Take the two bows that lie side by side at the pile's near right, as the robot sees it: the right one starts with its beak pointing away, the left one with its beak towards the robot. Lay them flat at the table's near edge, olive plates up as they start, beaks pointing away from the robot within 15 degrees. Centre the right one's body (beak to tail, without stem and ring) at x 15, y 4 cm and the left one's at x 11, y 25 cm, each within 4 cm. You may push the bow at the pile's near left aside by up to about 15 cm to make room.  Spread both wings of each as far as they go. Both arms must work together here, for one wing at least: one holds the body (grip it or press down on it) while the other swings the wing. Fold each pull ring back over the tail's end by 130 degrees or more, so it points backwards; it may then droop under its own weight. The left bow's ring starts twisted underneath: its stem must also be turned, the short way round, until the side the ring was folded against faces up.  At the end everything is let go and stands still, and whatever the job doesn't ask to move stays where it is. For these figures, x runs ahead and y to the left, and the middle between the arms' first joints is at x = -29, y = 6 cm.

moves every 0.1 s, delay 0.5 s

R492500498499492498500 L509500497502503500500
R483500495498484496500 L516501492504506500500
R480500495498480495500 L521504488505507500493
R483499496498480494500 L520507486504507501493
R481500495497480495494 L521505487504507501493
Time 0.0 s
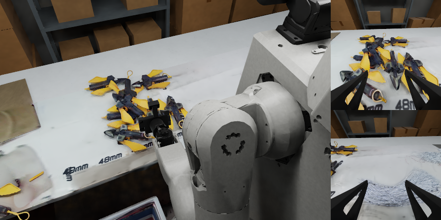C548 R601704460470537588595501532089e646691307 L483700422471536589595501530089e537690271

R480500495497480495494 L521504488504507501500
R482500496498481494494 L520504488504507500495
R482500496498481494500 L520504488504507500500
R482500496498480495500 L520504488504507501494
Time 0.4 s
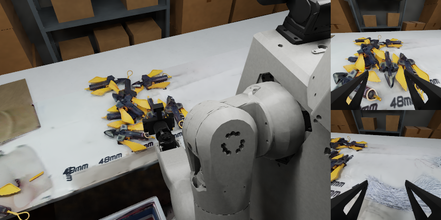C548 R595704458454540579586498551089e656691313 L490700420479530593597499523085e537688266

R482500496498480495500 L521505487504507501500
R482499497498481494495 L521506488504508501494
R482499497498481494495 L520506488504507501500
R482498498499481495495 L520505488504507501495
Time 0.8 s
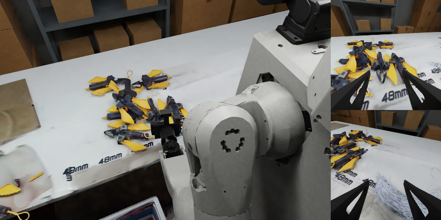C548 R586704456437546563568494573082e670690326 L499700416489523597599498512078e536684259

R483498499499481495500 L520504488505507500500
R483498499499481495500 L520505488505507501494
R482497499499481495500 L520506488504507501500e488492489
R483496500499481495495 L521505488504508501494e487493490
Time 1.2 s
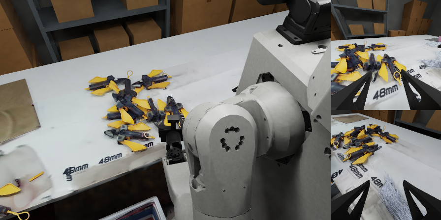C548 R578704453425552541545493589078e680687342 L508700413499515599600497501070e534680254

R482496500499481495495 L521504488504508501500
R482497501500481495494 L519504489504507501495
R481498501500481496500 L521505489504507500500
R480498501501480496500 L512504492503504501500
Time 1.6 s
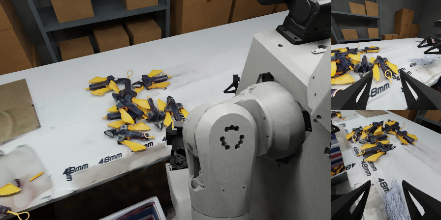C548 R570704450420558517518495598075e685684360 L517701409509508599600498491064e532677250

R480498501501480496500 L502504496e490498497
R479498500502480496500 L498502498e489499498
R478499501502480497500 L497502499
R477499500503480498494 L497501499
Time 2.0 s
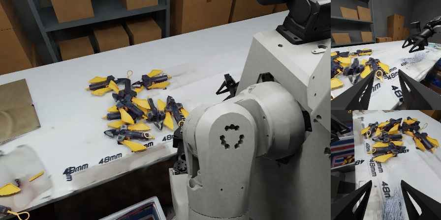C548 R563704448423563494490497599068e684681377 L526701405520501598598499480057e529675247

R476500499503480499494
R477501498503480499494
R477502498503481499500
R476502498504481499500 Le490499499
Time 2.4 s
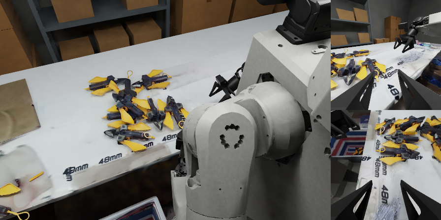C548 R556706446432568474462498593067e678678392 L528702404523500597597500477056e526674246

R476502497504481499500 Le488499499
R476502496503480499500e470488530
R476503496503480499500e470485531
R477502498504479498494
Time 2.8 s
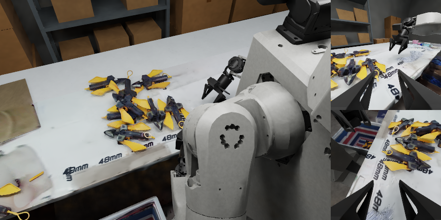C548 R549707445444571458437496578060e667677404 L528702403523500597597500478056e525674246

R477500501504480498494
R474500498504481500494e465483527 Le490500500
R474503493503480499500e467480527 Le488499500
R477503495503479499500
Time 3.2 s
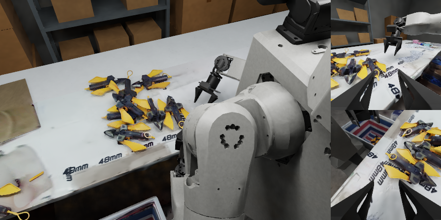C548 R541710442458574447418495557059e655674413 L528702403522500598597501478056e523674245

R477500502504480499500
R474499498504481500500e462479520
R474504491504480499500e461476520
R477503494503481498494e463476518 Le489499500
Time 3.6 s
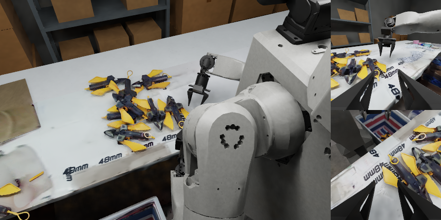C548 R534712440477578442405495532052e643669423 L528702403522500598598500478056e522674245

R478499500503484499494 Le487499500
R481496499503488500500
R489499496501493500500e485483511
R493503494500494499500e488480512
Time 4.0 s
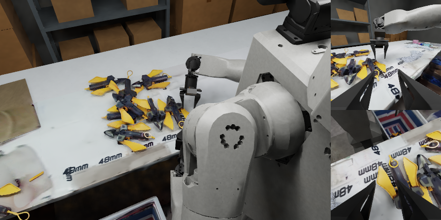C548 R527715440495581441400497504051e630663430 L528702403522500597597501478056e520674245

R494502500501494499500
R490496505503493500500 Le489499500
R489498498502493500500e482481509 Le487499501
R488501493501492500500e480478510
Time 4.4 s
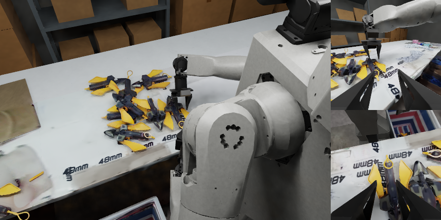C548 R520715439507583445401498484045e618656435 L528702403523500597597501477056e517673245

R490500495501494499500
R491495502
R495497500e496494502
R499500497e498496502
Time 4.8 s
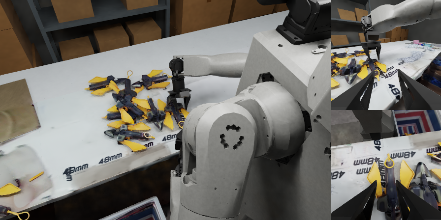C548 R519716440513584447403500476045e614651438 L528702403522500598598500478056e516673245

R501502498
R498500498
R498500497
R498500497
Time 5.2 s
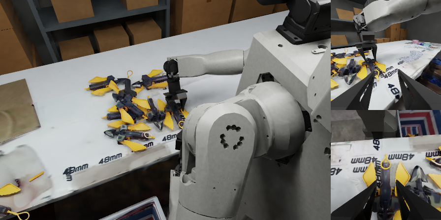C548 R516716438517584449405500469045e609645440 L528702403522500597597501478056e514673245

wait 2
R502511498499499501500
R503520496499499502500
R504519496
R504518496e498502498
R501515499e496501499
R501512503
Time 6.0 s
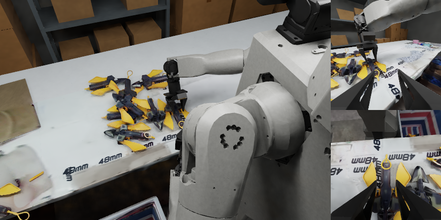C548 R516717438517584449405500469045e609645440 L528702403522500598598501478056e514673245

R497505501
R498505499
R499507499
R500509500
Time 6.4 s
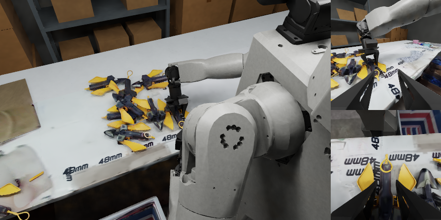C548 R518724436516584448405499469045e609647439 L528702403522500598598501478056e514673245

R500510499
R500509499
R500507498
R500504499500499500460
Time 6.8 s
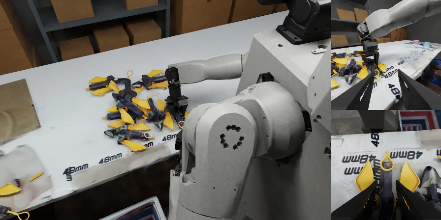C548 R517726437516584448405499469045e608647438 L528702403522500598598501478056e514673245

R500502499500499500460
R500501500500499500468
R500501500500500500468
R501501500500500500469
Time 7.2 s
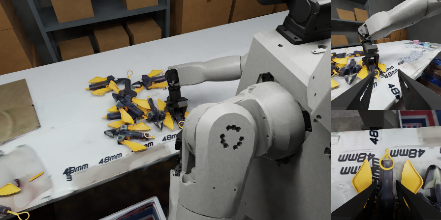C548 R517729437516584448405499469045e607649438 L528702403522500598598501478056e514673245

R500501499
R500501500
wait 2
R506488501 L501500501
R511474503 L501500502
R518466504500507499490 L500500503
R522464512501514499490 L500501503e491501503
R525468513501519499490 L501501502499500500500e489501502
R527474509501520498490 L501501501
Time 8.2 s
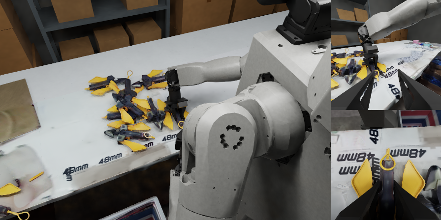C548 R517730437516584448405498468032e608649438 L528702403522500598598501478056e514673245

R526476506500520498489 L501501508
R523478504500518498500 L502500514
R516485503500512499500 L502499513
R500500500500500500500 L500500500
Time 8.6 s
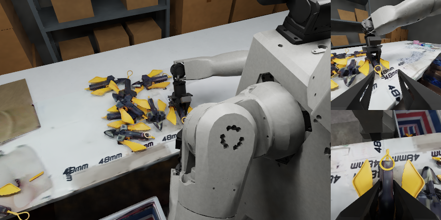C548 R522719437510584446402499480021e618645441 L528702404522499598598500478056e513674246

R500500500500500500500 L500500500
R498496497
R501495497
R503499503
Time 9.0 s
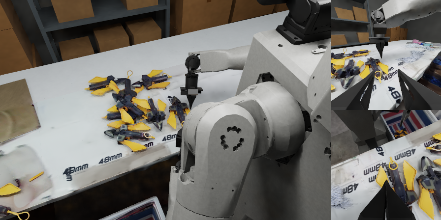C548 R531711439498584446400501506000e634642444 L529702407523500597597501477056e511675248

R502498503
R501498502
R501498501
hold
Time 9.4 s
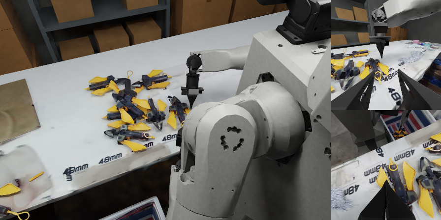C548 R531710438497584445400501506000e636641444 L529702408523500597597500477056e511676249

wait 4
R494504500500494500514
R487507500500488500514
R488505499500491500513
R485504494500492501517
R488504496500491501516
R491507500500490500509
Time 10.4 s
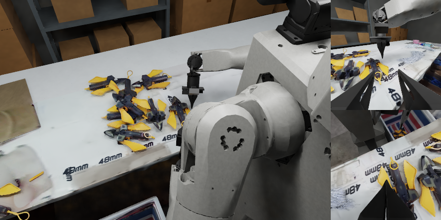C548 R532710439497584445400501506000e635641444 L529702408522500597597500478056e511676249

R494504500500494500500
R494503499500495500515
R494503499500495500515
R493504499500494500510
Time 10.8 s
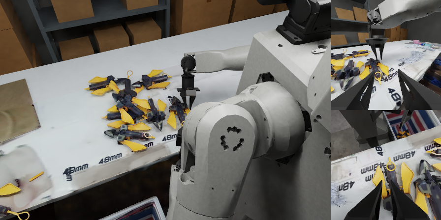C548 R527712439503584445400500494023e628642443 L529702408522500597597500478056e511676249

R492504498500493500500
R492504498500493500500e484495501
R495502498500496500500e489494502
R496499499
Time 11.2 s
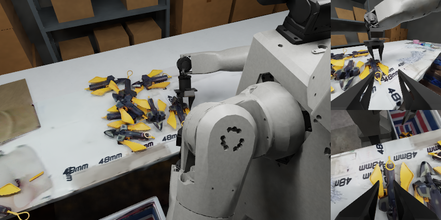C548 R525714439508584446401500486036e623643443 L529702408522500597597500478056e511676249

R497497500
hold
hold
hold
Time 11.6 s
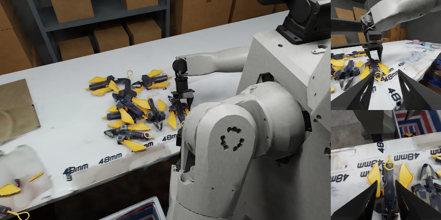C548 R523716439513584447402501478042e618642443 L529702408522500597597500478056e511676249

R497512499500499501500
R496522498499499502500
R497521498
R499521493
R499518495
R498515497
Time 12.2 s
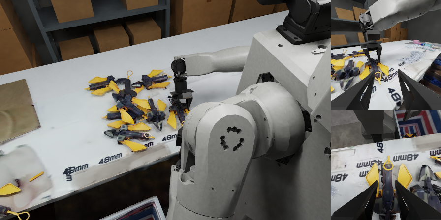C548 R522716439513584447403500477042e617642443 L529702408522500597597500478056e511676249

R500510499
R500508498e498510494
R500509498e498511493
R500511496
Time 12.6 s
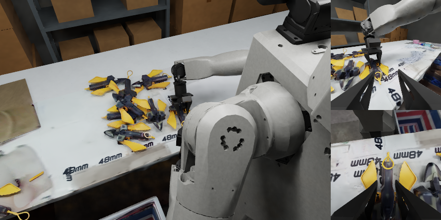C548 R522723439512583446403499477042e616645441 L529702408522500597597500478056e511676249

R501511497
R500510498
R500508498
R500506498500499500460
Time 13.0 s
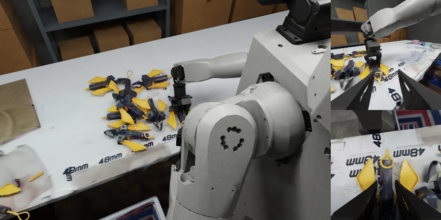C548 R521726439511584446403498478042e614647440 L529702408522500597597500478056e511676249

R500503498500499500460
R500502498500499500468
R500502499500499500468
R500502499500500500468
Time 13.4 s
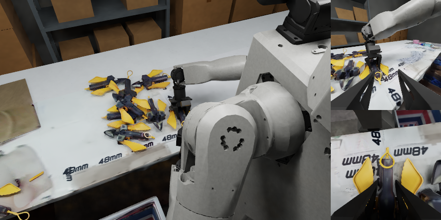C548 R521729439511584446403499477042e614649438 L529702408522500597597500478056e511676249

R500502499
R500502499
R500502499
R500502499
hold
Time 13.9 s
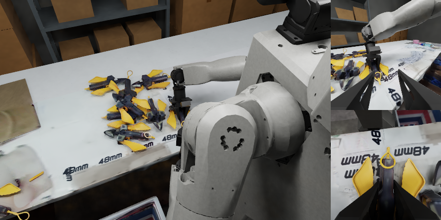C548 R521730439512584446403498477033e614649438 L529702408522500597597500478056e511676249

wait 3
R505489500 L499500498
R509478501 L499500496
R514468503500505499490 L499500495
R518465510501510499490 L498501493
R519465513501514499490 L498500494e488494496
R520470510500517499490 L498500494e486494496
R519473506500518499490 L500500503
R518474504500516499490 L503500511
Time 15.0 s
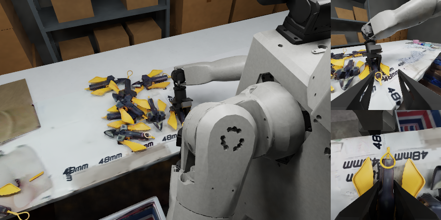C548 R523727436512583446403498477033e617649439 L529703407522501597597500478056e511676249

R513481504500510500490 L503499511
R509482505500509500490 L500498512
R508483503500509500490 L501499511
R507482501499509500490 L501501510e494507510
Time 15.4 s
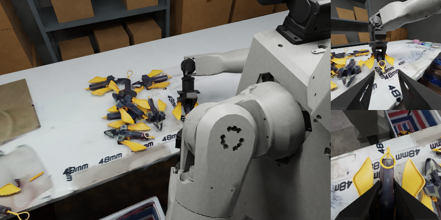C548 R529716439502584445400501497033e629644443 L528703406522501598598501478056e509674248

R507484503499507500490 L502499509e494506509
R506489504500505500490 L501499506
R502493503 L500500505
R499494501 L500501506
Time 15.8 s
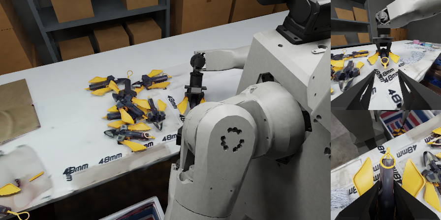C548 R535710441495584446401502513033e640642443 L529702409523500597597501477056e509676250

R499495501 L501501508
R498495501 L501500509
R498495501 L501499509
R499495501 L500499506
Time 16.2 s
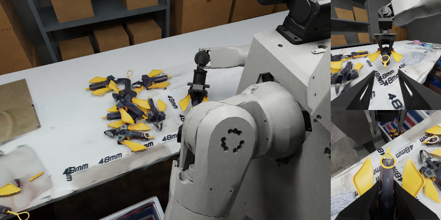C548 R537707441490584446402502521033e645640443 L530702412522500598598500478056e508679253

R500497500 L500500502
hold
Re499496502
Re499496502
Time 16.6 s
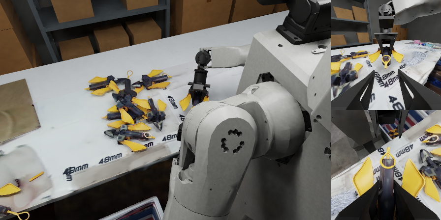C548 R537706441490584446402502522033e646640443 L530702415523500597597501477056e508680255

hold
hold
hold
hold
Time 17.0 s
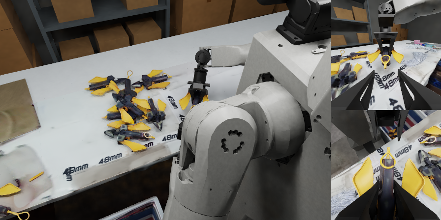C548 R537705441489583446402501522033e645640443 L530702416523500597597501477056e508681256

L502502515
L504504530
L505503541501501500500
L502497529
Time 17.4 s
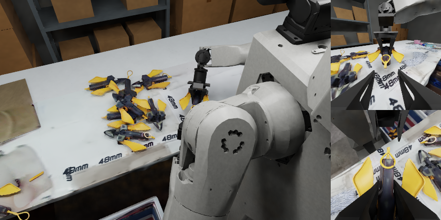C548 R537705441489583446402502522033e645639444 L530702416522500597597501478056e508681257

L504496527501500501518
L507500529500500500518
L507500524500500500512
L503494514501500500517
L505496502501500500516
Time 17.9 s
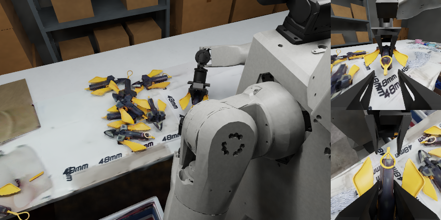C548 R537705441489584446402502522033e645639444 L532704426523501597597500477056e510686265

L508500498500500500510
L510500497
L513501496
L513500497
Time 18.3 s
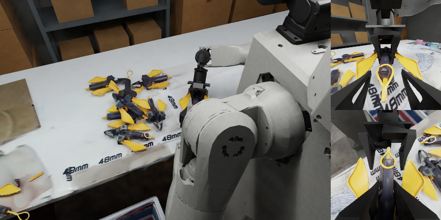C548 R537705441489584446402502522033e645639444 L535704434523501597597500477077e512691273

L493499501
L475499505
L470499506
L480498505
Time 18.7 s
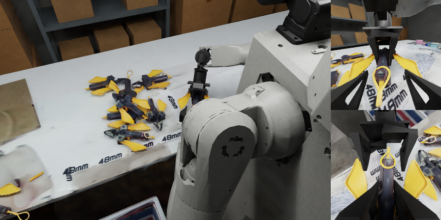C548 R537705441489584446402502522033e645639444 L537704434523501597597501477089e513691274

L490499503
L494499502
L491500502
L497498498500501500481
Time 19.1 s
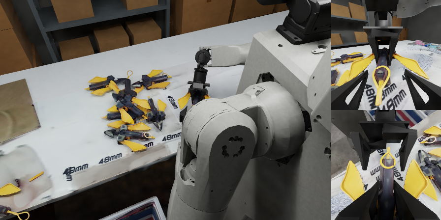C548 R537705441489584446402502522033e645639444 L535704435523501597597500477089e513691274

L503496494500500501481
L507495492500500500489
L506495492
L505498494
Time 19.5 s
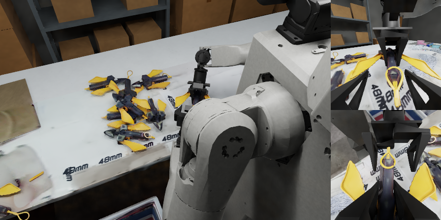C548 R536705441489584446402502522033e645639444 L530704436523500597597500477089e510691274

L506495496500501500478
L508492496500500500478
L506492497500500500488
L503497497
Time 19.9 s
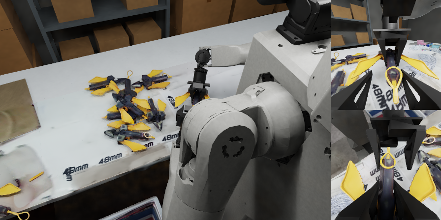C548 R536705441489583446402501522033e645639444 L531703434523500597597501477069e510691273

hold
hold
hold
hold
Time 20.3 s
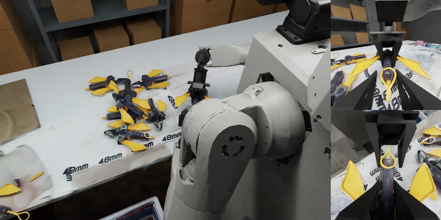C548 R536705441489583446402501522033e645639444 L533701433523500597597500477045e511690272

L500501500
L499501501500500501500
L499501501500500501495
L499500501500500501495
L500500500500500501495
L500500500500500500495
L499500501500500500495
L499500501500500500495
L500500500500500500495
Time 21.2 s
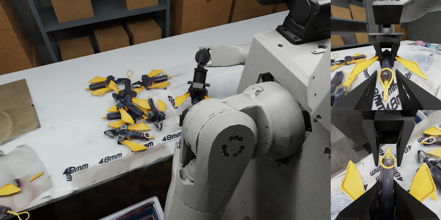C548 R536705441489583446402501522033e645639444 L534700432523501597597501477043e511690271

L500500500500500500495
L500500500500500500495
L500500500500500500495
L500500500500500500509
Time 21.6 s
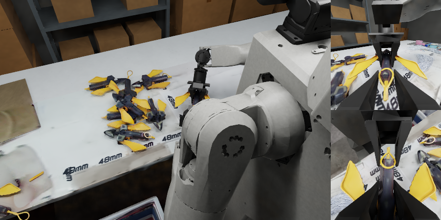C548 R536705441489583446402501522033e645639444 L534701432523501597597501477036e511690271

L499493496
L498487493
L499484488
L498484484
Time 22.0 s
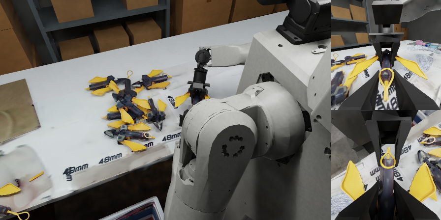C548 R536705441489583446402501522033e645639444 L533701432523501597597501477034e511690271

R500501502 L498488482
L497493480
L497499479
L497503478
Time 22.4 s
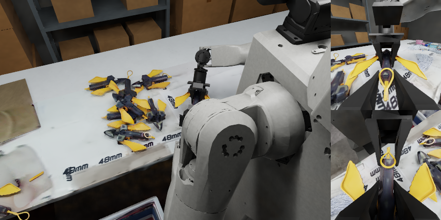C548 R536704440489583445402501522033e645639444 L533699431523502597597501477034e510689270

L497509480
L497512481
L498516484
L498518487
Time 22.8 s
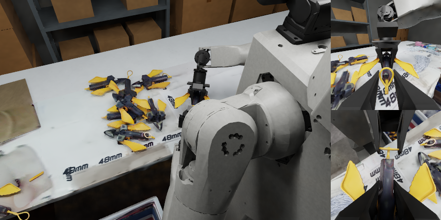C548 R536705440490583445402501521033e645639444 L532694425522500597597501478035e509686264

L498518490
R499498498 L499514493
R499498498 L499514494
R499498499 L499515495
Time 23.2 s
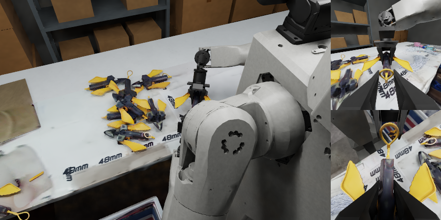C548 R536705440490583446402502521033e645639444 L530694419523498597597501477034e508682258

R498498498 L499516495
R498498498 L499516496
R499498498 L499517496
R499498498 L500514496
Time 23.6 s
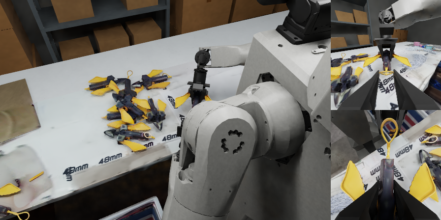C548 R537706441490584447402502521033e645639444 L530697416523498597597501477034e507681256

R499499497 L500512497497500501514
R499499497 L499510497498500501514
R501502501 L500504498499500501509
R503504503
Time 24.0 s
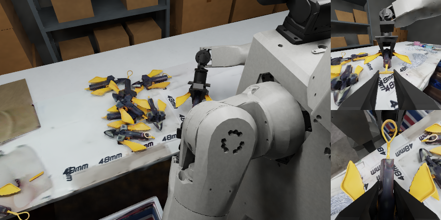C548 R537706442490584447403502522033e646639444 L530700416523498597597501477034e507680256

R503504503
R502503502
R501502501
hold
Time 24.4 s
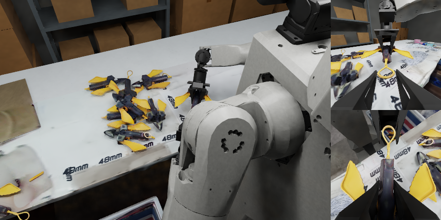C548 R536704440488583445402501522033e645639444 L529703415522501597597501478047e508680256

hold
hold
hold
hold
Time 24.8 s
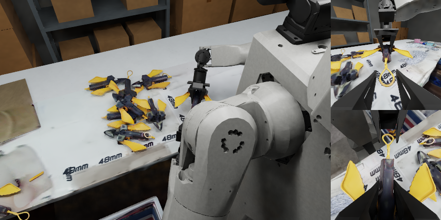C548 R536704441489583446402501522033e645639444 L529704415523501597597501477047e508680256

hold
hold
hold
hold
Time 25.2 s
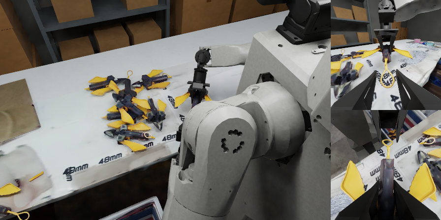C548 R536705441489583446402501522033e645639444 L529704415523501597597502477047e507680255

hold
hold
hold
hold
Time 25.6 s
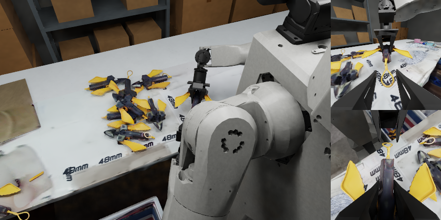C548 R536705441489583446402501522033e645639444 L529704415523501597597502477047e507680255

hold
hold
L496497486
L493493472
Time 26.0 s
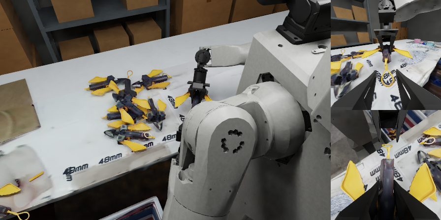C548 R536705441489583446402501522033e645639444 L529704415523501597597502477047e507680255

L493494467
R510508493500492499490 L487499476496506504500
R521515487500484499490 L479499486494510508500
R527520483500481499490 L470497496493513512500
R525519483499481500490 L471498501492514512500e433480512
R525518482499481499490 L476500503492515511500e435480517
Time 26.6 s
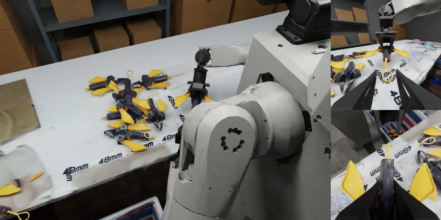C548 R536705441489583446402501522033e645639444 L528702409523501597597502477047e505676251

R526519484500481499490 L474499504492516512500e437478520
R524521484500483499490 L468498505492516514500e439476523
R522524485500485499490 L467498506492516514500e442475525
R514523490500491499490e501515492 L470500505491516513500
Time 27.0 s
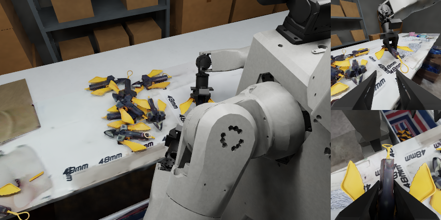C548 R543710437501584445400502501033e646639443 L519702403534512593593510465047e490668248

R506522494499495500490e499517491 L470501504491515513500
R500521496 L469500505493514513500
R501523499 L471499505493514512500
R498512499500500500518 L470500506492514512500
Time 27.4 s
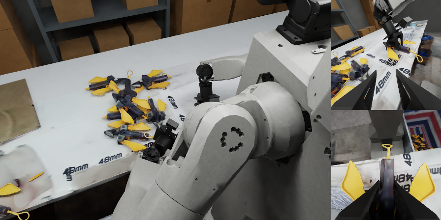C548 R553719431516584447403503476033e647642442 L511702404549528583582518445047e469660254

R497504498500500500518 L470498506492514512500
R497501501500501500535 L468497507493514513500
R498500503500501500522 L470498506493514512500
R498501504500500500534 L469498507493513512500
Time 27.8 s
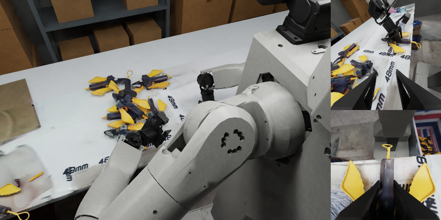C548 R557728429520583448405504469033e647647439 L500702404559546567565523427047e451650264

R498501505500500500524e498504498 L471496509495511511500
R497500503500500500514e499504498 L478494509497508508500
R499502500 L482497508497507507496
R501502498 L487499505497506506500
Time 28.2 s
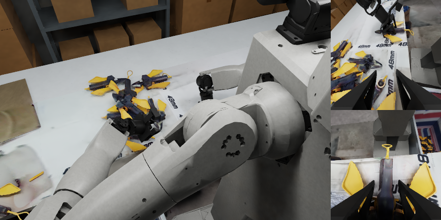C548 R557730429520583448405504469061e646648439 L489703405562563548544522413047e438641275

R501502498 L484500506497507506500
R501502498 L485497507498506505500
R501502498 L484500510498507506500
R501502498 L489502508497506505500
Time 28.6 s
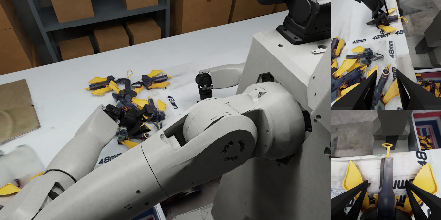C548 R555729431519583448405503470088e645648438 L480703406559574533528519406047e432636284

R501502498 L489505509497507506500
R501501499 L491502510498506505500
R501501499 L490506512497508506500
R500501499 L490510512496509506500
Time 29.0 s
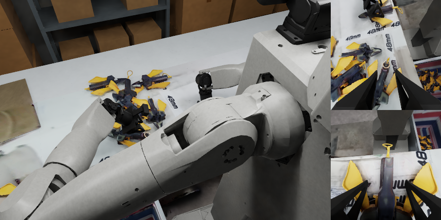C548 R555729431519583448405503470088e645648438 L475704406555580522517515403043e431637289

R500502499 L491511514497508506500
R500501499 L494507514498506505500
L496505510498505504500
L497504509499504503500
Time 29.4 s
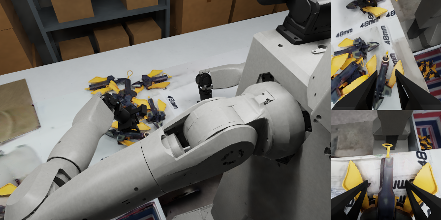C548 R555729431519583448405503470088e645649438 L470707407549586512506510401043e432641295

L498505507499504502500
L498506506499504502500
L498505506499504502500
L498505506499503502500
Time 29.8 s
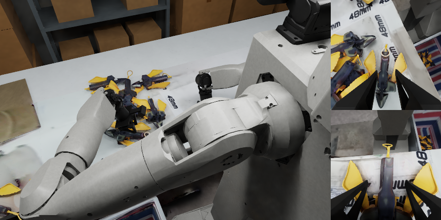C548 R555729431520583448405504469088e645649438 L466712409542591501495504400043e433647302

L499502505
L501501504e498497506
L502500502e497496504
L501499502
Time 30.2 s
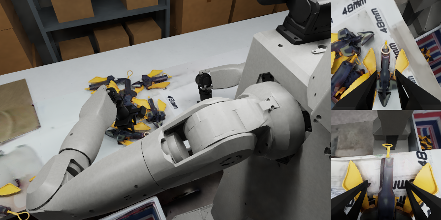C548 R555729431520583448405504469088e645649438 L465714411538592497489501401043e434649306

L497496503
L498497502
hold
hold
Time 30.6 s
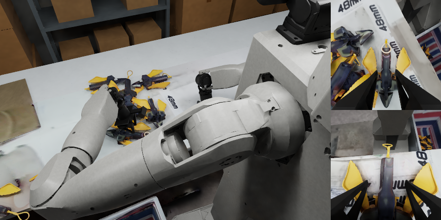C548 R555729431520583448405504469088e645649438 L465716412537593495487500401043e435650308

hold
R501501499500500500488 L501512500
R501501499500500500488 L502525500
R500485500500501500492 L503527500
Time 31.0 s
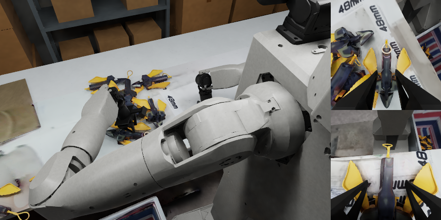C548 R555729431520583448405504469088e645649438 L465716412537593495487500401043e434650308

R497467502 L507521500
R495456504 L505517500
R497468509 L503511500
R492476510502509500500 L502514500
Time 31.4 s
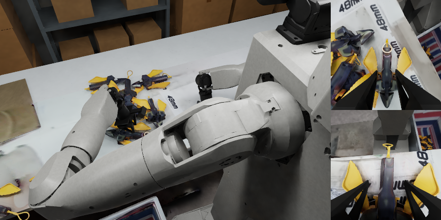C548 R556730431520583448405504469080e645648438 L464717412536593496487501401043e435650308

R487477508502517500500 L503519500
R485480508502521500500e507488505 L504516500501501499485
R484484509503521500500e506490504 L505509498500501499485
R483487511504520499494 L503503499500500500478
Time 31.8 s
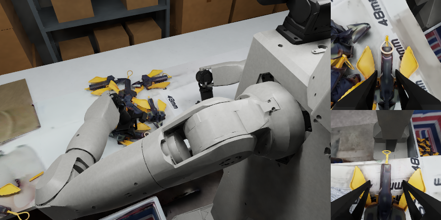C548 R555721429520583448405503469076e647646440 L465725412537593495487500401043e437653309

R483488510503520500494 L503502499500500500478
R483489508502520500494 L502502499500500500464
R484489508502520500500 L502502499500500500464
R484490508503520500500 L492502494500500500464
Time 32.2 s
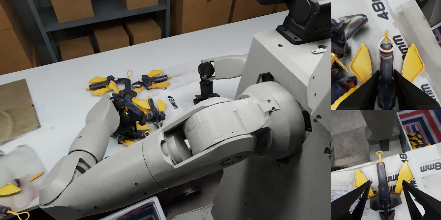C548 R550714431509584447400505492076e649643441 L464730413537593496487501401037e438655309

R483490507503520500500 L481501489
R484489507502520500500 L474501486
R484489508502519500500 L466502483
R484489508502520500494 L467502483
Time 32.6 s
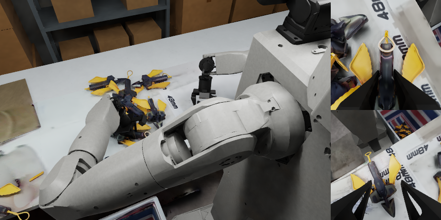C548 R544711435495586450402506520069e650641441 L464730413537593496487501401036e438655309

R483490508502520500494e501509495 L468501484
R483490506502520500495e500511494 L479501489
R484492505502520500500 L489501494
R484492505502519500500 L497500498499500500514
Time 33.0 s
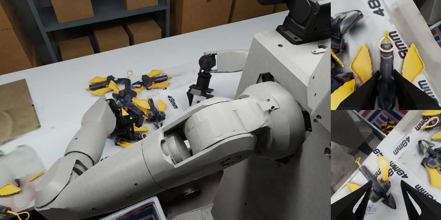C548 R537708438482588457412506547068e652642441 L459729410538592497486502401036e436653307

R484491505501519500500 L499500499500500500512
R484491505501516501500 L499485499500500500511
R486493502500513501500 L500470499
R488495502500512500500 L499459500
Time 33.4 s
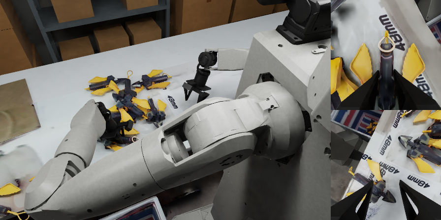C548 R531704442472590467429504571061e652645439 L450730406537593496487502401036e434648304

R492496502500509500500 L494469503
R489494503500511501494 L500471499499496497500
R486494505500516502494 L508468497498491492500
R489496503500512502500 L507477495498493493500
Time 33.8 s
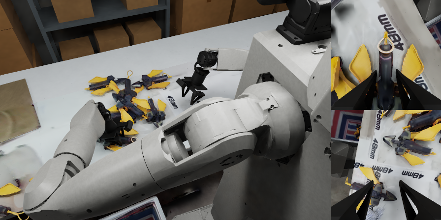C548 R525702444465591477449502586061e651649437 L451728404538592495487501401046e433647303

R489498498498511502500 L504486494498492493500
R487497503498516501500 L508490494497488489500
R482488517500522503500e492446533 L513493492496486486500
R480486524500527503500e490461524 L511496491496486487500
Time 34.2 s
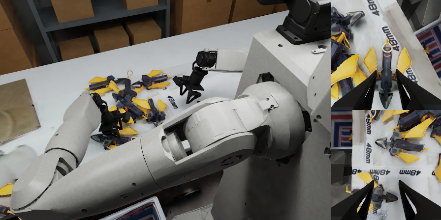C548 R522701447461591484465501594057e649652435 L451715405541591497491501400046e430640301

R480491521498528503500e489482512 L512498492496486487496
R479497515497529503500e488503501 L511498492496486487500
R480503509495528504494 L511498492496486487500
R479503505495526505494 L511499492496486487500
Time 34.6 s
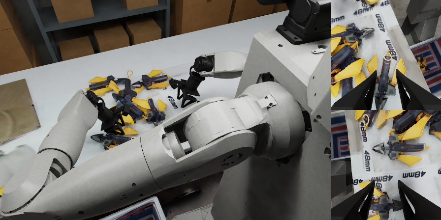C548 R517704443457589486478504597055e648649437 L455708404554584502505499400046e429636298

R481507503494524505495 L512500491496486487500
R482510501493523504500e486514493 L513500491496486486500
R482510500493521504500e486503500 L513499491496487486500e502495486
R482500506496519504500 L513499492496487487495
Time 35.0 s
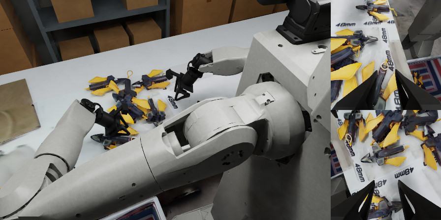C548 R511700451451587500508504600054e646644441 L461706402568572510524491403043e429633293

R479489517500521506500 L514499492496486486494
R481498508497520505500e484509495 L515500490495486486500
R483508499495518504500e483509495 L514501489495487486500
R483505502495518504500 L514500490496487486500
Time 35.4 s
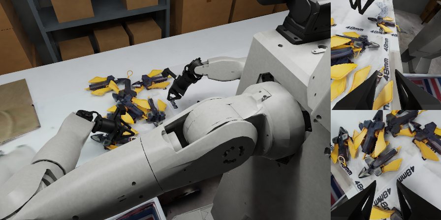C548 R505705451448585509538513591048e641655435 L465705400578559523541481411043e429630288

R481499510497520505495 L513498493497486486500
R482503507497520505495 L514499491496487487500
R481511504497519503500 L515500490496487486500
R482517503497518502500e473510489 L515500491496487486500e510506480
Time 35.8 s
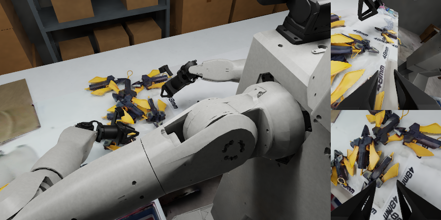C548 R498704455447582522562519576048e635658433 L470704399582545537553467422037e430628283

R487511502498511501500e482501497 L510500494498492491500e509507485
R490507503500508501500 L509501495498493493494
R491504509501509501500 L507499497498494494494
R493506511501510500500 L506497498499494494500
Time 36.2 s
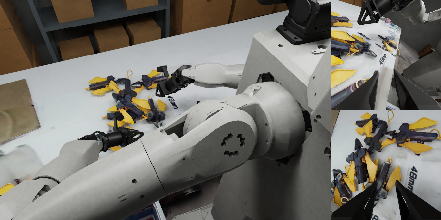C548 R492706459450580534579525556044e627663429 L475702397580531551560453435037e431626278

R493507505500508500500e487485512 L505499498499495495500
R493504503500505500500 L505500498499495495500
R493493510501505501500 L504499498500497496500
R496494509501503501500e495487510 L504497499500495495500
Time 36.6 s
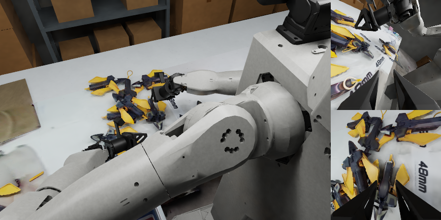C548 R488712459455580539586528542044e620666426 L478702395577523560561444444033e433627273

R498494506 L505496500499493493500
R499494506 L508497498499492492500
R500497503 L508499496499493493500
R500496503e500488510 L505500497499496496500
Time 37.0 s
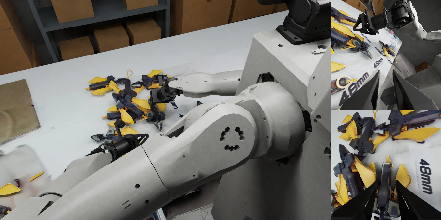C548 R486717459460581543590527533044e616664428 L480702394574520564560439449031e435628271

R500497502e500488509
R499495504 L499497503
R498494505 L499497503
R500502498 L499497502
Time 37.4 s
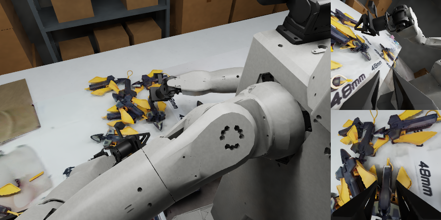C548 R485716461460580545591527532044e614661431 L482701394570515570559434455031e437630267

R501503497 L499497502
R501503498 L500498501
hold
hold
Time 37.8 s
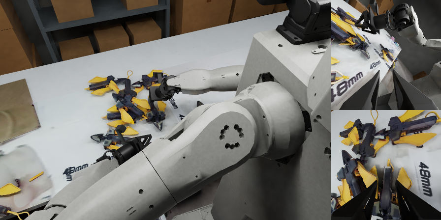C548 R485714462460580545591528532044e614659432 L483702393569514572559431457031e439631265

hold
hold
R500512497
R499521495500501500500
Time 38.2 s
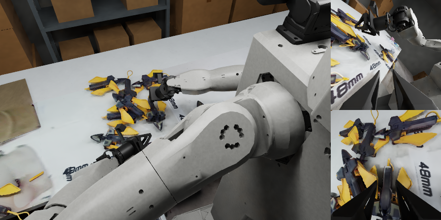C548 R485715461460580545591527532044e614658432 L483701393568513572559432457031e439631266

R499520495
R497519493e492500499
R494514495e491497501
R493509497
R495502502
R497504501
R497506500
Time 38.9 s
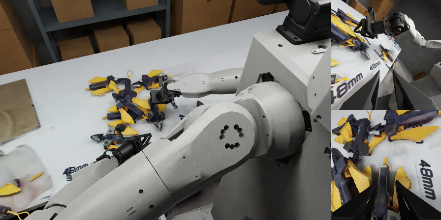C548 R486722461461580546591527530044e613660431 L483701393568513572559432457031e439631266

R497507499
R496507497
R496508496
R497507498
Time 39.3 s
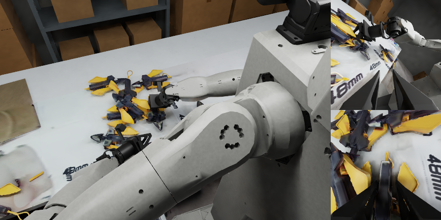C548 R484726459461580545591527531044e611660431 L483701393568513572559432457031e439631266

R498504498500501500460
R499502498500501500460
R499502498500500499468e498497502
R500502499500500499468e498497502
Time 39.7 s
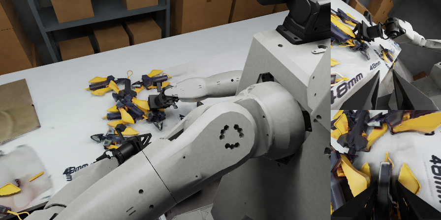C548 R483728460461580545591527531044e610660430 L483701393568513572559432457031e439631266

R500502498499500499468
R500502499
R500502499
hold
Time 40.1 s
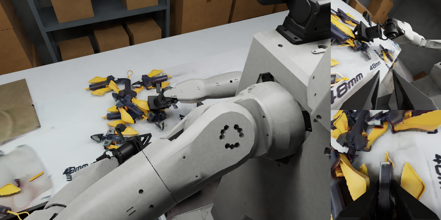C548 R483728460460579546591528530033e609661430 L483701393568513572559432457031e439631266

hold
hold
R500496499501500496490 L501500500500498498500
R500491499503499493490 L502500499500497497500
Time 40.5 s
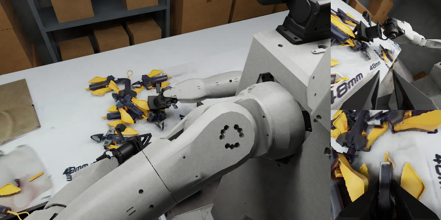C548 R482729460461580546591528530033e609660430 L483701393568513572559432457031e439631266

R498489499504499489490 L503500499500496497500
R496489499505499487490 L503500498499496496500
R496487503504499491490 L503500498499496496500
R498486507504499495490e483464517 L503499499499497497500
R505488510503500498490e499481511 L503499499499497497500
R510491509 L503499498500496496500e511509490
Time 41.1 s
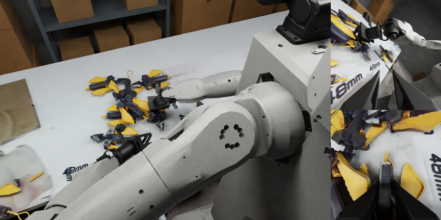C548 R483729459467582547593521530032e606657431 L483701393567512573559431458031e439631265

R524497511500499500490 L503500498500496496500e512510489
R532499514500497500490 L503501498499496496500
R535496516501495500490e547516502 L503500498499496496500
R534492518501495501490e550520498 L503500498499496496500
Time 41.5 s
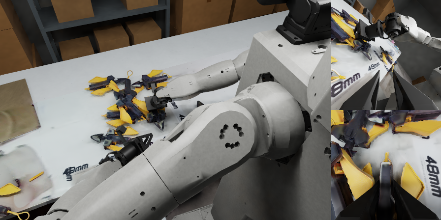C548 R482726458474583549594511532032e600645437 L484700393564511576557428461031e441632263

R526482507500491503490e549513500 L504501498499496496500
R523478494498487503490 L503500499499497497500
R511473495499489504490 L502500499500498498500e511508492
R503461500501487505490 L502500498500497497500e513509490
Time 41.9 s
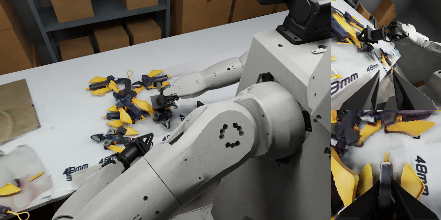C548 R491726461473583548593510535032e608644440 L485700393561508579556425464031e444635260

R499455498501483506490e528491505 L502500498500496497500
R500467498501488504490e522500500 L503500499499498498500
R505482501501489502490 L503500499499498497500
R508495493500484499490 L502499499499497497500e512508492
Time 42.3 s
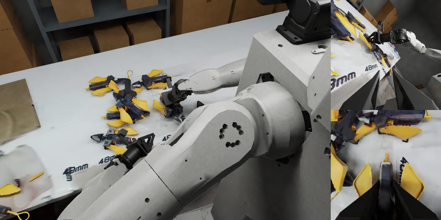C548 R502722462466584543588512546032e624647441 L486700392558507581554422468031e446636258

R504489490501480501490e518497500 L503499499500496496500e515510490
R500479497503481502490e516500499 L504500498500496496500
R500484498502482502490 L503501498499496496500
R505495493501481500490 L502500499499496497500
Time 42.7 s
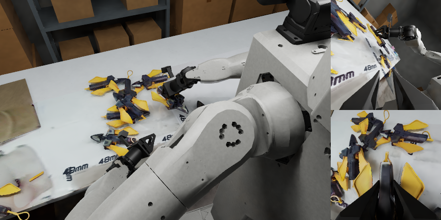C548 R500707461452580536576518562032e633643443 L487700392556506583553421470031e450638255

R503493493502480500490e509494502 L503500498499496497500
R501488497503480500490e507495502 L503499498500496496500e517510490
R500488498503482501490 L503499498500496496500e519512489
R502494495502481500490 L503500499500496496500
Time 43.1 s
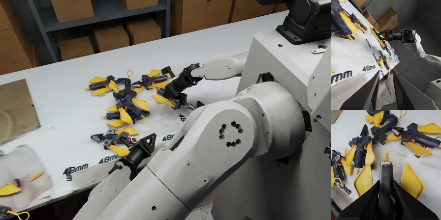C548 R501705457444580522557517580032e638642443 L488700392553504585551418473031e453640253

R502493496502481500490 L504500499499497496500
R501489500503481501490e499488505 L503500499499497497500
R499488500504481501490e498491504 L503499498499496497500
R500491497502482501490 L503500498499496496500e519509490
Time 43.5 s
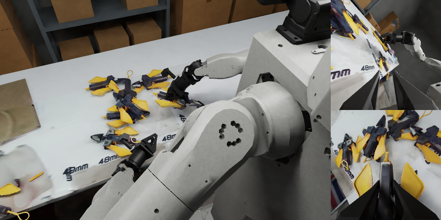C548 R502704452441580506532516593032e641640444 L489699391548503587548416476031e456642250

R502497494501481500490 L503500498499496496500e521511490
R499492496503481501490 L502500499500496496500
R495487497503481502490e491498502 L503499499500496496500
R495487496502480502490e491505499 L503499499500496496500
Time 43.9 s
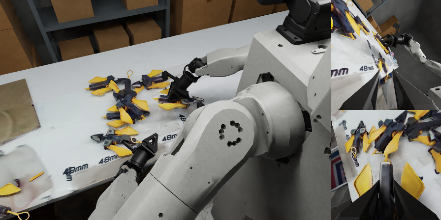C548 R503703448441580491504514599032e640634446 L490699391545502589546414479031e460644248

R498494493501481501490 L503499498499496497500
R504504489501481499490 L503500498499496497500
R500497491501480500490e488503500 L505500506500498497500e516514498
R495487495502480502490e487508498 L506500514e515520504
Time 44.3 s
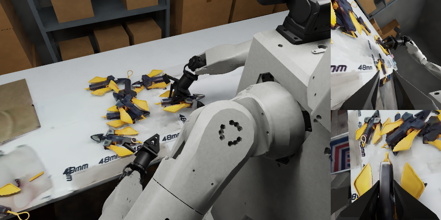C548 R506704445447582476478514597032e638629449 L491699390541501591543411482031e466647245

R495491495501481503490 L507499521
R502502488500480500490 L506498522
R501500490501480500490e485508497 L506497522
R497493493501480502490e485514495 L506498521
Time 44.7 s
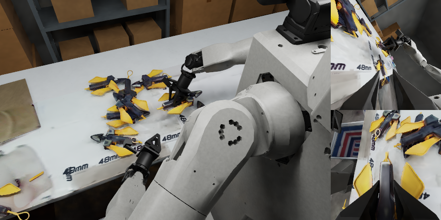C548 R508704441457582462452514587032e635629449 L492699390537500593540410485031e469648244

R495492493500483503490 L506499519
R502502490500485500490 L505499517
R500499494501487500490e489511495 L503500514
R498496498500492500490e494515493 L502499509
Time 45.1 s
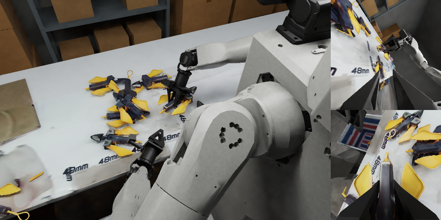C548 R508703438468582452430514570032e629630449 L495698397536499593539409484031e472655246

R495495499500495502490 L502500507
R501502494500494500490 L502501507
R502499495500492500490 L503501508
R499496497500492501490e493509495 L502500508
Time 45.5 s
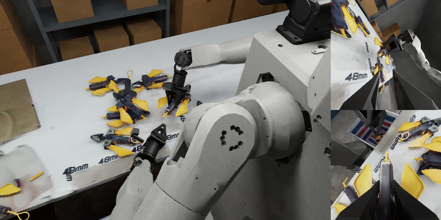C548 R509703435480582446415513552032e624633448 L497698403536499593539409484031e472660251

R498496498501492501490e493510495 L502500508
R497497497500495501490 L502500506
R500501496500497500490 L501500504
R499498499 L501501502
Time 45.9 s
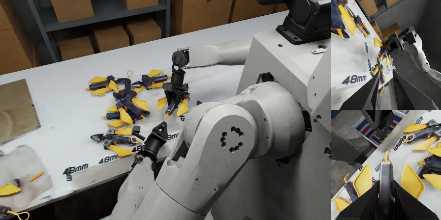C548 R508702434484581444411513544032e622636446 L498698406536499593539409484031e472662253

R499497501
R499497501
R499497502
R499497502
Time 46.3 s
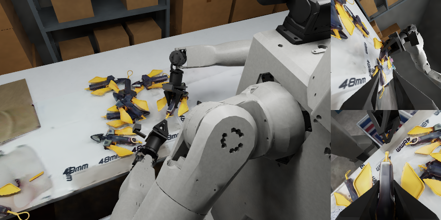C548 R508702433489581443408512536032e620638445 L499698408536499593539409484031e473664254

R499497501
hold
hold
hold
hold
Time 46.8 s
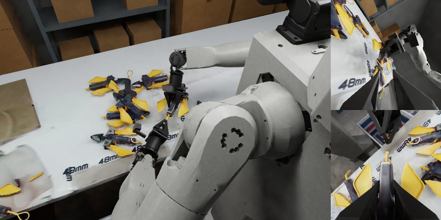C548 R508702433489581443407513536032e619639445 L499698409536499593539409484031e473664255

hold
L501501504499500493500
L502503508498501486500
L503503511498501483495
L502502512499500483495
L501501512499500484493
L502502510499500487500
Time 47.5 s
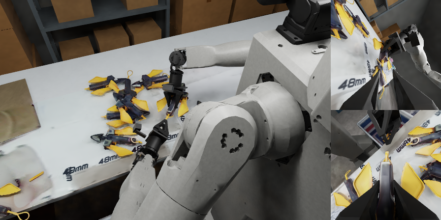C548 R508702433489581443407512536032e619638445 L499698409536499593538409484031e474665255

L501501508500500489500
L501500507500500489500
L501501507499500489500
L501501507499500489500
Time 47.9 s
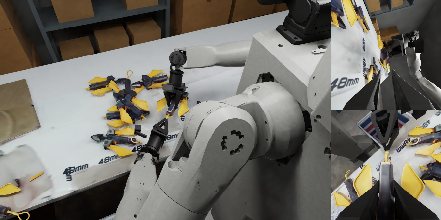C548 R508702433489581443407512536032e619638445 L500700412537494593516402488025e476669258

L500500505500500492500e510508504
L500500503500500497495e507505502
L500500501500500499495
L498500500500500500492
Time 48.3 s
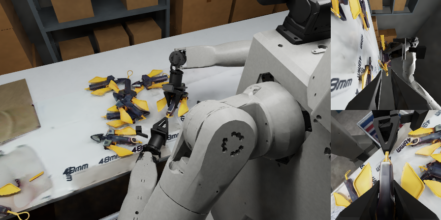C548 R508702433489581443407512536032e619638445 L501701415536490593500401489022e480673261

L498499500500500500492
L498499500500499500494
L499499500500499500495
L500500500500500500495
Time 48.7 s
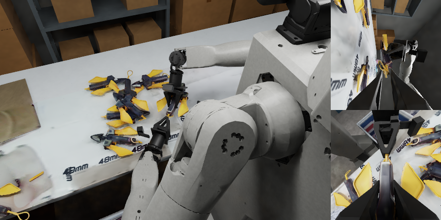C548 R508702433489581443407512536032e619638445 L502702417535487593491401490019e482676262

L500500500500500500495
L500500500500500500495
L500500500500500500495
L500500500500500500506
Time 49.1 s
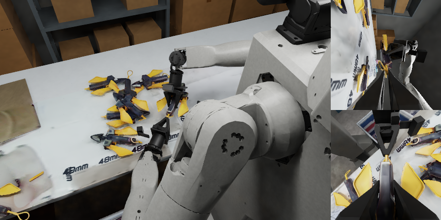C548 R508702433489582443407512536032e619638445 L502701417535487593491401490008e482676263

L500500500506498518500
L500500500507498520500
L499500500511496529500
L499500500515494539500
L499500500517494545500
L499500500510497528500
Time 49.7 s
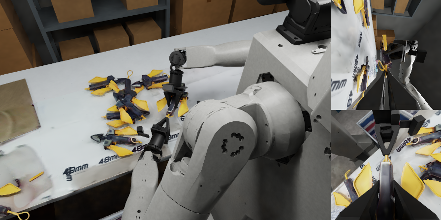C548 R508702433489582444407512536032e619638445 L502701417535487593495401488005e482676263

L500500500510497529500e501501500
L499500501515495540500e503501500
L500501500516494544500
L499500501511495529500
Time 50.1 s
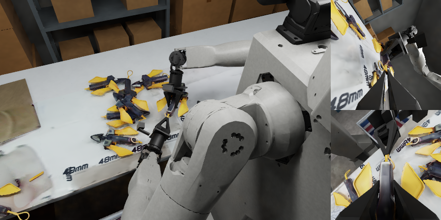C548 R508702433489582444407512536032e619638445 L502701417535487593542413472005e481675263

L499501500510495528500
L500500500508497522500
L500501500509497525500
L499500500508497520500
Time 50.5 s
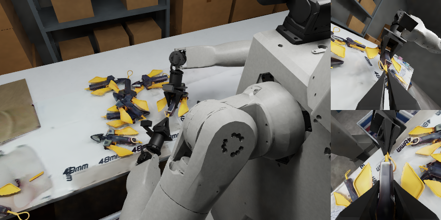C548 R508702433489582443407512536032e619638445 L502701417536488592578450463005e480675263

L500501500509497525500
L500501500508497521500
L500501500509496525500e517507498
L500501499508496521500
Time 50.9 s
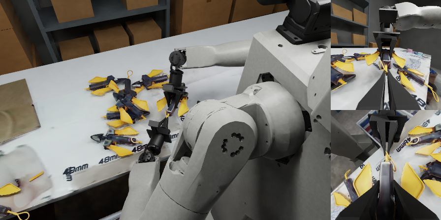C548 R508702433489582444407512536032e619638445 L502701417535488593592490463005e480675263

L500501500509496524500
L500501500508497521500
L500502500511496530500
L500502500515494540500
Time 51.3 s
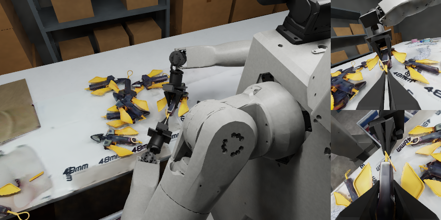C548 R508702433489582444407512536032e619638445 L502701417536488592591526468005e482676263

L500501499519493549500e530511499
L499502500519492550500e526509500
L499502499516494543500e519506500
L499502500516493544500e513504500
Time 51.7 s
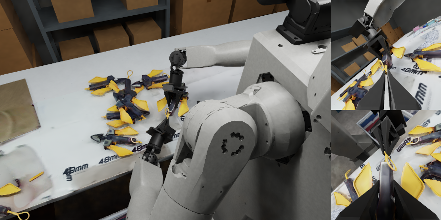C548 R508702433489582444407512536032e620638445 L502701417536488592578558477005e488678262

L499501500513495536500
L499502500514494538500
L499501500510496527500
L499502500504498511519
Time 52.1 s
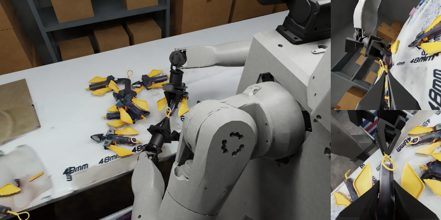C548 R508702433489582444407512536032e620638445 L502701417536488593545589494005e494681262

L498501500500499502519
L499501500500500500513
hold
hold
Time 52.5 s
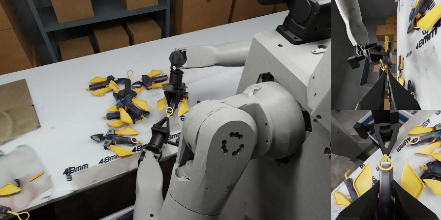C548 R508702433489582444407512536032e620638445 L502702417535488593499599514005e496681262

hold
hold
L500501500493502482533
L499501500487504468533
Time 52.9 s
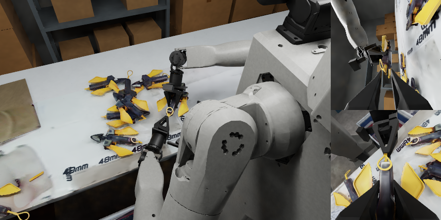C548 R508702433488582443407512536032e620638445 L502702417535487593493598516023e496681262

L501499499491504474520
L501499500492503476500
L502500500493502481500
L502499500491503472500
L502500499487505462500
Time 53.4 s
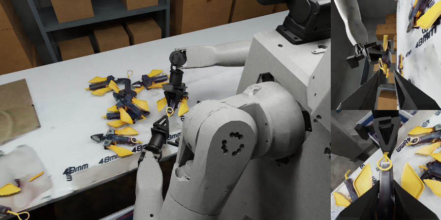C548 R508702433488582443407512536032e620638445 L501702417535488593509599509044e496681262

L501499499484506454500e476491499
L503500499483507455500e471489499
L501499499486506464500e473490500
L500499499486506463500e475490501
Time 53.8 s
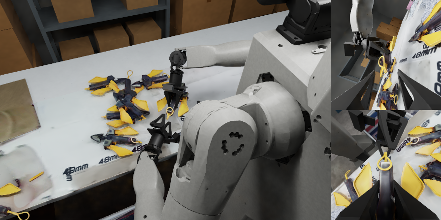C548 R508702433489582443407512536032e620638445 L501702417534489593542591496055e497682262

L501498500490505471500
L502499500490505471500
L500499501492504479500
L500499501491504477500
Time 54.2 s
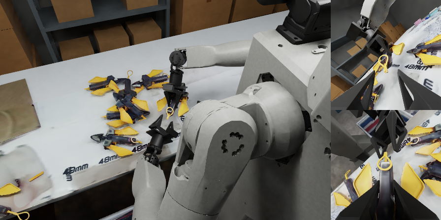C548 R508702433489582443407512536032e620638445 L501703417533488593577561480055e493680262

L500499501493503481500
L501499501497501491500
hold
hold
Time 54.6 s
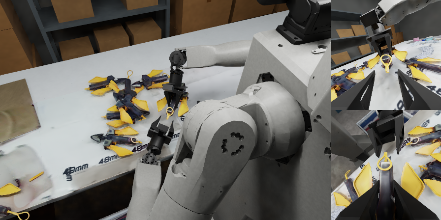C548 R508702433489582443407512536032e620638445 L502702417534488593593521469055e486677262

hold
hold
L506498509
L511496517501498500500
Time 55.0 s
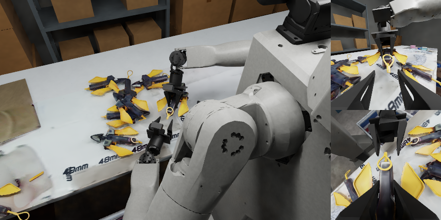C548 R508702433489582443407512536032e620638445 L501702417534488593594500465055e484676262

L513494528501498501520
L513493534501499500520
L504494525501500500527
L493495513501499500517
L488500504500499500510
L488503503
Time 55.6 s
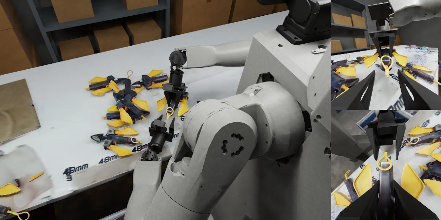C548 R508702433489582443407512536032e620638445 L504702421534489593594500466059e484678265

L488502503
L487499504
L505499498
L522500492
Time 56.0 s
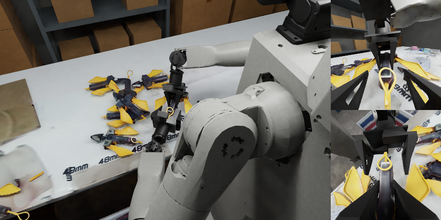C548 R508702433489582443407512536032e620638445 L506699429534487593594500466088e486683272

L527501490
L521502492
L510502496
L506500497
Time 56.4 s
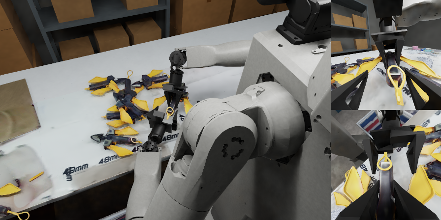C548 R508702433489582443407512536032e620638445 L502700430533488594594500467089e486683272

L508500497
L500497497500500500495
L493496497500500500495
L490496497500500500492
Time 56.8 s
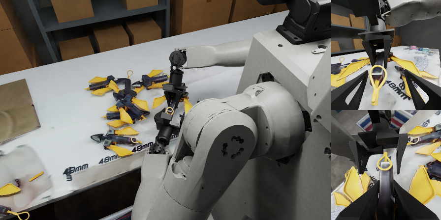C548 R508702433489582443407512536032e620638445 L511701427534488593594500465089e488683270

L489495497500500500492
L493497497500500500492
L493496498499500499492
L491494499499500499492
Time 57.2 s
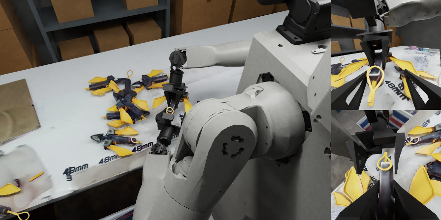C548 R508702433489582443407512536032e620638445 L512700426534488593594500466086e489683269

L493494499500500500492
L496498499500500500492
L500501499500500500492
L501501499499501500492
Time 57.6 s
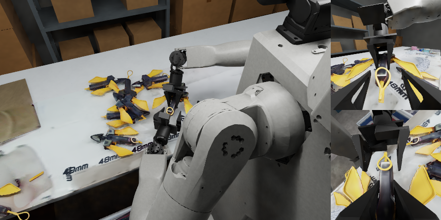C548 R508702433489582443407512536032e620638445 L508698426533487594594500467074e487682269

L501501499499501500492
L500501499500500500492e504501499
L500500499500500500493e505502499
hold
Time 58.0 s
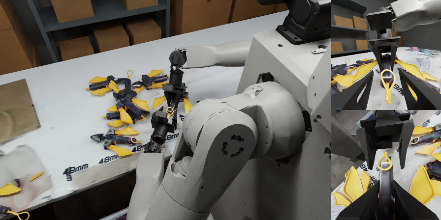C548 R508702433489582443407512536032e620638445 L505696426532487594594499467061e486681268

hold
hold
hold
hold
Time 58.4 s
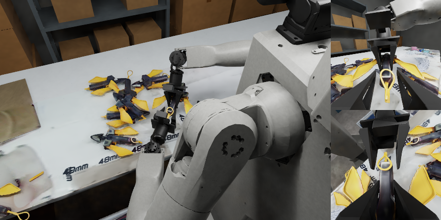C548 R508702433489582443407512536032e620638445 L506696426533488593594499466049e486681268

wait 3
L500501502
L500501503499499500500
L500500503499499500495
L500499502500500500495
L500499501501500500495
L500499501500500500495
L499499501500500500495
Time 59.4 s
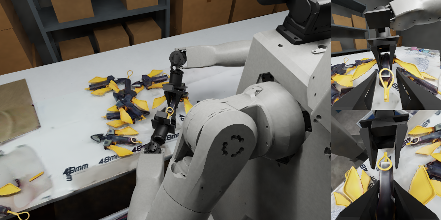C548 R508702433489582443407512536032e620638445 L506697426533489594594499466047e486681268

L500499501500500500495
L500499501500500500495
L500500500500500500495
L499500500500500500495
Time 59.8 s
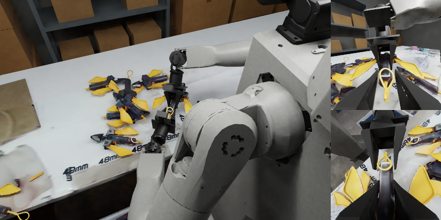C548 R508702433489582443407512536032e620638445 L506697426533489594594499466040e487681268

L500500500500500500495
L500500500500500500495
L497494496500500500509
L495488492
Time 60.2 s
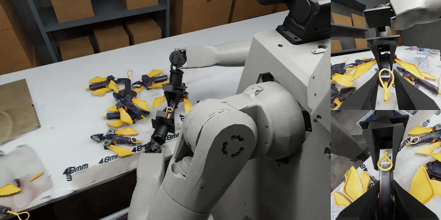C548 R508702433489582444407512536032e620638445 L506697426533489594594499466034e487681268

L495485487
R501502502 L494486484
R502504503 L494491481501500501500
R502503502 L494495480
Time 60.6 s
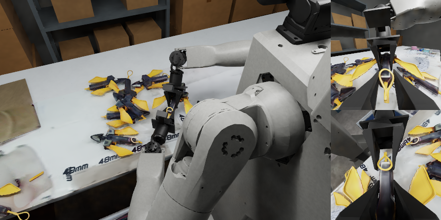C548 R508702433489582444407512536032e620638445 L506697426533490594594498466033e487681268

R502502502 L493502480
R501500502 L493506480
L494510482
L494515483
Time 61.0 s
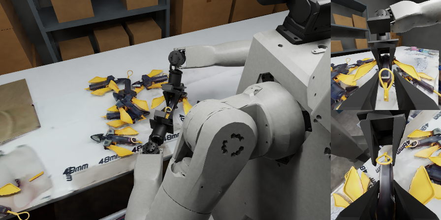C548 R507700432488581443407511535032e619638445 L504692422533489594594499467034e485678264

L495518486
L495519489
R499498499 L496518492498500501500
R499498498 L497513495
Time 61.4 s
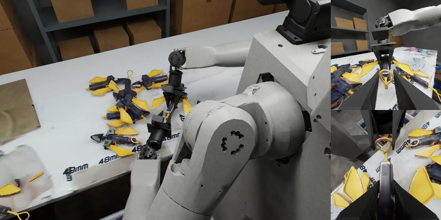C548 R507701432489581443407511535032e619638445 L502691415533488593594500466034e484674258

R499498498 L498513497
R499498498 L499514497
R499498499 L498514498
R499498498 L498515498
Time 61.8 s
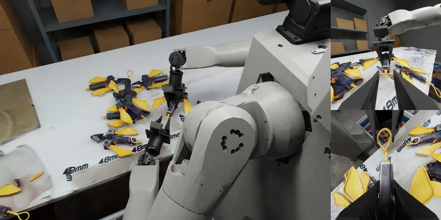C548 R508702433489582444407512535032e619638445 L500695411534487593594500466034e484672256

R499498498 L498515499
R499498498 L498513499
R499498498 L499510499498499501514
L499507499499499501514
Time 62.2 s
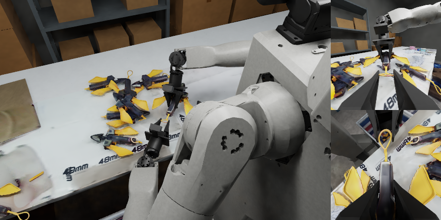C548 R508702433489582444407512536032e619638445 L500697410534487593594501466034e484672256

L500504499500499500509
R500503502
R500503501
R501502501
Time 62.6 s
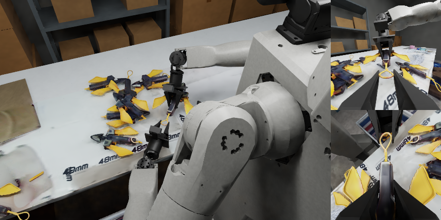C548 R508702434489582443408512536032e620638445 L499700410534488593594501466036e485672256

hold
hold
hold
hold
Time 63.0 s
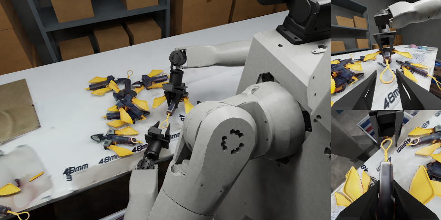C548 R508701433489581443407512536032e620638445 L499702410533489594594501467047e485673256

hold
hold
hold
hold
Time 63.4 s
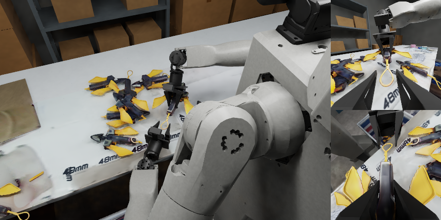C548 R508701433489581443407512536032e620638445 L499702410533489594594501467047e485673256

hold
hold
hold
hold
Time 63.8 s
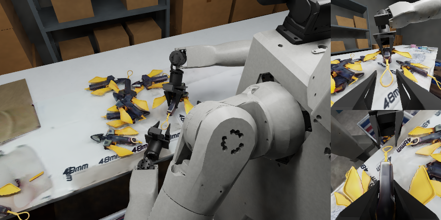C548 R508701433489581443407512536032e620638445 L499702410533489594594501467047e485673256

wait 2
L495498486
L490497472
L489500467
R498503492500494500490 L484496473496501500500
R497505485499489500490 L476488481496500501500
R495505479499486500490 L471483485496499502500
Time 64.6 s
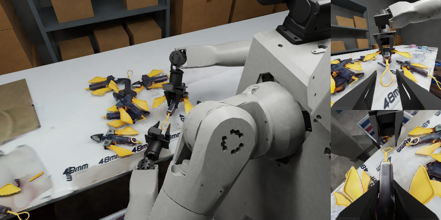C548 R508701433489581443407512536032e620638445 L499702410533488594594501467047e485672255

R493504479499487501490e481508494 L471485488495499502500
R494504480500487500490e482508493 L472486489495500501500
R495505480499487500490 L472486490495500501500e498486489
R497505485499491500490 L481490494496500501500e509497492
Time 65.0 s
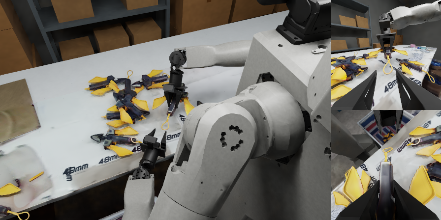C548 R508702432491582443406512532032e619638445 L493701399532490594595500468047e483664248

R497506484500492500490 L481488494497498500500
R497508481500489500490 L479488492496499499500
R497511477500487500490 L469483491495498501500e511498492
R496507483499491500490 L479488495496500501500e521510496
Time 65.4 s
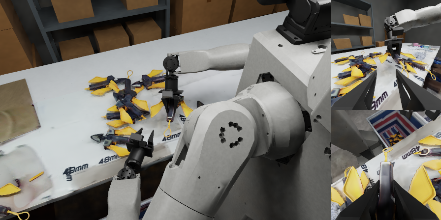C548 R506704425501581442402511514032e612640443 L480694395530496595595501470047e478655243

R496510478499491500490 L481488494497499500500
R498515474499490500490 L477487493497498500500
R498519469500488500490 L468482492496498501500e512507499
R498514476499492500490 L479487496497500501500e520518504
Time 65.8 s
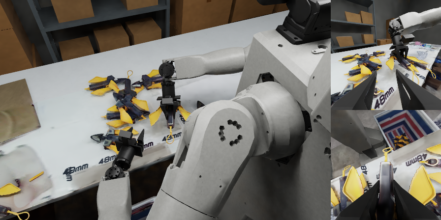C548 R506707419509581443401511501032e607642441 L471689393528502596596500472047e479653240

R497514477499492500490 L493494499
R497518478499492500490
R497521478500491500490e487519483 Le523520507
R499522484500494499490e492521483 Le528526511
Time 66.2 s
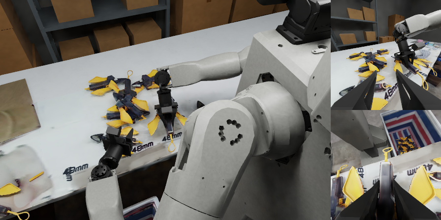C548 R504712410516581444401511488032e602644439 L460684390526508596596500474047e484654239

R499520487499497499490 L497496502e529527512
R500512493 L500498501
R499509501 L502501500
R499508502 Le522519511
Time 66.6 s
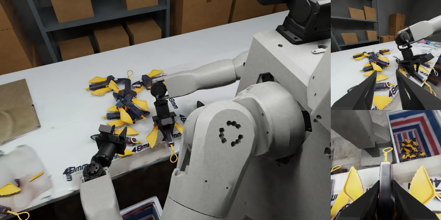C548 R503719402522581446403510476032e597648435 L457682389526509596596500473047e489659240

R500510501e501511492 Le527523514
R499509499e501511492 L498497502
R500508496
R501504497499500500519 Le513511507
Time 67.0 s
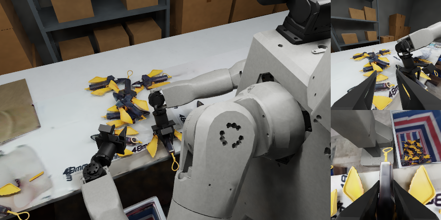C548 R504726397525581447405511472032e594654430 L457681389525508596597499475047e496666243

R501502499500500500519 Le513511508
R501501499500500500517
hold
hold
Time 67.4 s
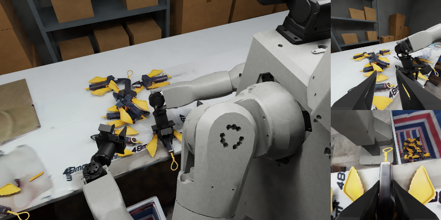C548 R503729399524581447404511473032e595656428 L457681390525508596597499475047e501670246

hold
hold
R500501502500500500519
R499502504500500500519
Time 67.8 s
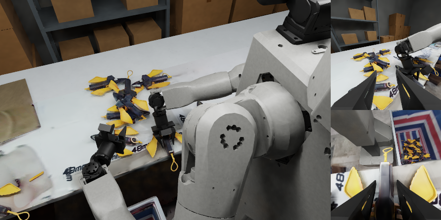C548 R503729398524581447404511472048e594656428 L456681390526508596597500474047e503672247

R498501505500500500534 Le512509507
R498501506500500500524 Le515512509
R498500503500499500514
R499499502
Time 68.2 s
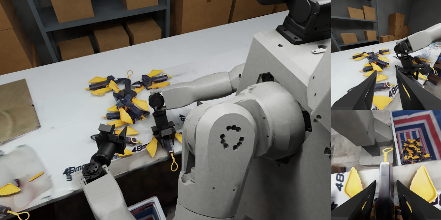C548 R503729398524581447404511472052e594657428 L457681390526509596597500474047e504673247

hold
hold
hold
hold
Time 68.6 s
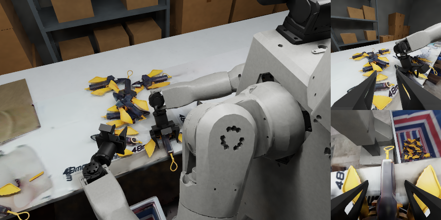C548 R503730400525581446404511472086e594657428 L457681390526508596597500474047e506675249

hold
R500500500500500500487
R500500500500500500487
R500500500500500500492
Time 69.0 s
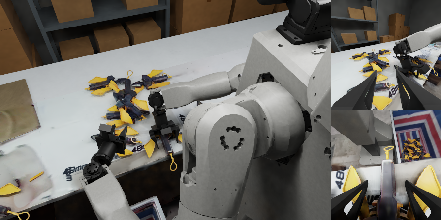C548 R503730400525581446405511472088e594656428 L457681390526508596597499474047e507675250

hold
hold
hold
R500477501
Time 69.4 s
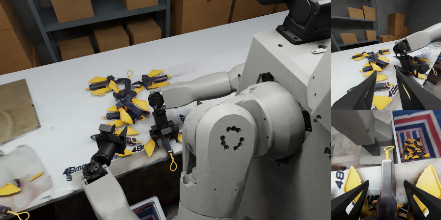C548 R503730400525581447405511472079e594656428 L457681390526509596596500474047e507676250

R500453501
R507440511
R514443524
R526453533
R531458536e531462531
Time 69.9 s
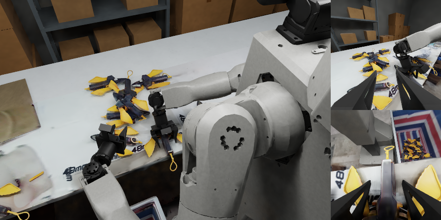C548 R503730400525581447405511472075e594656429 L457681390526509596596500474047e507676250

R520475523e520470521
R508488513e508482511
R497493503
R498499495
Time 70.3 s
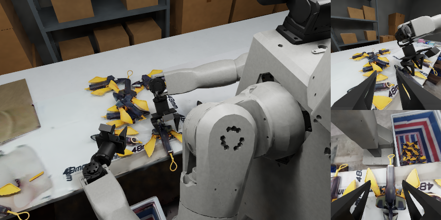C548 R505708403524581447405509470075e599648435 L457681390526509596596500474047e507676250

R499500495
R500500498
hold
hold
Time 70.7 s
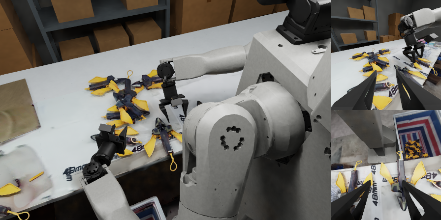C548 R513700413525581447404511473075e607639442 L457681390526509596596500474047e507676250

hold
hold
hold
hold
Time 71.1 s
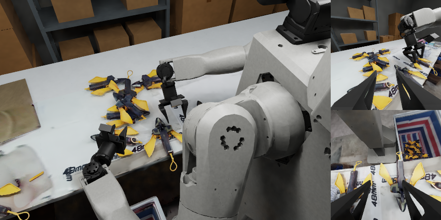C548 R513700412525581447405511472075e606639442 L457681390526509596596500474047e507676250

hold
hold
hold
hold
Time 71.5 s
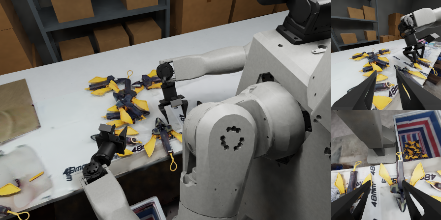C548 R512700412525581447405511472075e606639442 L457681390526509596596500474047e507676250

hold
hold
hold
hold
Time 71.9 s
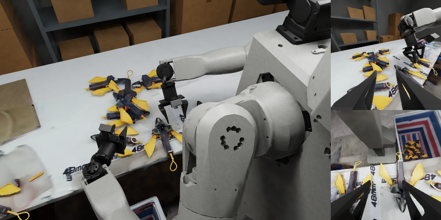C548 R512700412525581447405511472075e606639442 L457681390526509596596500474047e507676250

done
